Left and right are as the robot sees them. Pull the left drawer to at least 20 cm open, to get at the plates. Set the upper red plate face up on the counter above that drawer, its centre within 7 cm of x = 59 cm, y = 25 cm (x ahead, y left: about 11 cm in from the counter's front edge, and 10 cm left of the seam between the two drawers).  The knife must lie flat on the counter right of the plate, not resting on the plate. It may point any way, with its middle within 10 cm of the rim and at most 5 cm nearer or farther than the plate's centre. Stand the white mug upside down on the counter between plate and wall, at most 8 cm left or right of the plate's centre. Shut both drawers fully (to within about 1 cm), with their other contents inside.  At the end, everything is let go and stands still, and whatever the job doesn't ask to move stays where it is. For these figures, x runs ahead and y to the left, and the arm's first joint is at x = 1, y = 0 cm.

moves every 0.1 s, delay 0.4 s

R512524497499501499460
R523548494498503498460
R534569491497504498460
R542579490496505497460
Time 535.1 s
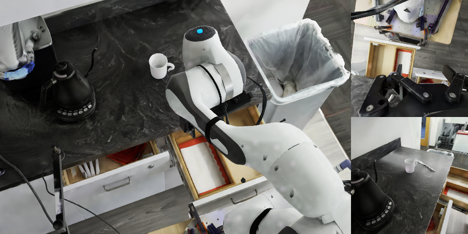C564 R515783376510597476413497451088e564706288

R545581490497504498460
R545580490497504498460
R545580490497503498460
R544579490496503498463
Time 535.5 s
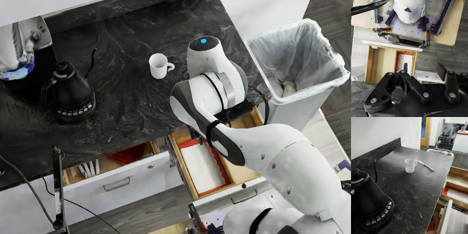C564 R519796375511596473411497454061e564706288

R544579490496503497473
R543580491495503497483
R543580491495503497492
R543581491494503498500
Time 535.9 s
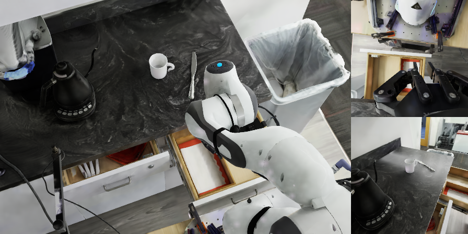C564 R532820372511594469409498459023e562705291

R543582490494504498500
R543583490493504498500
R541583491494503498500
R538584491496503498500
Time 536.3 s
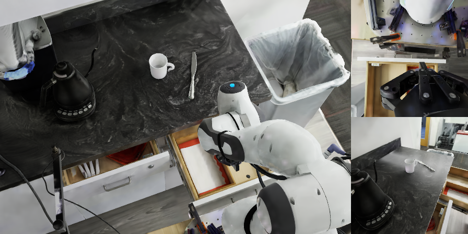C564 R542841369513593467407499462000e558701302

R529579493499502499500
R522575496502501500500
R515568497505501501500
R511564498507501501500
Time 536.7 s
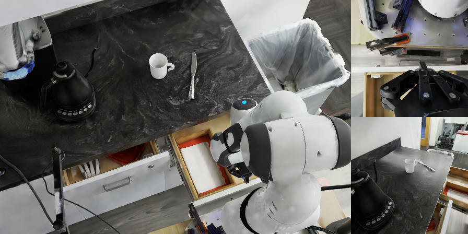C564 R554866365512592463406500467000e552702334

R506552505508501501500
R502541513508501501500
R498527525508500501500
R496516533508500502500
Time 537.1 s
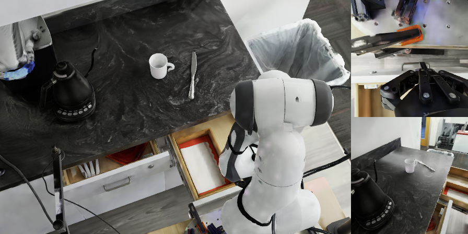C564 R560886363510594467405499468000e550714363

R499509550512501506500
R502505567517502511500
R506504585522503516500
R513503597524503518500
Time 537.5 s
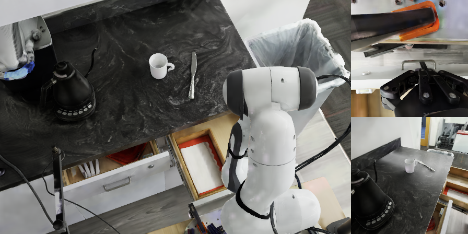C564 R560897365508596474405499468000e549727378

R519503602526502518500
R520503601526501518500
R515504597526501518500
R509505595525501517500
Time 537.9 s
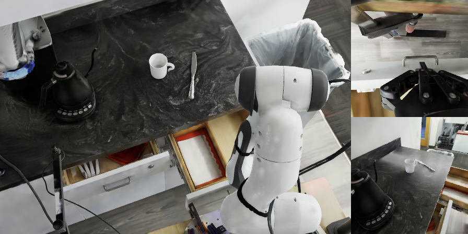C564 R558898378498599486405493469000e559729379

R499506593526501515500
R492507592526501514500
R484509589525501512500
R480511587524501510500
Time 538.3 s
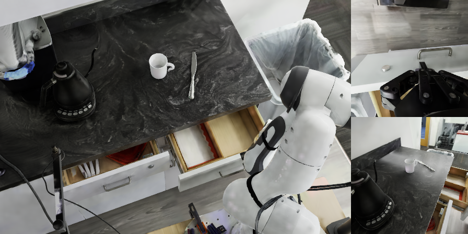C564 R563898402480598508406483469000e585735375

R483520574520500507500
R486528561515500505500
R490535547511499503500
R492538538508499502500e509557510
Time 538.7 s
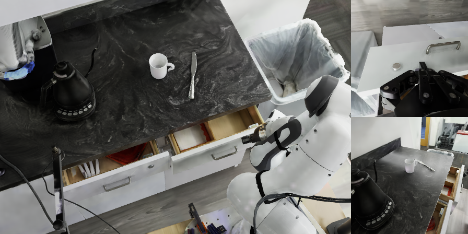C564 R561899423468590529408478467000e601747374

R493529535506499501500e507545506
R494520535505500501500
R494510536504500500500
R495503536504500500500
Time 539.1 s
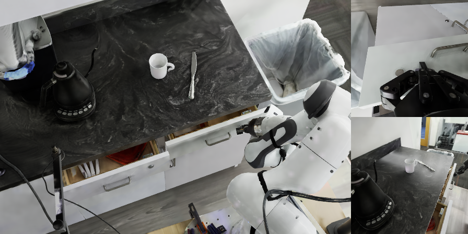C564 R557905436464585539409477465000e603760378

R497501529
R500501522
R502501516
R503501512
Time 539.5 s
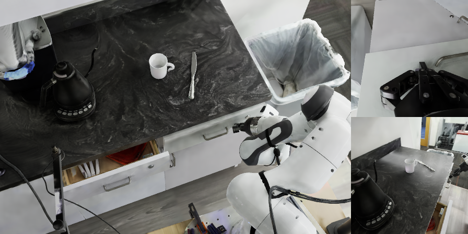C564 R555912442462583542410476464000e604770380

R503501510
R502501510
R502501510
R501500509
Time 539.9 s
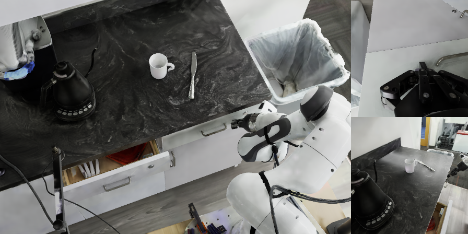C564 R553912447462582543410476464000e604772380

R501500508
R501500506
R500499506
R500499505
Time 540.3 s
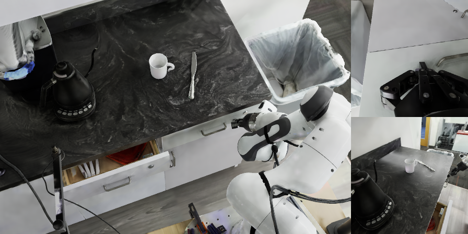C564 R553913448462582543410477464000e604772380

R499498505
R499498505
R505488487500500499540
R511478469498500498540
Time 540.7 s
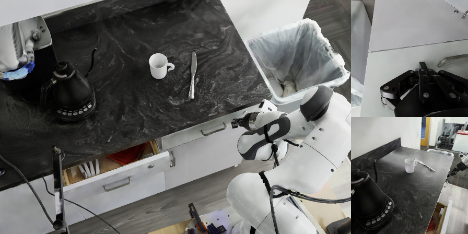C564 R554913448462582543410478463000e604772380

R512459456495498495540
R513442444491497492540
R506423447485493487540
R498409453480489483540
R490401461477487480540
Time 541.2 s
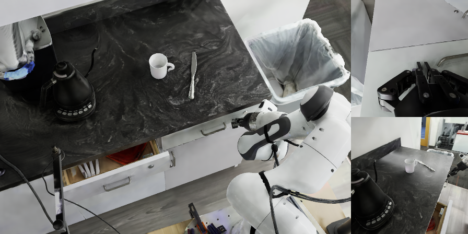C564 R554912448463582543410478463016e604769380

R487396466476487479540
R480405471479485480531
R476414479485483482522e451425444
R464437493492479487512e459454467
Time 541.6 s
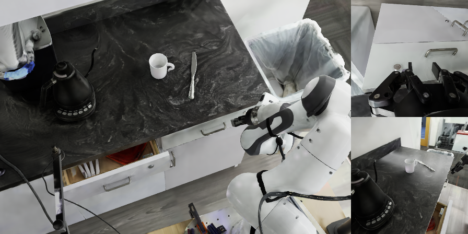C564 R555898442466587536411482458048e600752377

R454458501497476491500
R448474512501473495500
R444483521504473498500
R443488529505473502500
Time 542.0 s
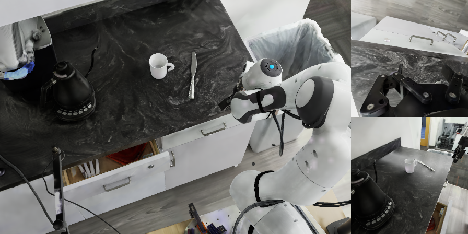C564 R542864443477596514418489443086e587722362

R440491534506473504500
R441499542509475511500
R442506548512477516500
R449517552514483525500
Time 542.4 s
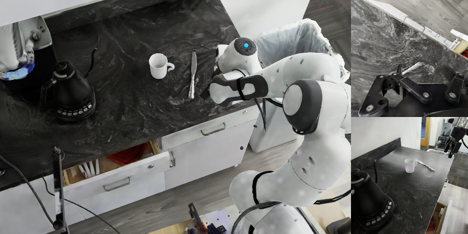C564 R522851450478597512436495423088e579718362

R453525556515488532500
R459533555515492538500
R462536554515495541500
R473530536511498531500e541618520
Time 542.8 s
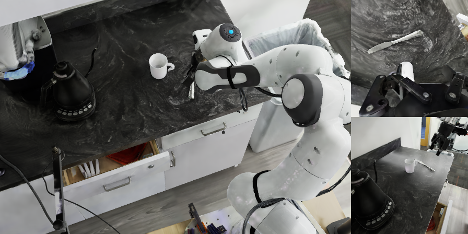C564 R503845462467593516455499410088e579724369

R483523520507499521500
R488514505504500511500
R491504498502499504500
R493500494
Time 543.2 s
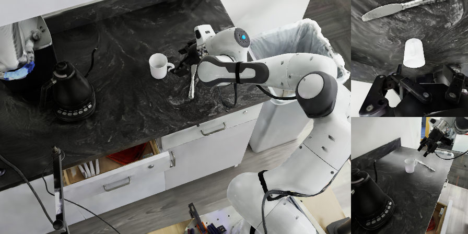C564 R490850480435572524465501406088e593753382

R495501491501498498500
R497505490500498497500
R499507490
R500507491
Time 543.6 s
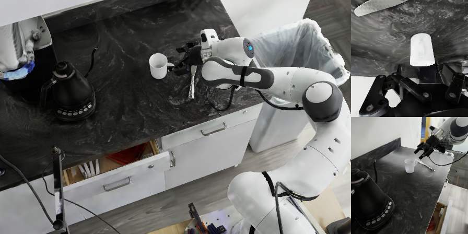C564 R487854485425560528464498407088e599772384

R502507493
R503505496
R503502498
R503500500
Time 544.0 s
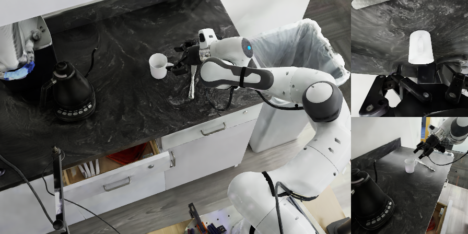C564 R486853485425560528466501406088e599772384

R502499501
hold
hold
hold
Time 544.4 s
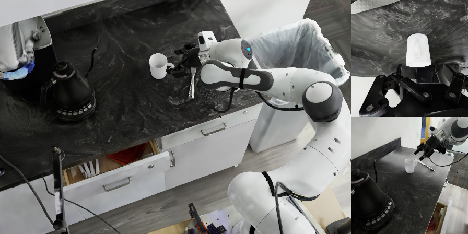C564 R486854483426561527466499406088e599772384

hold
hold
hold
hold
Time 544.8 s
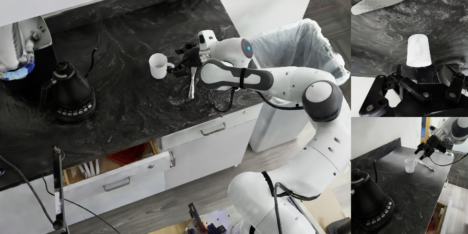C564 R486854483426562527466500406088e599771384

hold
R491506504
R483513507
R475519510
R470522514
R470522516
R472522517
R477521516
R481520515500501503500
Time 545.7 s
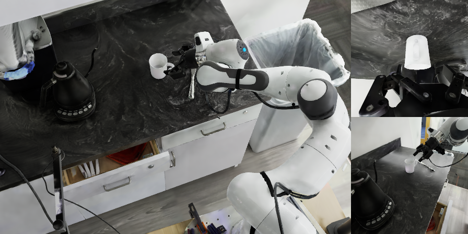C564 R483857483427563526466500406088e595772387

R488515513500501503500
R493511510
R498508508
R499506506
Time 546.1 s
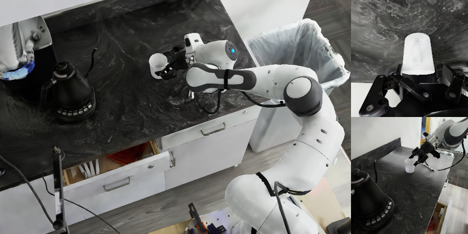C564 R474862485427563526467501406088e588775391

R499505505
R499505504
R498505504
R498503503
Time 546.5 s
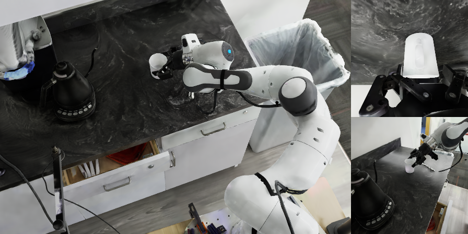C564 R472864487427563527466500406088e586778392

R497501502
R497498501
R498497500
R499497499
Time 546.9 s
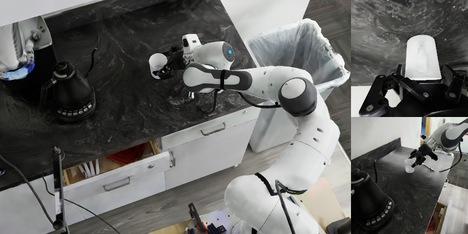C564 R473866488427562527465500406088e586779392

R500498499
R501499498
R501500498
R502500498
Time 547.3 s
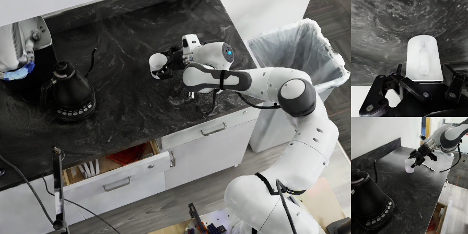C564 R472866489426561528466500406088e585781392

R502500498
R502500498
R502500499
hold
hold
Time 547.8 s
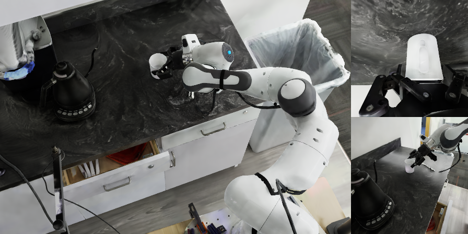C564 R472866488426561527466500406088e585781392

hold
hold
hold
R500499499500500500460
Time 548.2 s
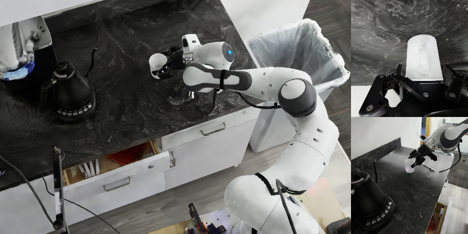C564 R472866488426561527466500406088e586781392

R500499499500500500460
R500500499500500500460
R500500499500500500460
R500500499500500500460
R500500499500500500460
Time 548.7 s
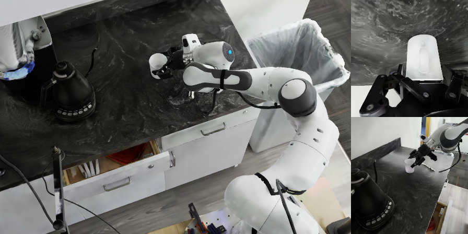C564 R472866488426561527466500406081e586781392

R500500499500500500460
hold
hold
hold
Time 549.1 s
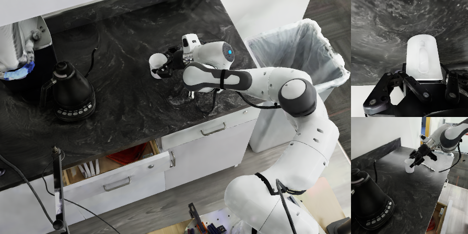C564 R472866488426561527466500406071e586781392

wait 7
R500487499500499496490
R500473499500498492490
R500472490501494480490
R500475482502492470490
R500482476502491461490
R500486473504491457490
R502488476505491455490
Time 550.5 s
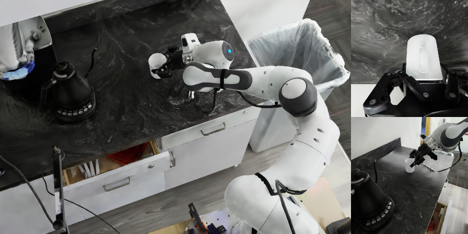C564 R472864488426562526467501405071e586779392

R505488479507491455490
R505491483508491456490
R504493486508490457490
R500498491508490458490
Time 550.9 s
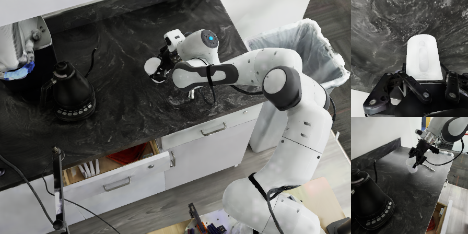C564 R469861478447583518483510402071e571755392

R496502497508490459490
R492506503509489460490
R488510507509489461490
R486514509509489461490e428535497
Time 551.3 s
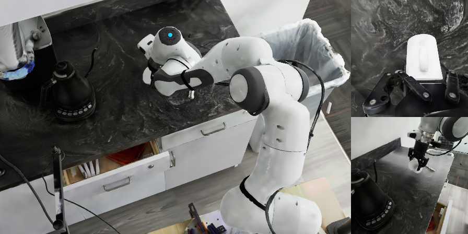C564 R470861470480596517501517402071e552739387

R483519510509489462490e427548498
R484525513508491472490
R485530516507494481490
R490528520505497490490
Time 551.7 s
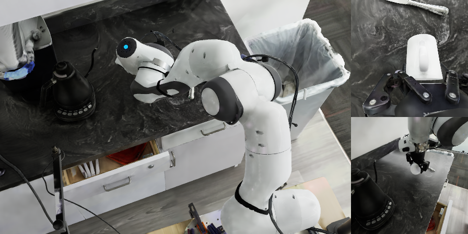C564 R470863463523595522524516404071e532738382

R495523522505499494490
R496514521505499497490
R494507518505499498490
R491503514504499498490
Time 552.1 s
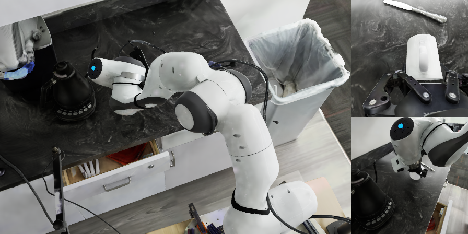C564 R467869461545584529537511408071e517746381

R490501512504499499490
R490502511504499498490
R491502510504499498490
R491503509503499499490
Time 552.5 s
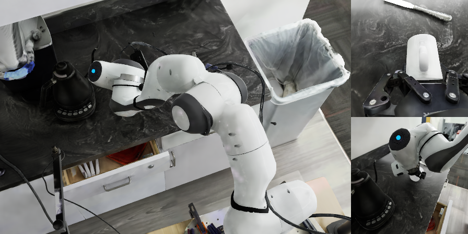C564 R469873463547583529537511408071e515751382

R493503507
R496501505
R499500503
hold
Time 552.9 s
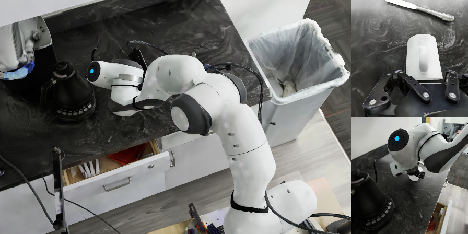C564 R467873465548582531538512408071e514752382

hold
hold
R501500498
R501500498
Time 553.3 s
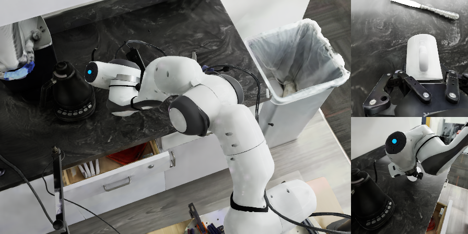C564 R466873466548581532539513409071e513754383

R501500498
R501500498
R501500498
R501500498
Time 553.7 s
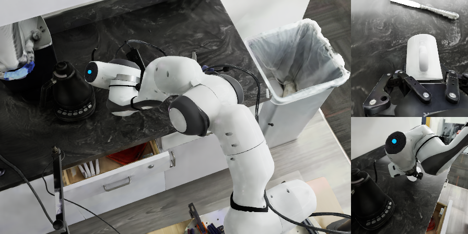C564 R466873466548582532538514409071e513754383

R501500498
R501500498
R501500498
R501500498
R501500498
R501500498
R501500498
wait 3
R500500500500500500517
R499500500500500500517
R499500500501500500517
R499500501501500500512
R499499502
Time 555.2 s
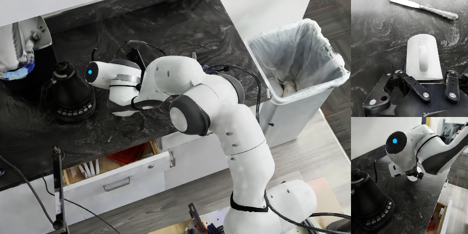C564 R466873466548582532538513409071e513754383

R498499502
R498499502
R499499502
hold
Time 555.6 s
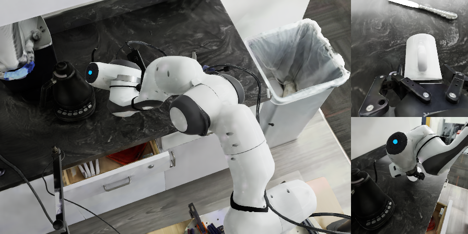C564 R466874466548582532538513408088e513754383

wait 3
R501495501495499511500
R503490502489498521500
R507486500484498530500
R512481498480497535500
R513483496479496537500
R510488494479495538500
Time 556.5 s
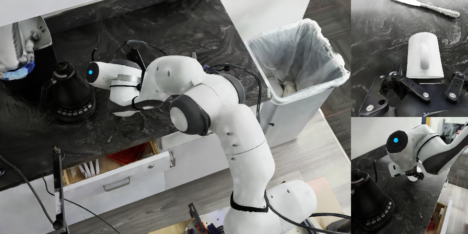C564 R465874467544584532538515409088e516752383

R505494492480494538500
R501497492480494539500
R497500495481494540500
R494501499481495541500
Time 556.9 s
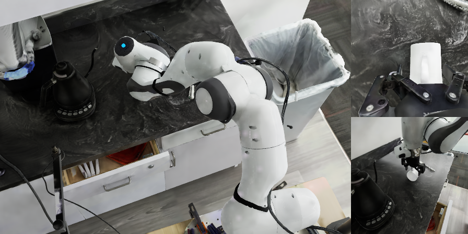C564 R468870469513598517535512407088e533746388

R492503503482496542500
R491504505482496544500
R491505508482496544500
R491505509481496545500e538590507
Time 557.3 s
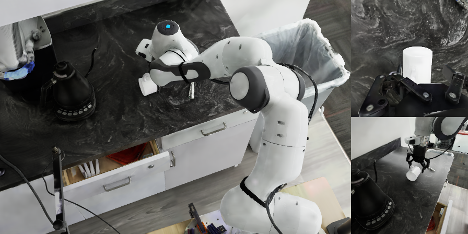C564 R472868467484599500535505406088e552747391

R492507511483497541500e521585505
R492508512486498537500
R491503514492499527500
R492497514496499518500
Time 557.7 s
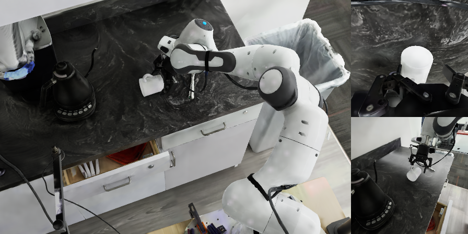C564 R473870465447582479537500407088e572764394

R494492514499500512500
R496488513500499509500
R498488512501499507500
R499489511501499507500
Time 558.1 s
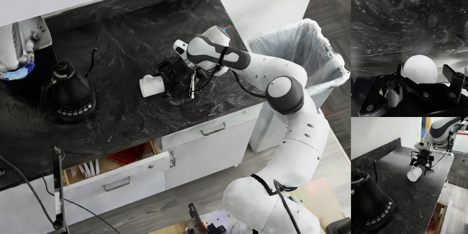C564 R472875464428561468539497408088e577781395

R500493510501500506500
R502497507500500504500
R502501504
R500502502
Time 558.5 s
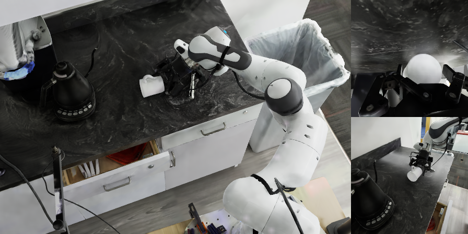C564 R470874465425557467539498408088e577785395

R499501500
hold
hold
hold
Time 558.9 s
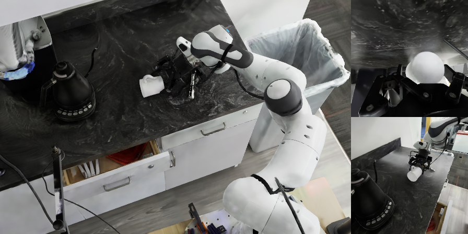C564 R471873468423554467540500408088e576786395

hold
R502500500
R502500500
R502500500
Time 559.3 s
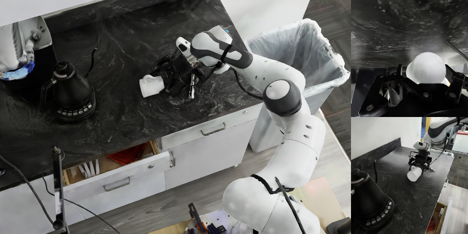C564 R470873468422554466540500408088e576787395

R502500499
R502500499
R502500499
R502500499
R502500499
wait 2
R501501498
R501501498
R501501498
R501501495500506499460
R501500493500512499460
R501500493500512500460
R502499492500509500460
R501498495500505500460e510488497
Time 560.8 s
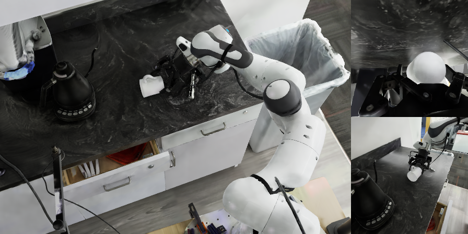C564 R471873468423554467539500408087e577787395

R499497497500503500460e503490499
R497497500500502500460
R497498501501501500460
R497498502
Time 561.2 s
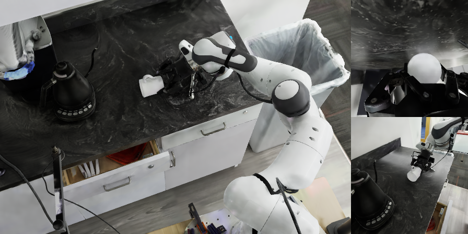C564 R471873467420554474531500405065e582785394

R497498502
R497498502
R498498502
R498498502
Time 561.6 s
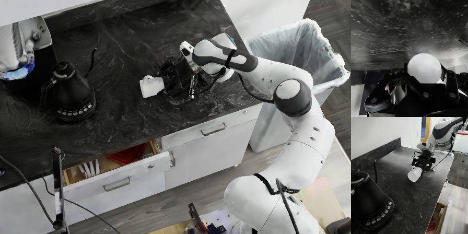C564 R472873466420554475529499404065e583783393

R499498502
hold
hold
hold
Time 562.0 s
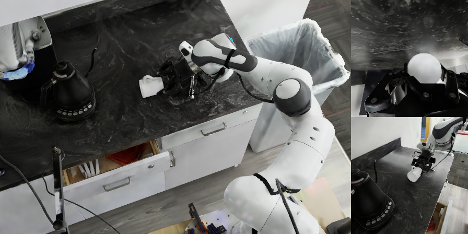C564 R471873466420554476528499404065e582783393

hold
hold
R500487501503499497490
R500474501505497494490
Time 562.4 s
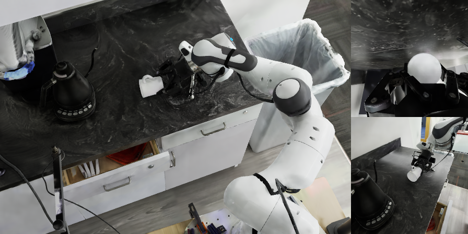C564 R471873466420554476529500404065e582782394

R495469501512493486490
R491468499518489478490
R487474498522486472490
R486481496523486468490
R489487497524486466490
R492490500525487466490
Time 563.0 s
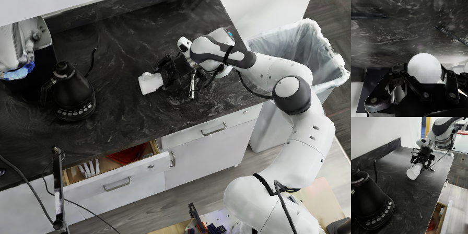C564 R470868468423560477532505405065e580776394

R495492504526488466490
R496493508526488467490
R495496513527489467490
R493498517527489468490
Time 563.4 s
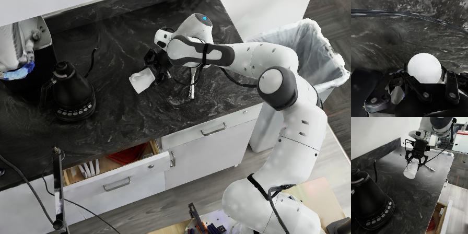C564 R463860468445582483550516415065e568759394

R489500522527489469490
R486502527527488470490
R484504531526488470490
R485507532526488470490
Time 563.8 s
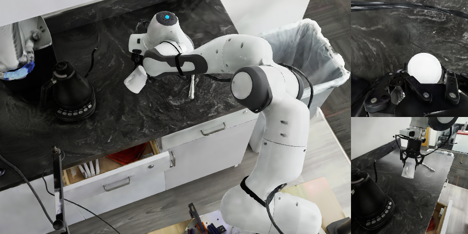C564 R459858469475597501568519429065e550746391

R484510533526489470490
R483514534526489471490e440533490
R488524527520492479490
R493534520514495486490
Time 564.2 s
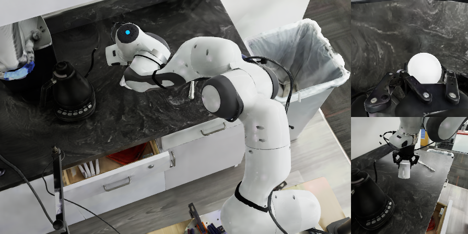C564 R453857475501597526583514446065e532743386

R500536514509498492490
R505534513505501495490
R506527511504502498490
R504520509503502499490
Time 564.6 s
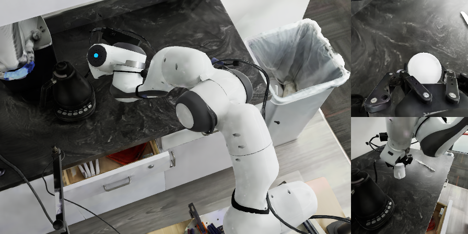C564 R448856481520585549591502459065e517747382

R502516507503501499490
R501515505503501499490
R501516504503501499490
R501517503
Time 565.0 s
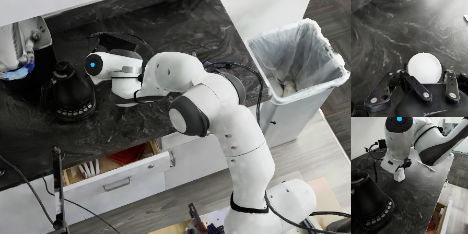C564 R448862483523582552592500461065e513751382

R501516502
R500512502
R500505502
hold
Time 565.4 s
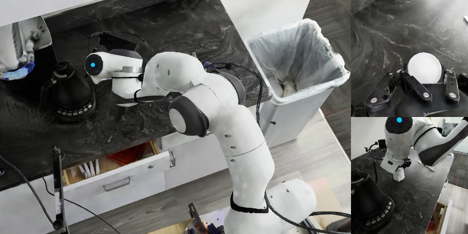C564 R448862484523582553592500461065e513752382

hold
R500501498
R500501498
R500501498
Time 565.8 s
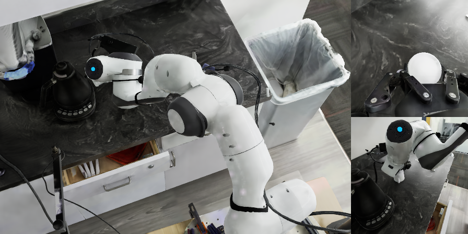C564 R448865484524580554592500460065e512755383

R500501498499500500523
R500501498499500500523
R500501498499500500523
R501501499499500500517
R501501499499500500507
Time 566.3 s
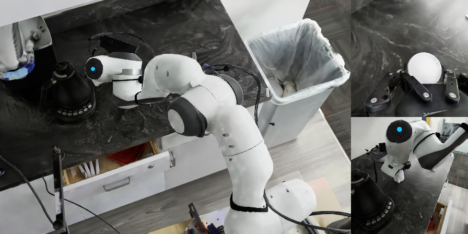C564 R448865485524580555592500460065e512755383

hold
hold
hold
hold
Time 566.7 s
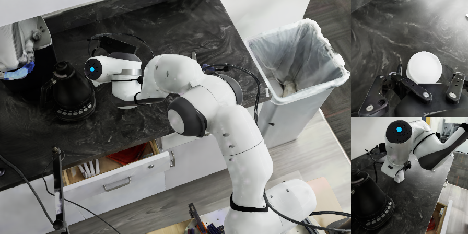C564 R448866484524580554592500460088e512755383

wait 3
R497488492
R494475485
R492463479
R493454473
R505455469500510502500
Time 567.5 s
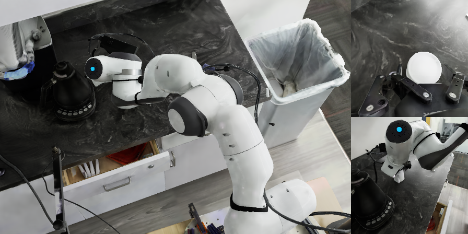C564 R448866484524581554591500460088e512755383

R517458466501520505500
R529470469502531508500
R537480473504537510500
R540488477504540512500
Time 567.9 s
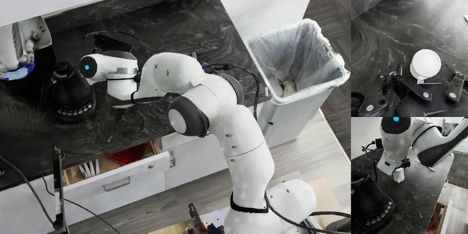C564 R444859482523581554591501460088e512752381

R542492479505541512500
R544493482505542513500
R544492483505543512500
R544491485505543512500
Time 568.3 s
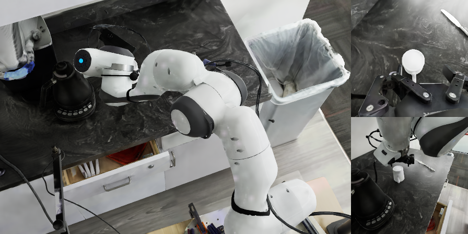C564 R449850474531583547576509436088e514743378

R543492486505543512500
R544494490505543512500
R545497492506543512500
R546500497506543512500
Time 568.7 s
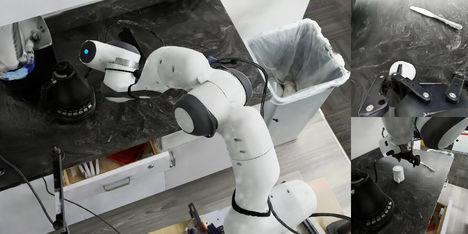C564 R459849470537586535542518411088e517740377

R546503500506543512500
R545505503505543512500
R544507506506543513500
R543508508506543513500
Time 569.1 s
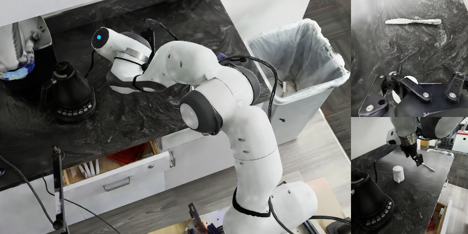C564 R468849469538590523505523403088e520738378

R543509508506543513500
R542509508506543513500
R542509508506543512500e517491499
R542509509506543512500e516491498
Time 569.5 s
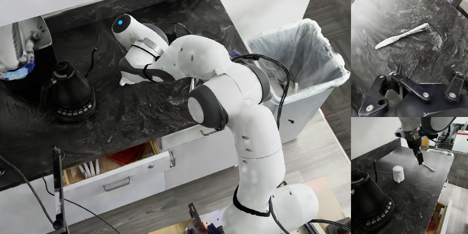C564 R482852471533594509457524413088e526737380

R541509508506543512500
R539514507506543512500
R537519506506544512500
R533530504505543511500
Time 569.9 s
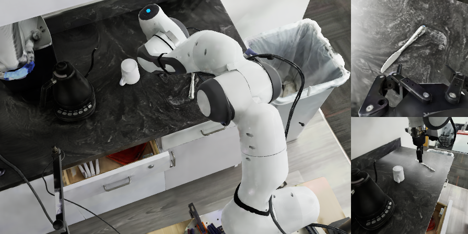C564 R493856475522598500422518440088e533737383

R528540504505542511500
R519533502504530507500
R512521500503519504500
R506508500502511501500
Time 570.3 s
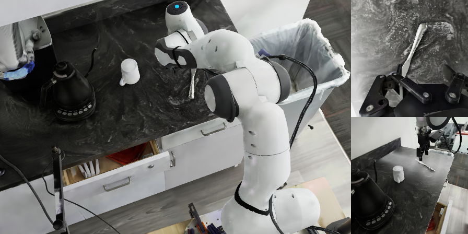C564 R503862479508600498403508477088e538738384

R504498500502507500500
R504495501502505499500
R504495500502504499500
R505495499501503499500
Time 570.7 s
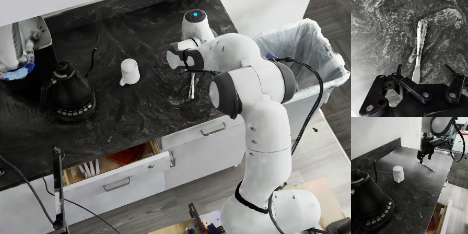C564 R508872480500600498400500504088e541741387

R505496498
R504497497
R503498497
R501499498
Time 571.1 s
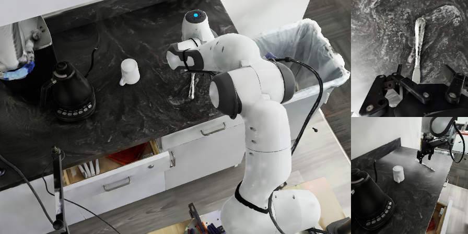C564 R508872480499600499400499507088e541741387

hold
hold
hold
hold
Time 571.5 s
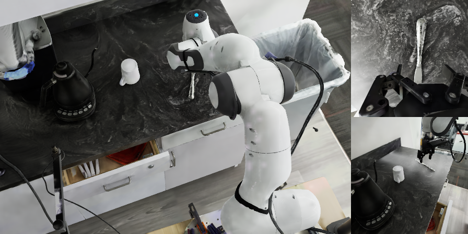C564 R509871480500600500400500509088e541740386

R500504501500500500464
R500507502500500500464
R499508502500500500466
R499511503500500500477
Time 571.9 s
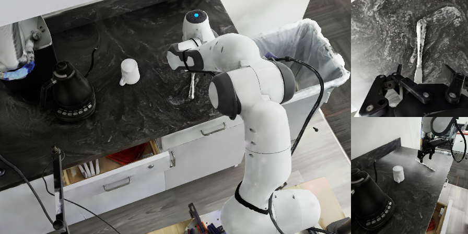C564 R509871479500600500400500509088e540739386

R498513504500500500486
R498513504
R498514505
R498515506
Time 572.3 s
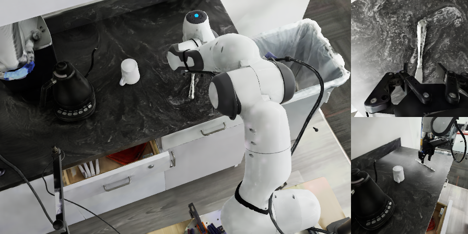C564 R510871479500600499400500509061e540740386

R498514507
R498514508
R498515508
R498513509
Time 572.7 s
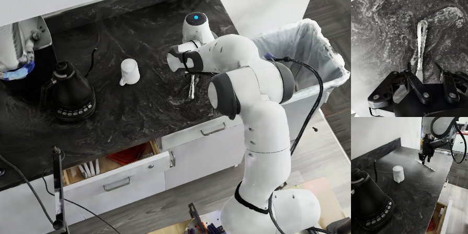C564 R509873479500600499400500509052e540740387

R498513510
R498512510
R498512510
R498512510
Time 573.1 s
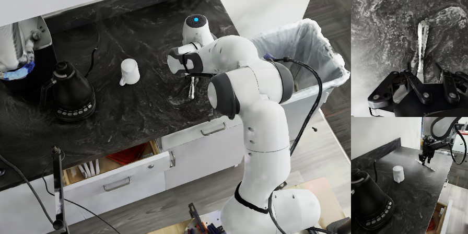C564 R510876478500600499400500509052e540742387

R498512510
R497513510
R497513510
R498513510
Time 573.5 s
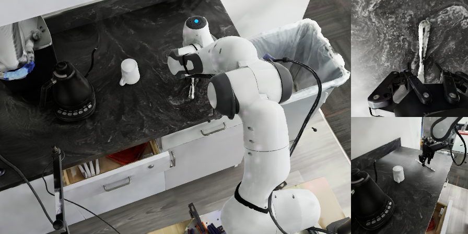C564 R510877478500600499400500509052e540742388

R498514510
R498515510
R498518510
R500500500
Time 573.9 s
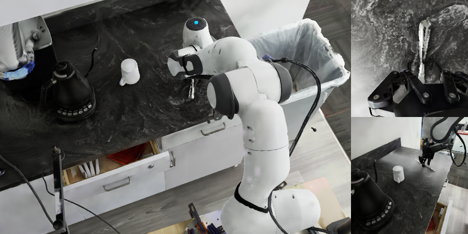C564 R509879478500600499400500509052e540744388

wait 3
R500498502500500500460
R500496504500500500460
R500496504500500500460
R501498502500500500460
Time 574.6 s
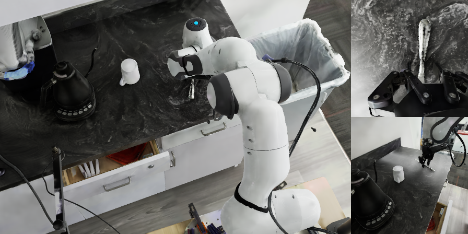C564 R509880478500600499400500509052e540744388

R501499502499500500470
R501499502499500500479
R501499502499500500488
R501499502499500500488
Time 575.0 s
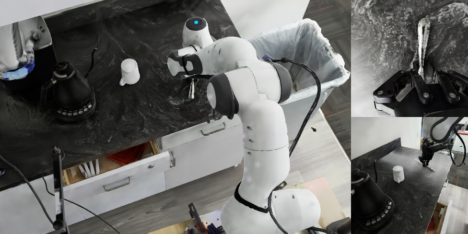C564 R509879479500600500400500509030e540744388

R501499502499500500488
hold
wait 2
R498500501
R498501501
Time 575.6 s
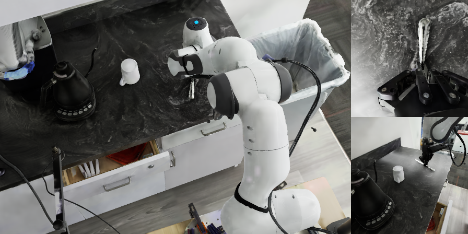C564 R510879479500600500400500509012e540744388

R498502500
R499502500
R500502501
R500502501
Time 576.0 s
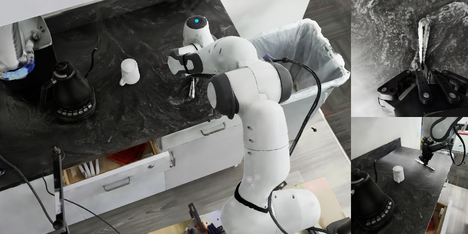C564 R510878479500600499400500510012e540744388

R500502501
R500502501
hold
hold
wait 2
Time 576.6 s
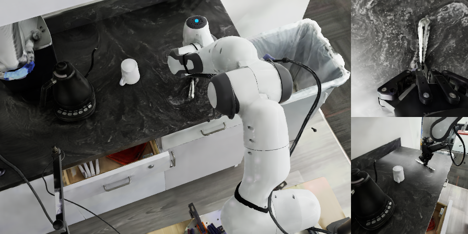C564 R509878479500600499400500510012e540744388

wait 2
R500489500
R500478500
R488471485500493500490
R477465469500487499490
R464471449500478499490
R457478433499473499490
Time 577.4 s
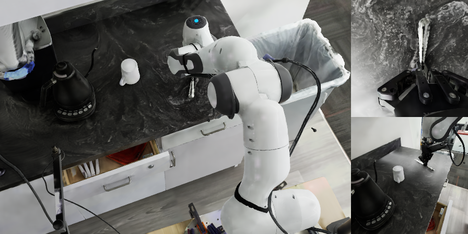C564 R509878480500600499400500509012e540744388

R454490424499467499490
R455500423500463499490
R468513438501469500490
R480522453502476500490
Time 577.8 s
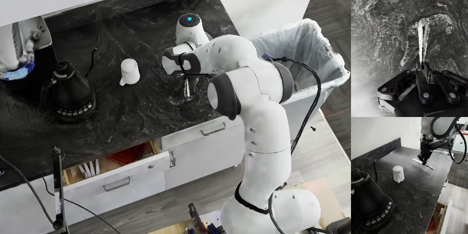C564 R501871475499600500400499497012e539739385

R495521472502485500490
R503518485502491500490
R506511493502496500490
R506506497502497500490
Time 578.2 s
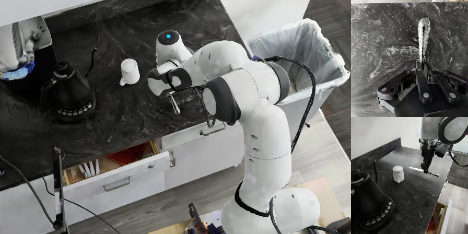C564 R486873456500600498406499465012e536733381

R505503498
R505501498
R504500498
R504500498
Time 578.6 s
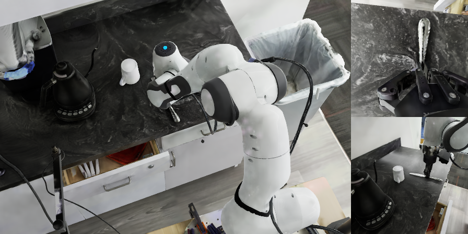C564 R484878451501600498410500457012e534734381

R504500497
R503499496
R503499496
R503499496
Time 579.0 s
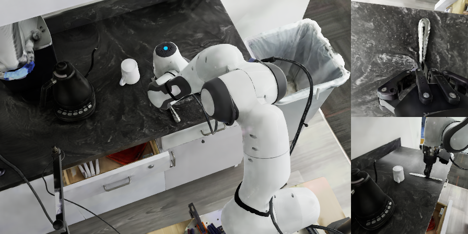C564 R485878451500600499410500456012e534734381

R502499496
R501499498
hold
hold
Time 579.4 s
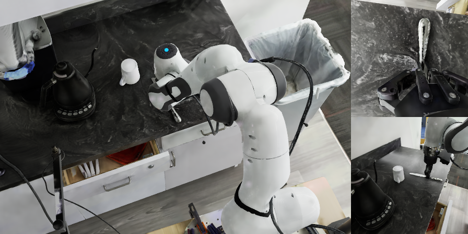C564 R485878451500600500411500455012e534734381

hold
hold
R499499500499501501540
R499499500499501501540
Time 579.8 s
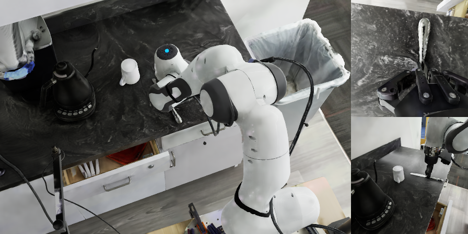C564 R486878450501600500411501455012e534733380

R499499500499501501540
R499499500500500500537
R499500500500500500527
R500500500500500500518
R500500500500500500509
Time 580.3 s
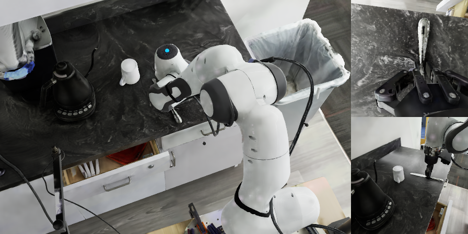C564 R486878450500600500410500456026e534733380

hold
hold
hold
hold
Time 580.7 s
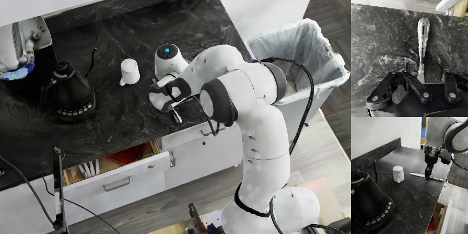C564 R486878450500600500410500456058e534733380

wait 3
R499486499
R498471498
R488465482501501501500
R478464465502502501500
R467476445504503502500
R459487432506505502500
R454496426507506503500
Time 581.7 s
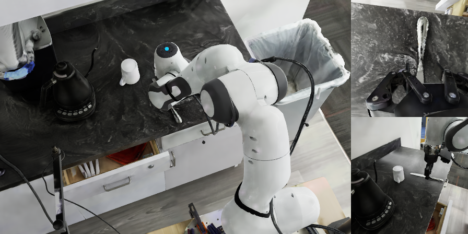C564 R485875451500600501410500456058e534731379

R455500425508506502500
R458500429509507502500
R459499433510507502500
R459499435510507503500
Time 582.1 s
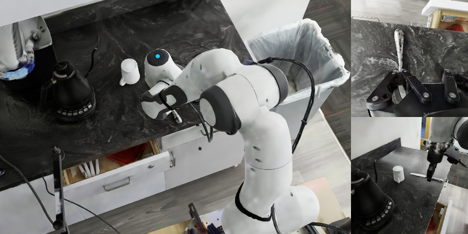C564 R474868437497600504410499456058e531724371

R458500437509506503500
R466514452507506503500
R474527467506505503500
R486539488504504502500
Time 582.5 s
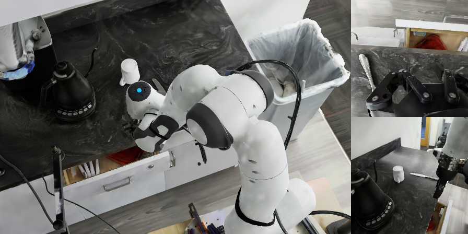C564 R460869415496599511408500460058e522720361

R493548502503503502500
R496553510
R493555514
R491555512
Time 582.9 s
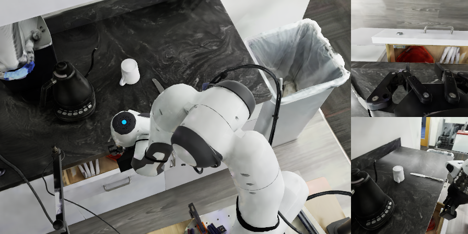C564 R450872398494598517407501463058e512720352

R489554510
R491541500500500500500
R494528492
R498515481498500500500
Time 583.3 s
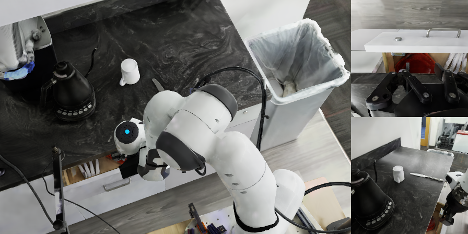C564 R451885398494598518406500465058e504728354

R501507473
R508505459497500500500e490496480
R514505445497500500500
R519504434496500499500
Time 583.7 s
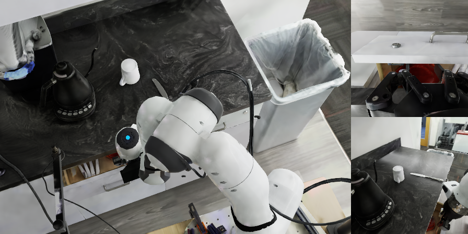C564 R451895397495598517406501465058e497736356

R523503429496500498500
R525502429495501498500
R525500431496501498500
R525499435496501499500
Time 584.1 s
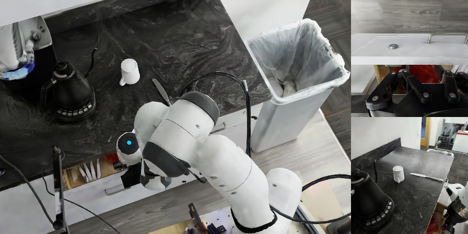C564 R452896391494599516406500465058e495736352

R524498439497502499500
R521498447497502499500
R518498455497502499500
R514497467
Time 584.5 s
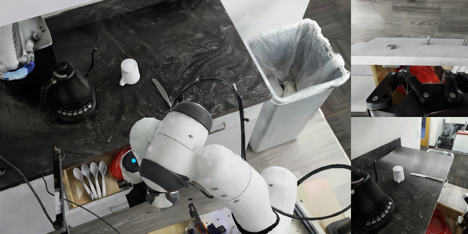C564 R457897373496599512407500464058e493733343

R511497476
R505495492498502500500
R501493504498502500500
R494490521496502499500
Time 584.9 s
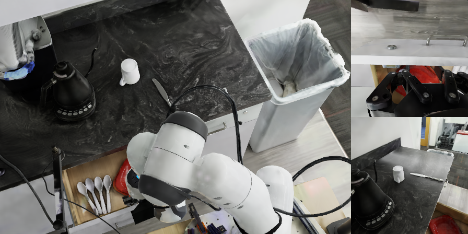C564 R463897359497600509407501464058e491732336

R489487534495501497500
R477485550497500494500
R468485561499500492500
R460487564500499489500
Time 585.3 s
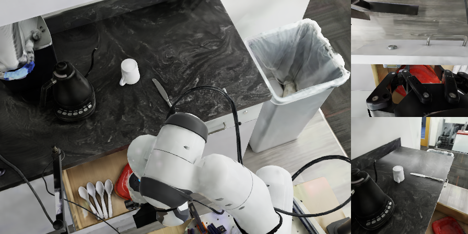C564 R464897356498600507406500465058e493731337

R456491560501499488500
R465497539500499491500
R475504520499499495500
R487511504498499497500
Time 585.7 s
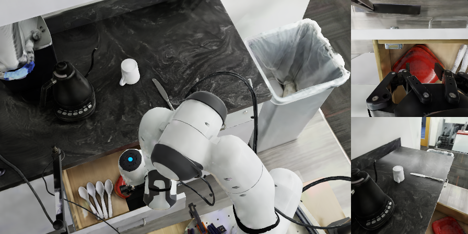C564 R460893369504600504406505466058e501728349

R494513499
R496511500
R495508501
R495506502
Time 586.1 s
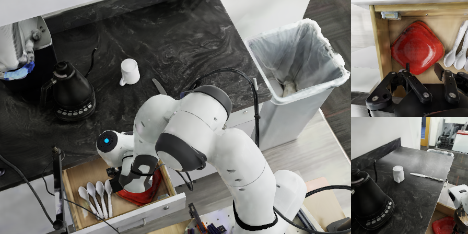C564 R451888382512599506407513466058e503729354

R496504501
R498502501
hold
hold
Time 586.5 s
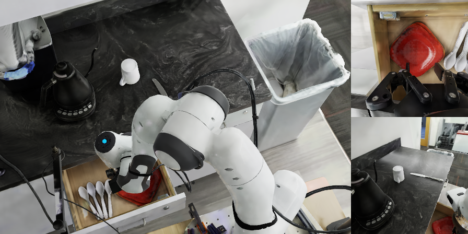C564 R451890381513599504407514465058e502731355

R501498499
R501498499
R501498499
R501498499
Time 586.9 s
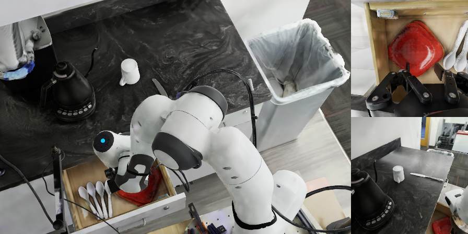C564 R450892382514599504407514465058e501732356

R501498500
R501498500
R501498500
R501498500
R501498500
R501498500
R501498500
R501499499
R502499499
R502500499
R502500499
R501512483495501499500
R500524468489501497500
R498536456484500496500
R495545453482500496500
R493549467486500497500
R491550482490500499500
R491543494495501500500
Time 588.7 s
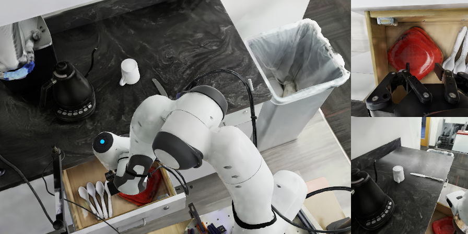C564 R451893376516599499407514465058e501733357

R491535500497501500500
R490528503
R490525504
R491520504
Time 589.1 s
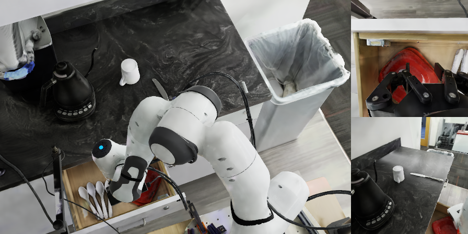C564 R452903365520597486408513463058e498740362

R492516504
R493513504
R493512504
R494511504
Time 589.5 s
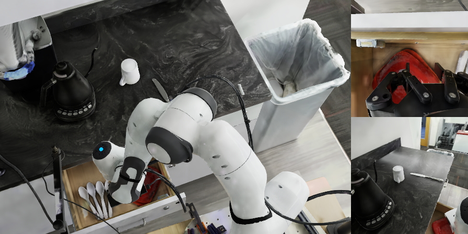C564 R451909365520597484408513463058e496746364

R494511504
R495510503
R496508503
R498506502
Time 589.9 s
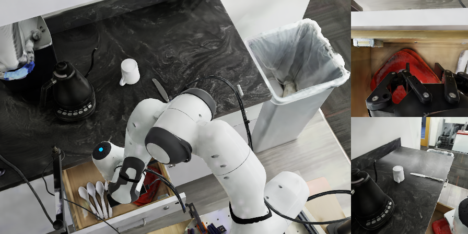C564 R451910365520596483408513463058e496747364

R499502502
hold
R501498501
R501498501
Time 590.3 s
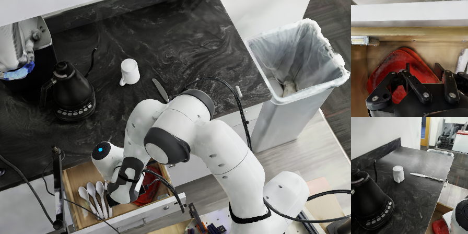C564 R449912365520597483408512463058e495749365

R501498500
R501498500
R501498500
R501498501
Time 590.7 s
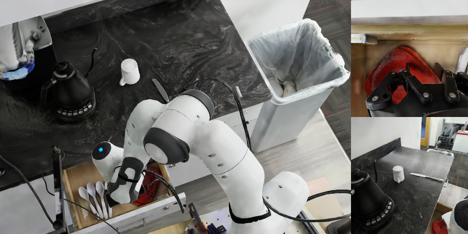C564 R449913365519597483408512464058e495750365

R501497501
R501497501
R501497500
R501498500
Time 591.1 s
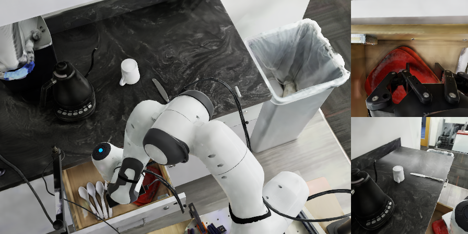C564 R449913365519597483408512463058e495750365

R502499499
R502499499
R502499499
R502499499
R502500505502500501500
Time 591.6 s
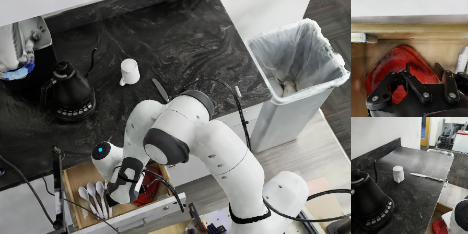C564 R449913366519597484408512463058e495750365

R501500511504500502500
R499500514505500503500
R497500514505501503500
R496500513505501503500
R495501513505502503500
R496501513505502503500
R497501514505502503500
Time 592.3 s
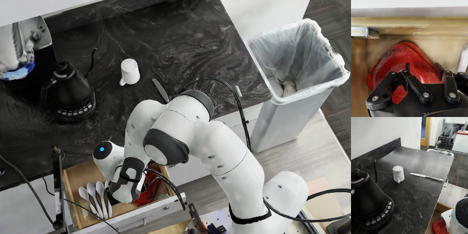C564 R449913369518598487408512462058e495750364

R498501514505502503500
R500501515505503503500
R502502516505503502500
R505503516505503502500
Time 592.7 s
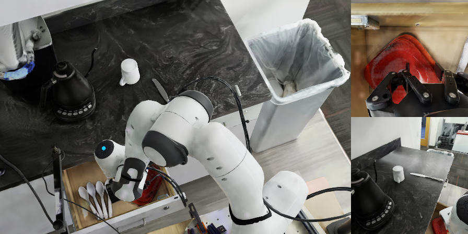C564 R448913373515598491408510462058e494749363

R507503517505502502500
R509504517505502501500
R512505518505502501500
R515506518505503500500
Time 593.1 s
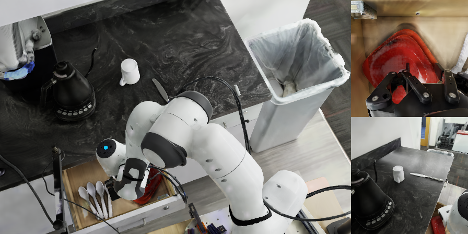C564 R446913377511599495407508463058e493750363

R519508514503503500500
R523509510502503499500
R525509506501503497500
R526509504501503495500
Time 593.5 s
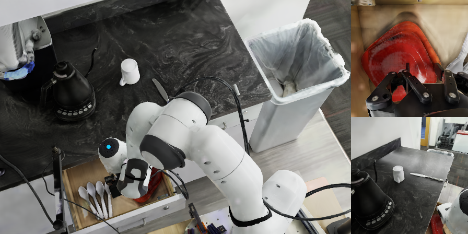C564 R445913382507600500407506463058e493750362

R527505503503503488500
R527501503505503481500
R527495503507503474500
R527490505509503469500
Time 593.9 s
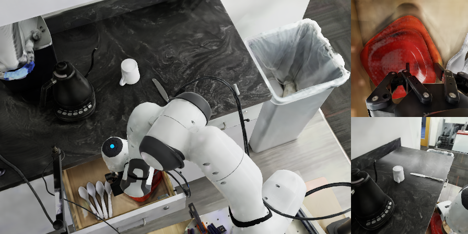C564 R444912385503600503407504463058e492750361

R527487507510503467500
R527487509511504466500
R527489510511504467500
R527492510511505468500
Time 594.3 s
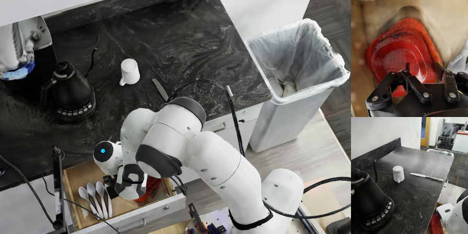C564 R445912384512599506408513463058e490749357

R526498509510505469500
R518502507509504472500
R504507504506503482500
R496511502504503490500
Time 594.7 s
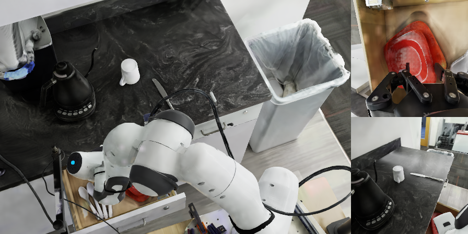C564 R446904384541589518417545466058e484749346

R495512500502503495500
R497512500501503498500
R498510500500503499500
R498510498500503499500
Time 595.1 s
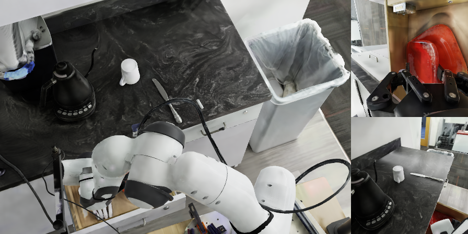C564 R453900386562575524431566472058e480755341

R498509497500503499500
R498507497
R499505498
R499502498
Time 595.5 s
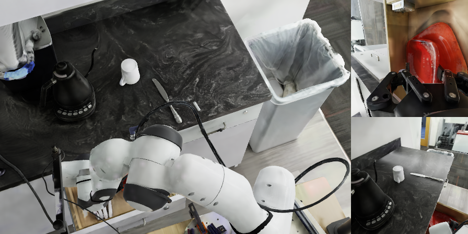C564 R452901386564572526433569474058e478759341

hold
R500498498
R500498499
R501498498
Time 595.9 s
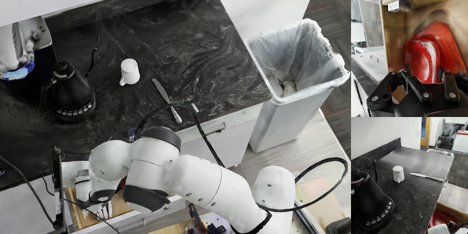C564 R452903386565572524433570475058e478762341

R501498498
R501498498
R501498499
R501498499
R501498499
R501498499
R501498499
R501498499
R501498500
R502499500
R502499500
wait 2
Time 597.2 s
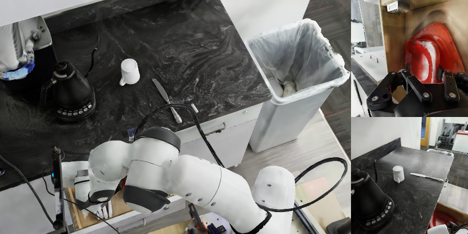C564 R451903386565572524433570475058e478762341

hold
hold
hold
R500499500499500500460
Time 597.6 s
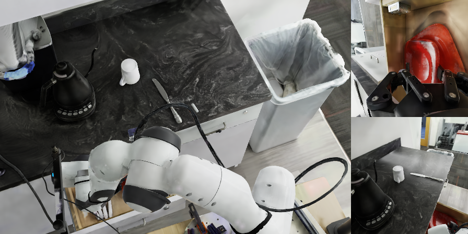C564 R452903386566572524433570475058e478761341

R500497500499500500460
R500494499499501500460
R500493498499501500460
R501491498499501500464
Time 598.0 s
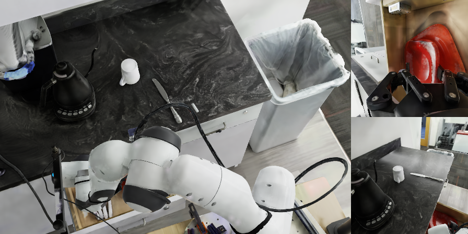C564 R452903386566571524433570475057e478761341

R501491497499501500474
R502493497499501500483
R502496497499501499493
R503498498499501499493
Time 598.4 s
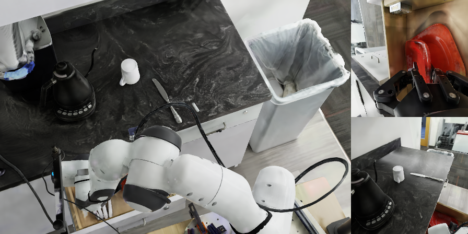C564 R452902386565572524433570476022e478760341

R503499499499501499493
R503500499
R503500499
R503500499
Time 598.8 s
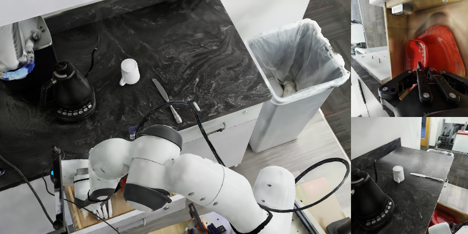C564 R451900385565572524432569476007e479758341

R502500499
R502500500
R502500500
R502499501
R502499501
R502499501
R502500501
R502500501
R501492494499511504493
R499485487499522508493
R499475485499531515493
R499467485500535520493
R501455487502533523493
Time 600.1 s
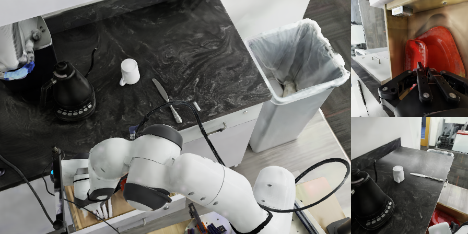C564 R452900385565572522432569476007e479758341

R502447488503530526493
R505436490504519522493
R508427492505510519493
R516422496505500513493
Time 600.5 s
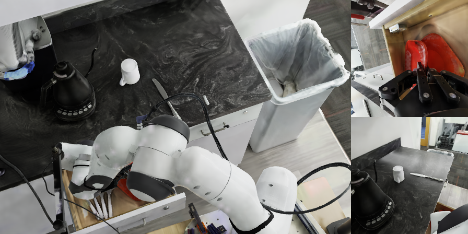C564 R452894381560580501420560495007e484750345

R521420500505494510493
R525420509504487507493
R530421518503482504493
R522434540503479499493
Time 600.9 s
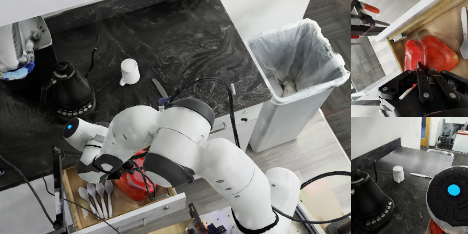C564 R453876380544589491411545511007e497731346

R511448559504477496493
R493475575504479494493
R478496585504482492493
R466512591504484491493
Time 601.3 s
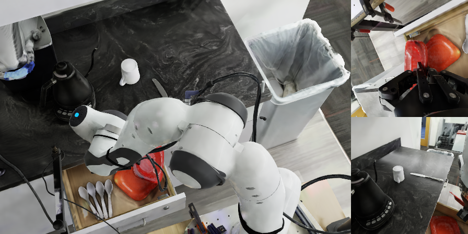C564 R461853382541591496409541503007e511716340

R460522596504484490493
R456528595505485488493
R455531592505485488493
R457537571506488487493
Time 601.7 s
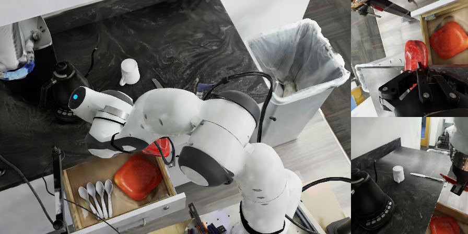C564 R464842399547588504413547487007e514714341

R459543551507490486493
R463544533507493487493
R466542522508494489493
R470533518508494492493
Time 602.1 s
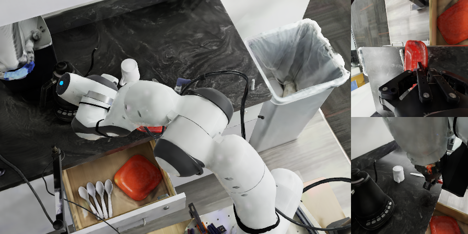C564 R457848421555583511420556478007e501729351

R473525517508495495493
R477514517508496498493
R480506517507496500493
R482501516507496500493
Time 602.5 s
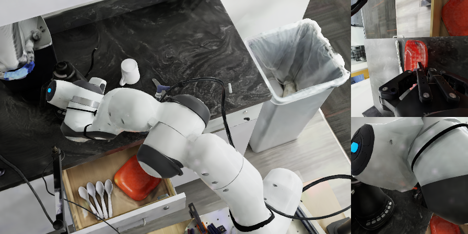C564 R452860427565575514429566475007e491746356

R484499514507496500493
R484500513506496501493
R485501513506496501493
R486503510505497501493
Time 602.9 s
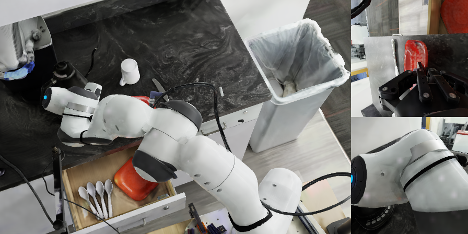C564 R450865428567572515432569475007e487753356

R489504508504498501493
R493504505503499501493
R497503503
R500501502
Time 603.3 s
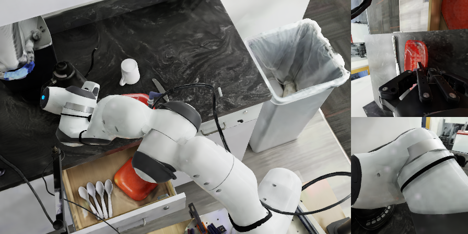C564 R448864430567572518432569476007e487754356

hold
hold
hold
R501499498
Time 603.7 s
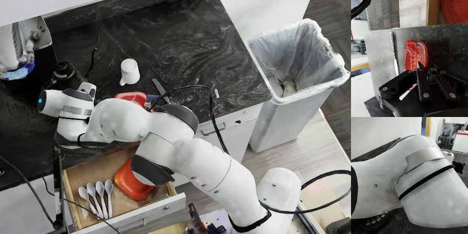C564 R446865431566571522432570477007e485757355

R501499498
R501499498
R501499498
R501499498
R501499498
R501499498
R501500498
R501500497
R501501497
R501501497
R501501497
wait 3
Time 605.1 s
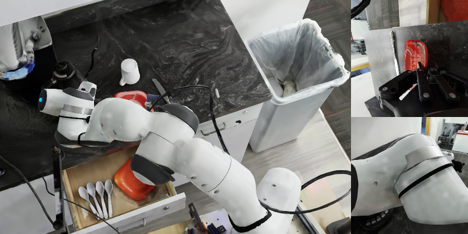C564 R446865432566572522432570477007e486757355

hold
hold
hold
R496508499500500501540
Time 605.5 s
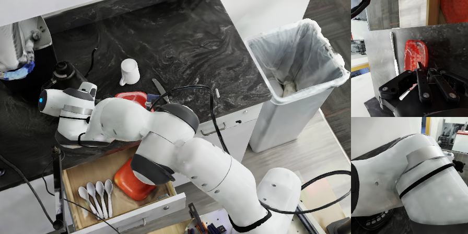C564 R446865431566572521432570477007e486756355

R493516498499500503540
R490521497498500505540
R489525497498500507532
R485524497497501508523
R482521495497501510514
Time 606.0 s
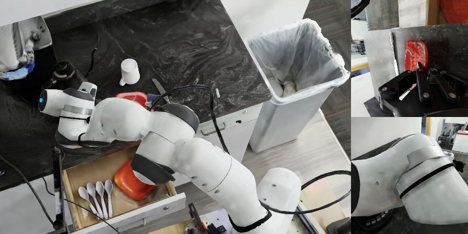C564 R446865431566572521432569477013e486756356

R481509495494501516505
R482498495493501522500
R495484480491501527500
R509471465489500530500
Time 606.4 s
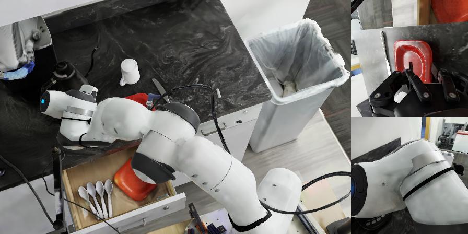C564 R442870430560577520427564475048e487756357

R525470439490499527500
R537472419491498522500
R545487404493497518500
R550503397493497515500
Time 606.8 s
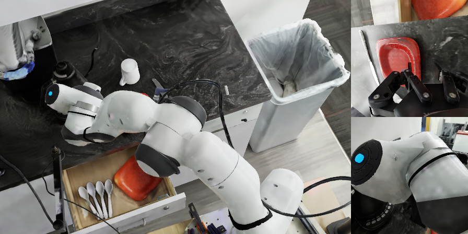C564 R435872428541590515414544474050e491749358

R547524407494498513500
R542537422495500512500
R533549442497501511500
R526558456498501509500
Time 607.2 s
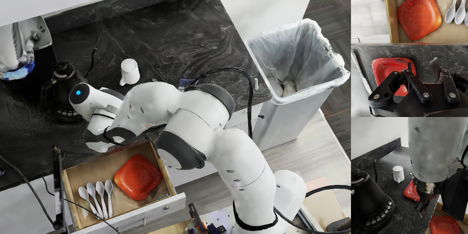C564 R440865410517598509406519470050e505727354

R517563472498501506500
R510568483499501503500
R504570495
R501571503
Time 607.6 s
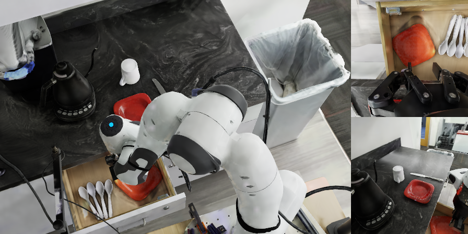C564 R451876385504600504405505468050e509721349

R497553509
R494536514503499499500
R493521516503499499500
R494512517503499499500
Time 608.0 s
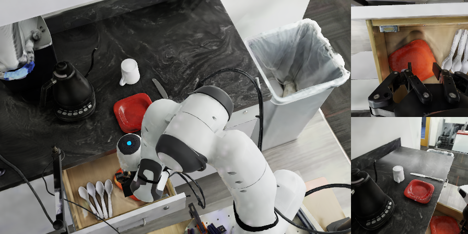C564 R456892375498600501405499469050e503728353

R495508516503499499500
R496508515503499499500
R498508511
R499508506
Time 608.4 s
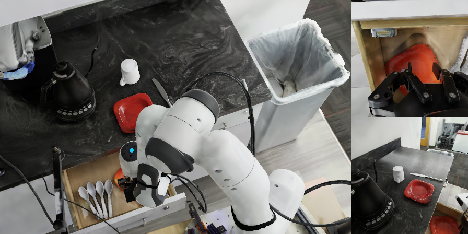C564 R456902375498600500405498470050e497736355

R499506502
R500503500
hold
R501498500
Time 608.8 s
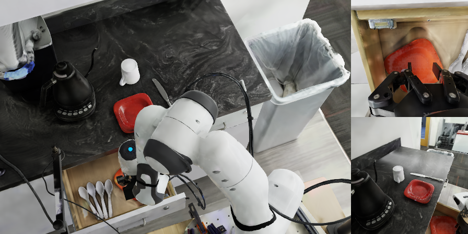C564 R455903378498600503405499469050e496738355

R501497500
R501497500
R501497500
R501497500
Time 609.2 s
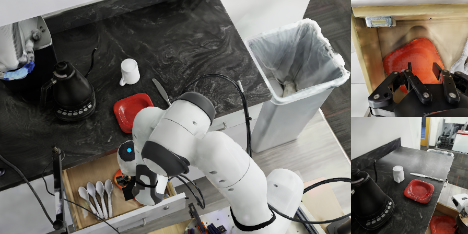C564 R455904378499600503405500469050e494739355

R501497500
R501497500
R501497500
R501497499
R502498499
R502499499
R503499498
R503500498
R502499498
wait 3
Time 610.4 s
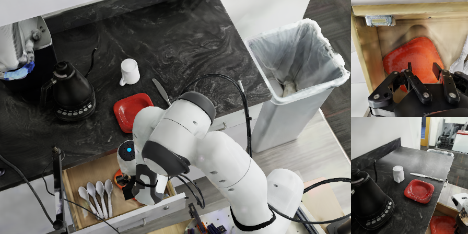C564 R455904379499600503405500469050e495739355

hold
hold
hold
R498510501499500499460
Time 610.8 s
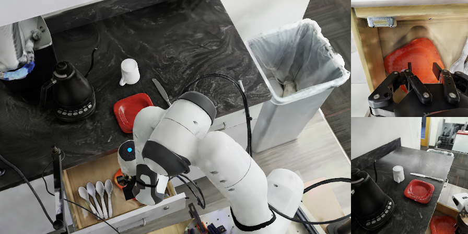C564 R455904378499600503405500469050e495739355

R496519502499500499460
R493528503500500500460
R490535505500499500462
R489537504500499501472
R488535504500499501481
R489530501501500502491
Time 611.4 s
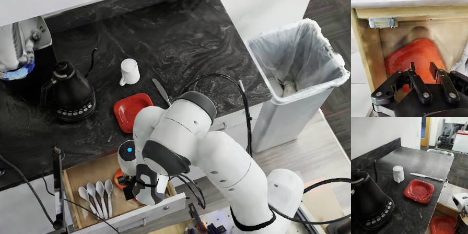C564 R456904378500600503405501469033e495739355

R490525499
R492519494
R493514490
R495511488
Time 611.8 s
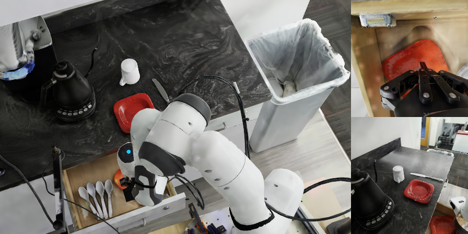C564 R456910378501600502405502469000e492744357

R497509487
R500508486
R503507486
R503503491
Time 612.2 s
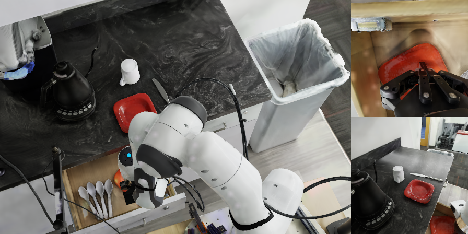C564 R455914376500600502405501469000e490748357

R503499496
R502483501501501501500
R503467504
R506445501498501500500
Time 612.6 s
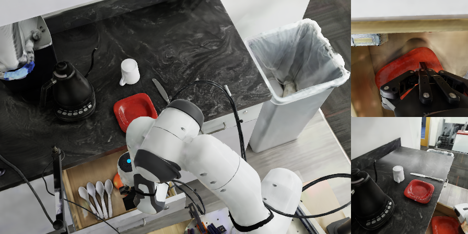C564 R455915371500600502405500468000e489748354

R510429495495500498500
R515419486491499497500
R520414480489498497500
R529423465484498496500
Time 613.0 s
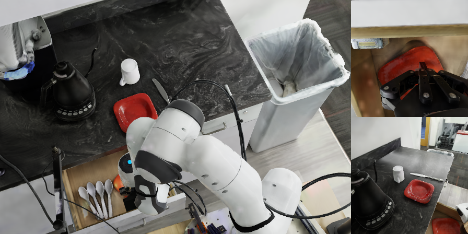C564 R455911371499600502405500469000e491744353

R536434451481498494500
R540459435477498494500e544466488
R540479425475498494500
R527493443482498497500
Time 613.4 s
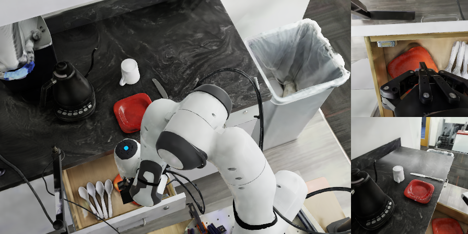C564 R458890367503600493405500470000e506727354

R512499465489499499500
R501500486494500501500
R496500495497500502500
R493500498497500502500
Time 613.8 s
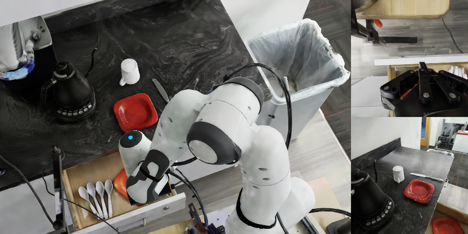C564 R470877350511595472405502469000e520716353

R493500498498500502500
R493500498
R494500499
R495500500
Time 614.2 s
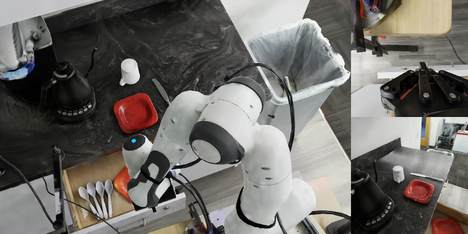C564 R473877345513594467405502469000e521715352

R496501501
R497501501
R498501500
hold
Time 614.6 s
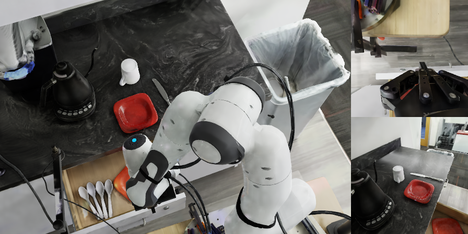C564 R473877344512593466405501469000e521715352

R500502499
hold
hold
hold
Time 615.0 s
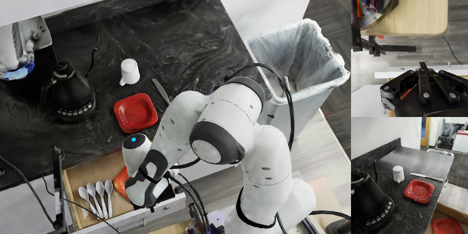C564 R472877344511593466405500469000e521715352

hold
hold
hold
R501515499503500501500
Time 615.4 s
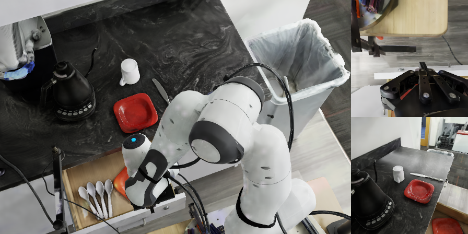C564 R472877344512593466405500469000e521716353

R501530498506500502500
R502544496509500503500
R504553494511500503500
R503551496511501503500
R501546501512501503500
R497530511511501503500
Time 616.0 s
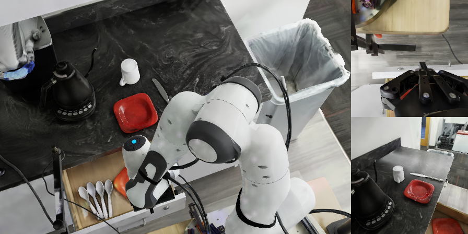C564 R471880344510594468405500468000e518718354

R493517521510501503500
R486507537512501504500
R482502550516501504500
R477501567522502505500
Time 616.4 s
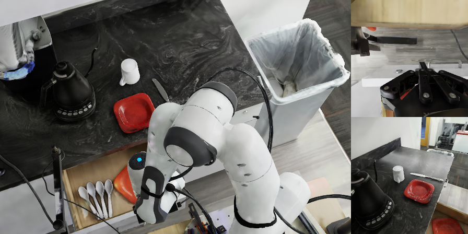C564 R472895344508597478405500468000e506726355

R473501578526502506500
R470501583528501506500
R470502584529501506500
R470504582530501507500
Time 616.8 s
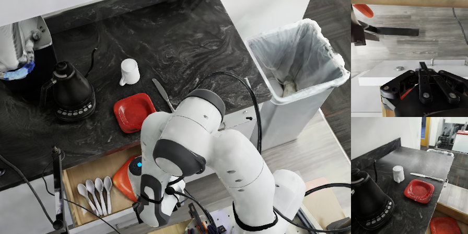C564 R470898351506599489406502467000e500729350

R471505581531501508500
R472509578531500509500
R474513575531500510500
R478523562524499508500
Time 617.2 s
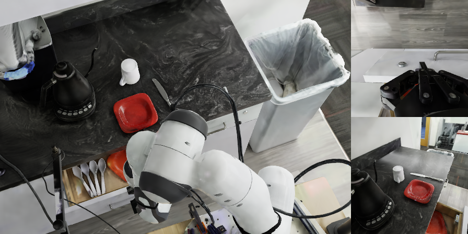C564 R465898369503599511406507467000e492732338

R483532551518499507500
R486537541511499505500
R489538535507500504500
R489527533505500504500
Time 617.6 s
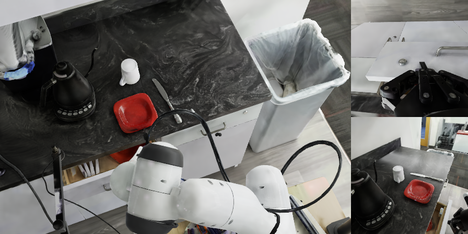C564 R457899391496591540405509470000e479747322

R488517532503501504500
R487508532502501504500
R487503531502501504500
R490501524501501504500
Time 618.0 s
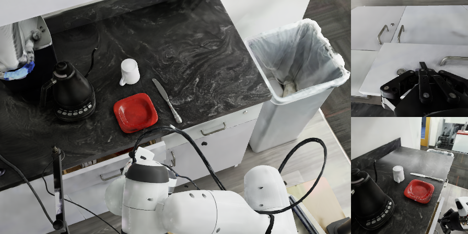C564 R454909401494586550405511470000e474764318

R493500517
R496500511
R497500507
R498500505
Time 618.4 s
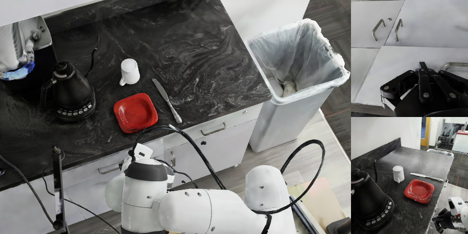C564 R452912406493585552405510471000e473770321

R498500505
R498500505
R498500505
R498500505
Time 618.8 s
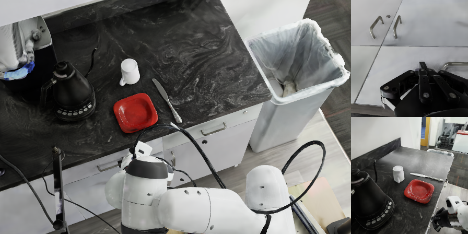C564 R451912409492585552404508472000e473770323

R498499505
R498499505
R498499505
R504488489501500501540
R511477474501500501540
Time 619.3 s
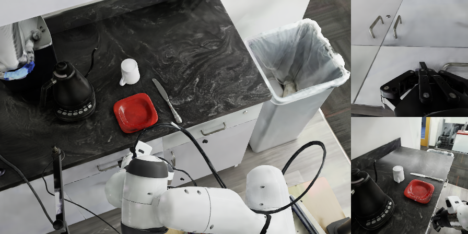C564 R451912410492585552405508471000e473771324

R522461464498500501540
R534448455496501500540
R549436461490502498540
R559428470485502497540
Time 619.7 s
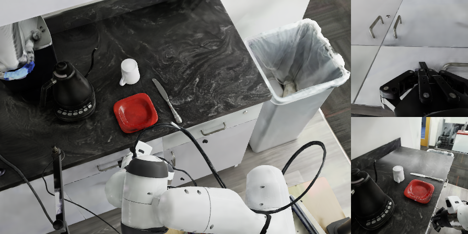C564 R451912410492585552405508470002e473771324

R565423479481501496540
R568421485479501496540
R569420486477501496531
R566421482477500497522
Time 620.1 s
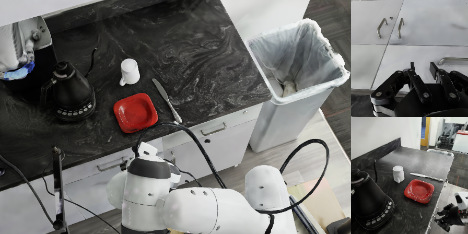C564 R456902404490586551405507469044e476758322

R562422478476499498512
R559423474477498499500
R556423474477497500500
R555422476479496500500
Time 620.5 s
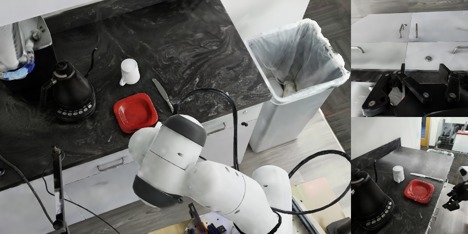C564 R474883408495593537405507471080e493731337

R538443473484496500500
R519466469490496501500
R503488466493496501500
R497502466494497500500
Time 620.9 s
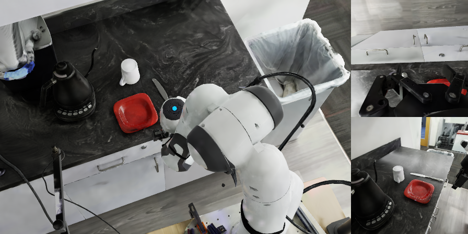C564 R492863411499598518404504472088e526710344

R497507470495498499500
R498506474495498500500
R499503480496499500500
R499500487
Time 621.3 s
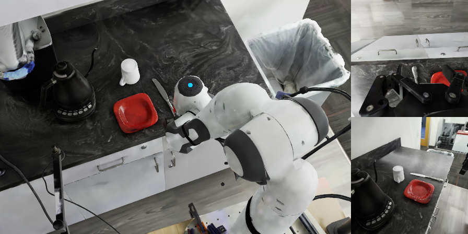C564 R500850411498599511405501470088e543703335

R499497494
R499497498
R499498499
hold
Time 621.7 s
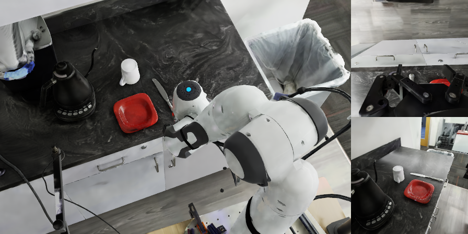C564 R500852405498600506405501469088e543703335

hold
hold
hold
hold
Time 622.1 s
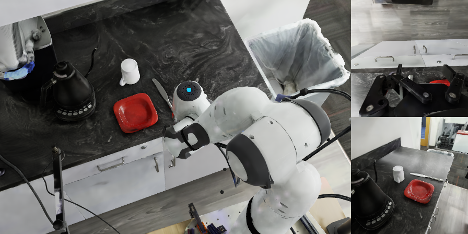C564 R500851403498600506405500469088e544702334

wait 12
R499500502
R499500502
R499499502
R499499502
R499499502
R499500502
hold
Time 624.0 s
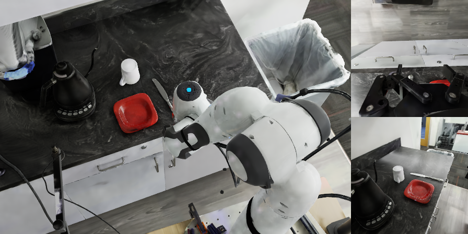C564 R500851403498600506405500469088e544702334

done
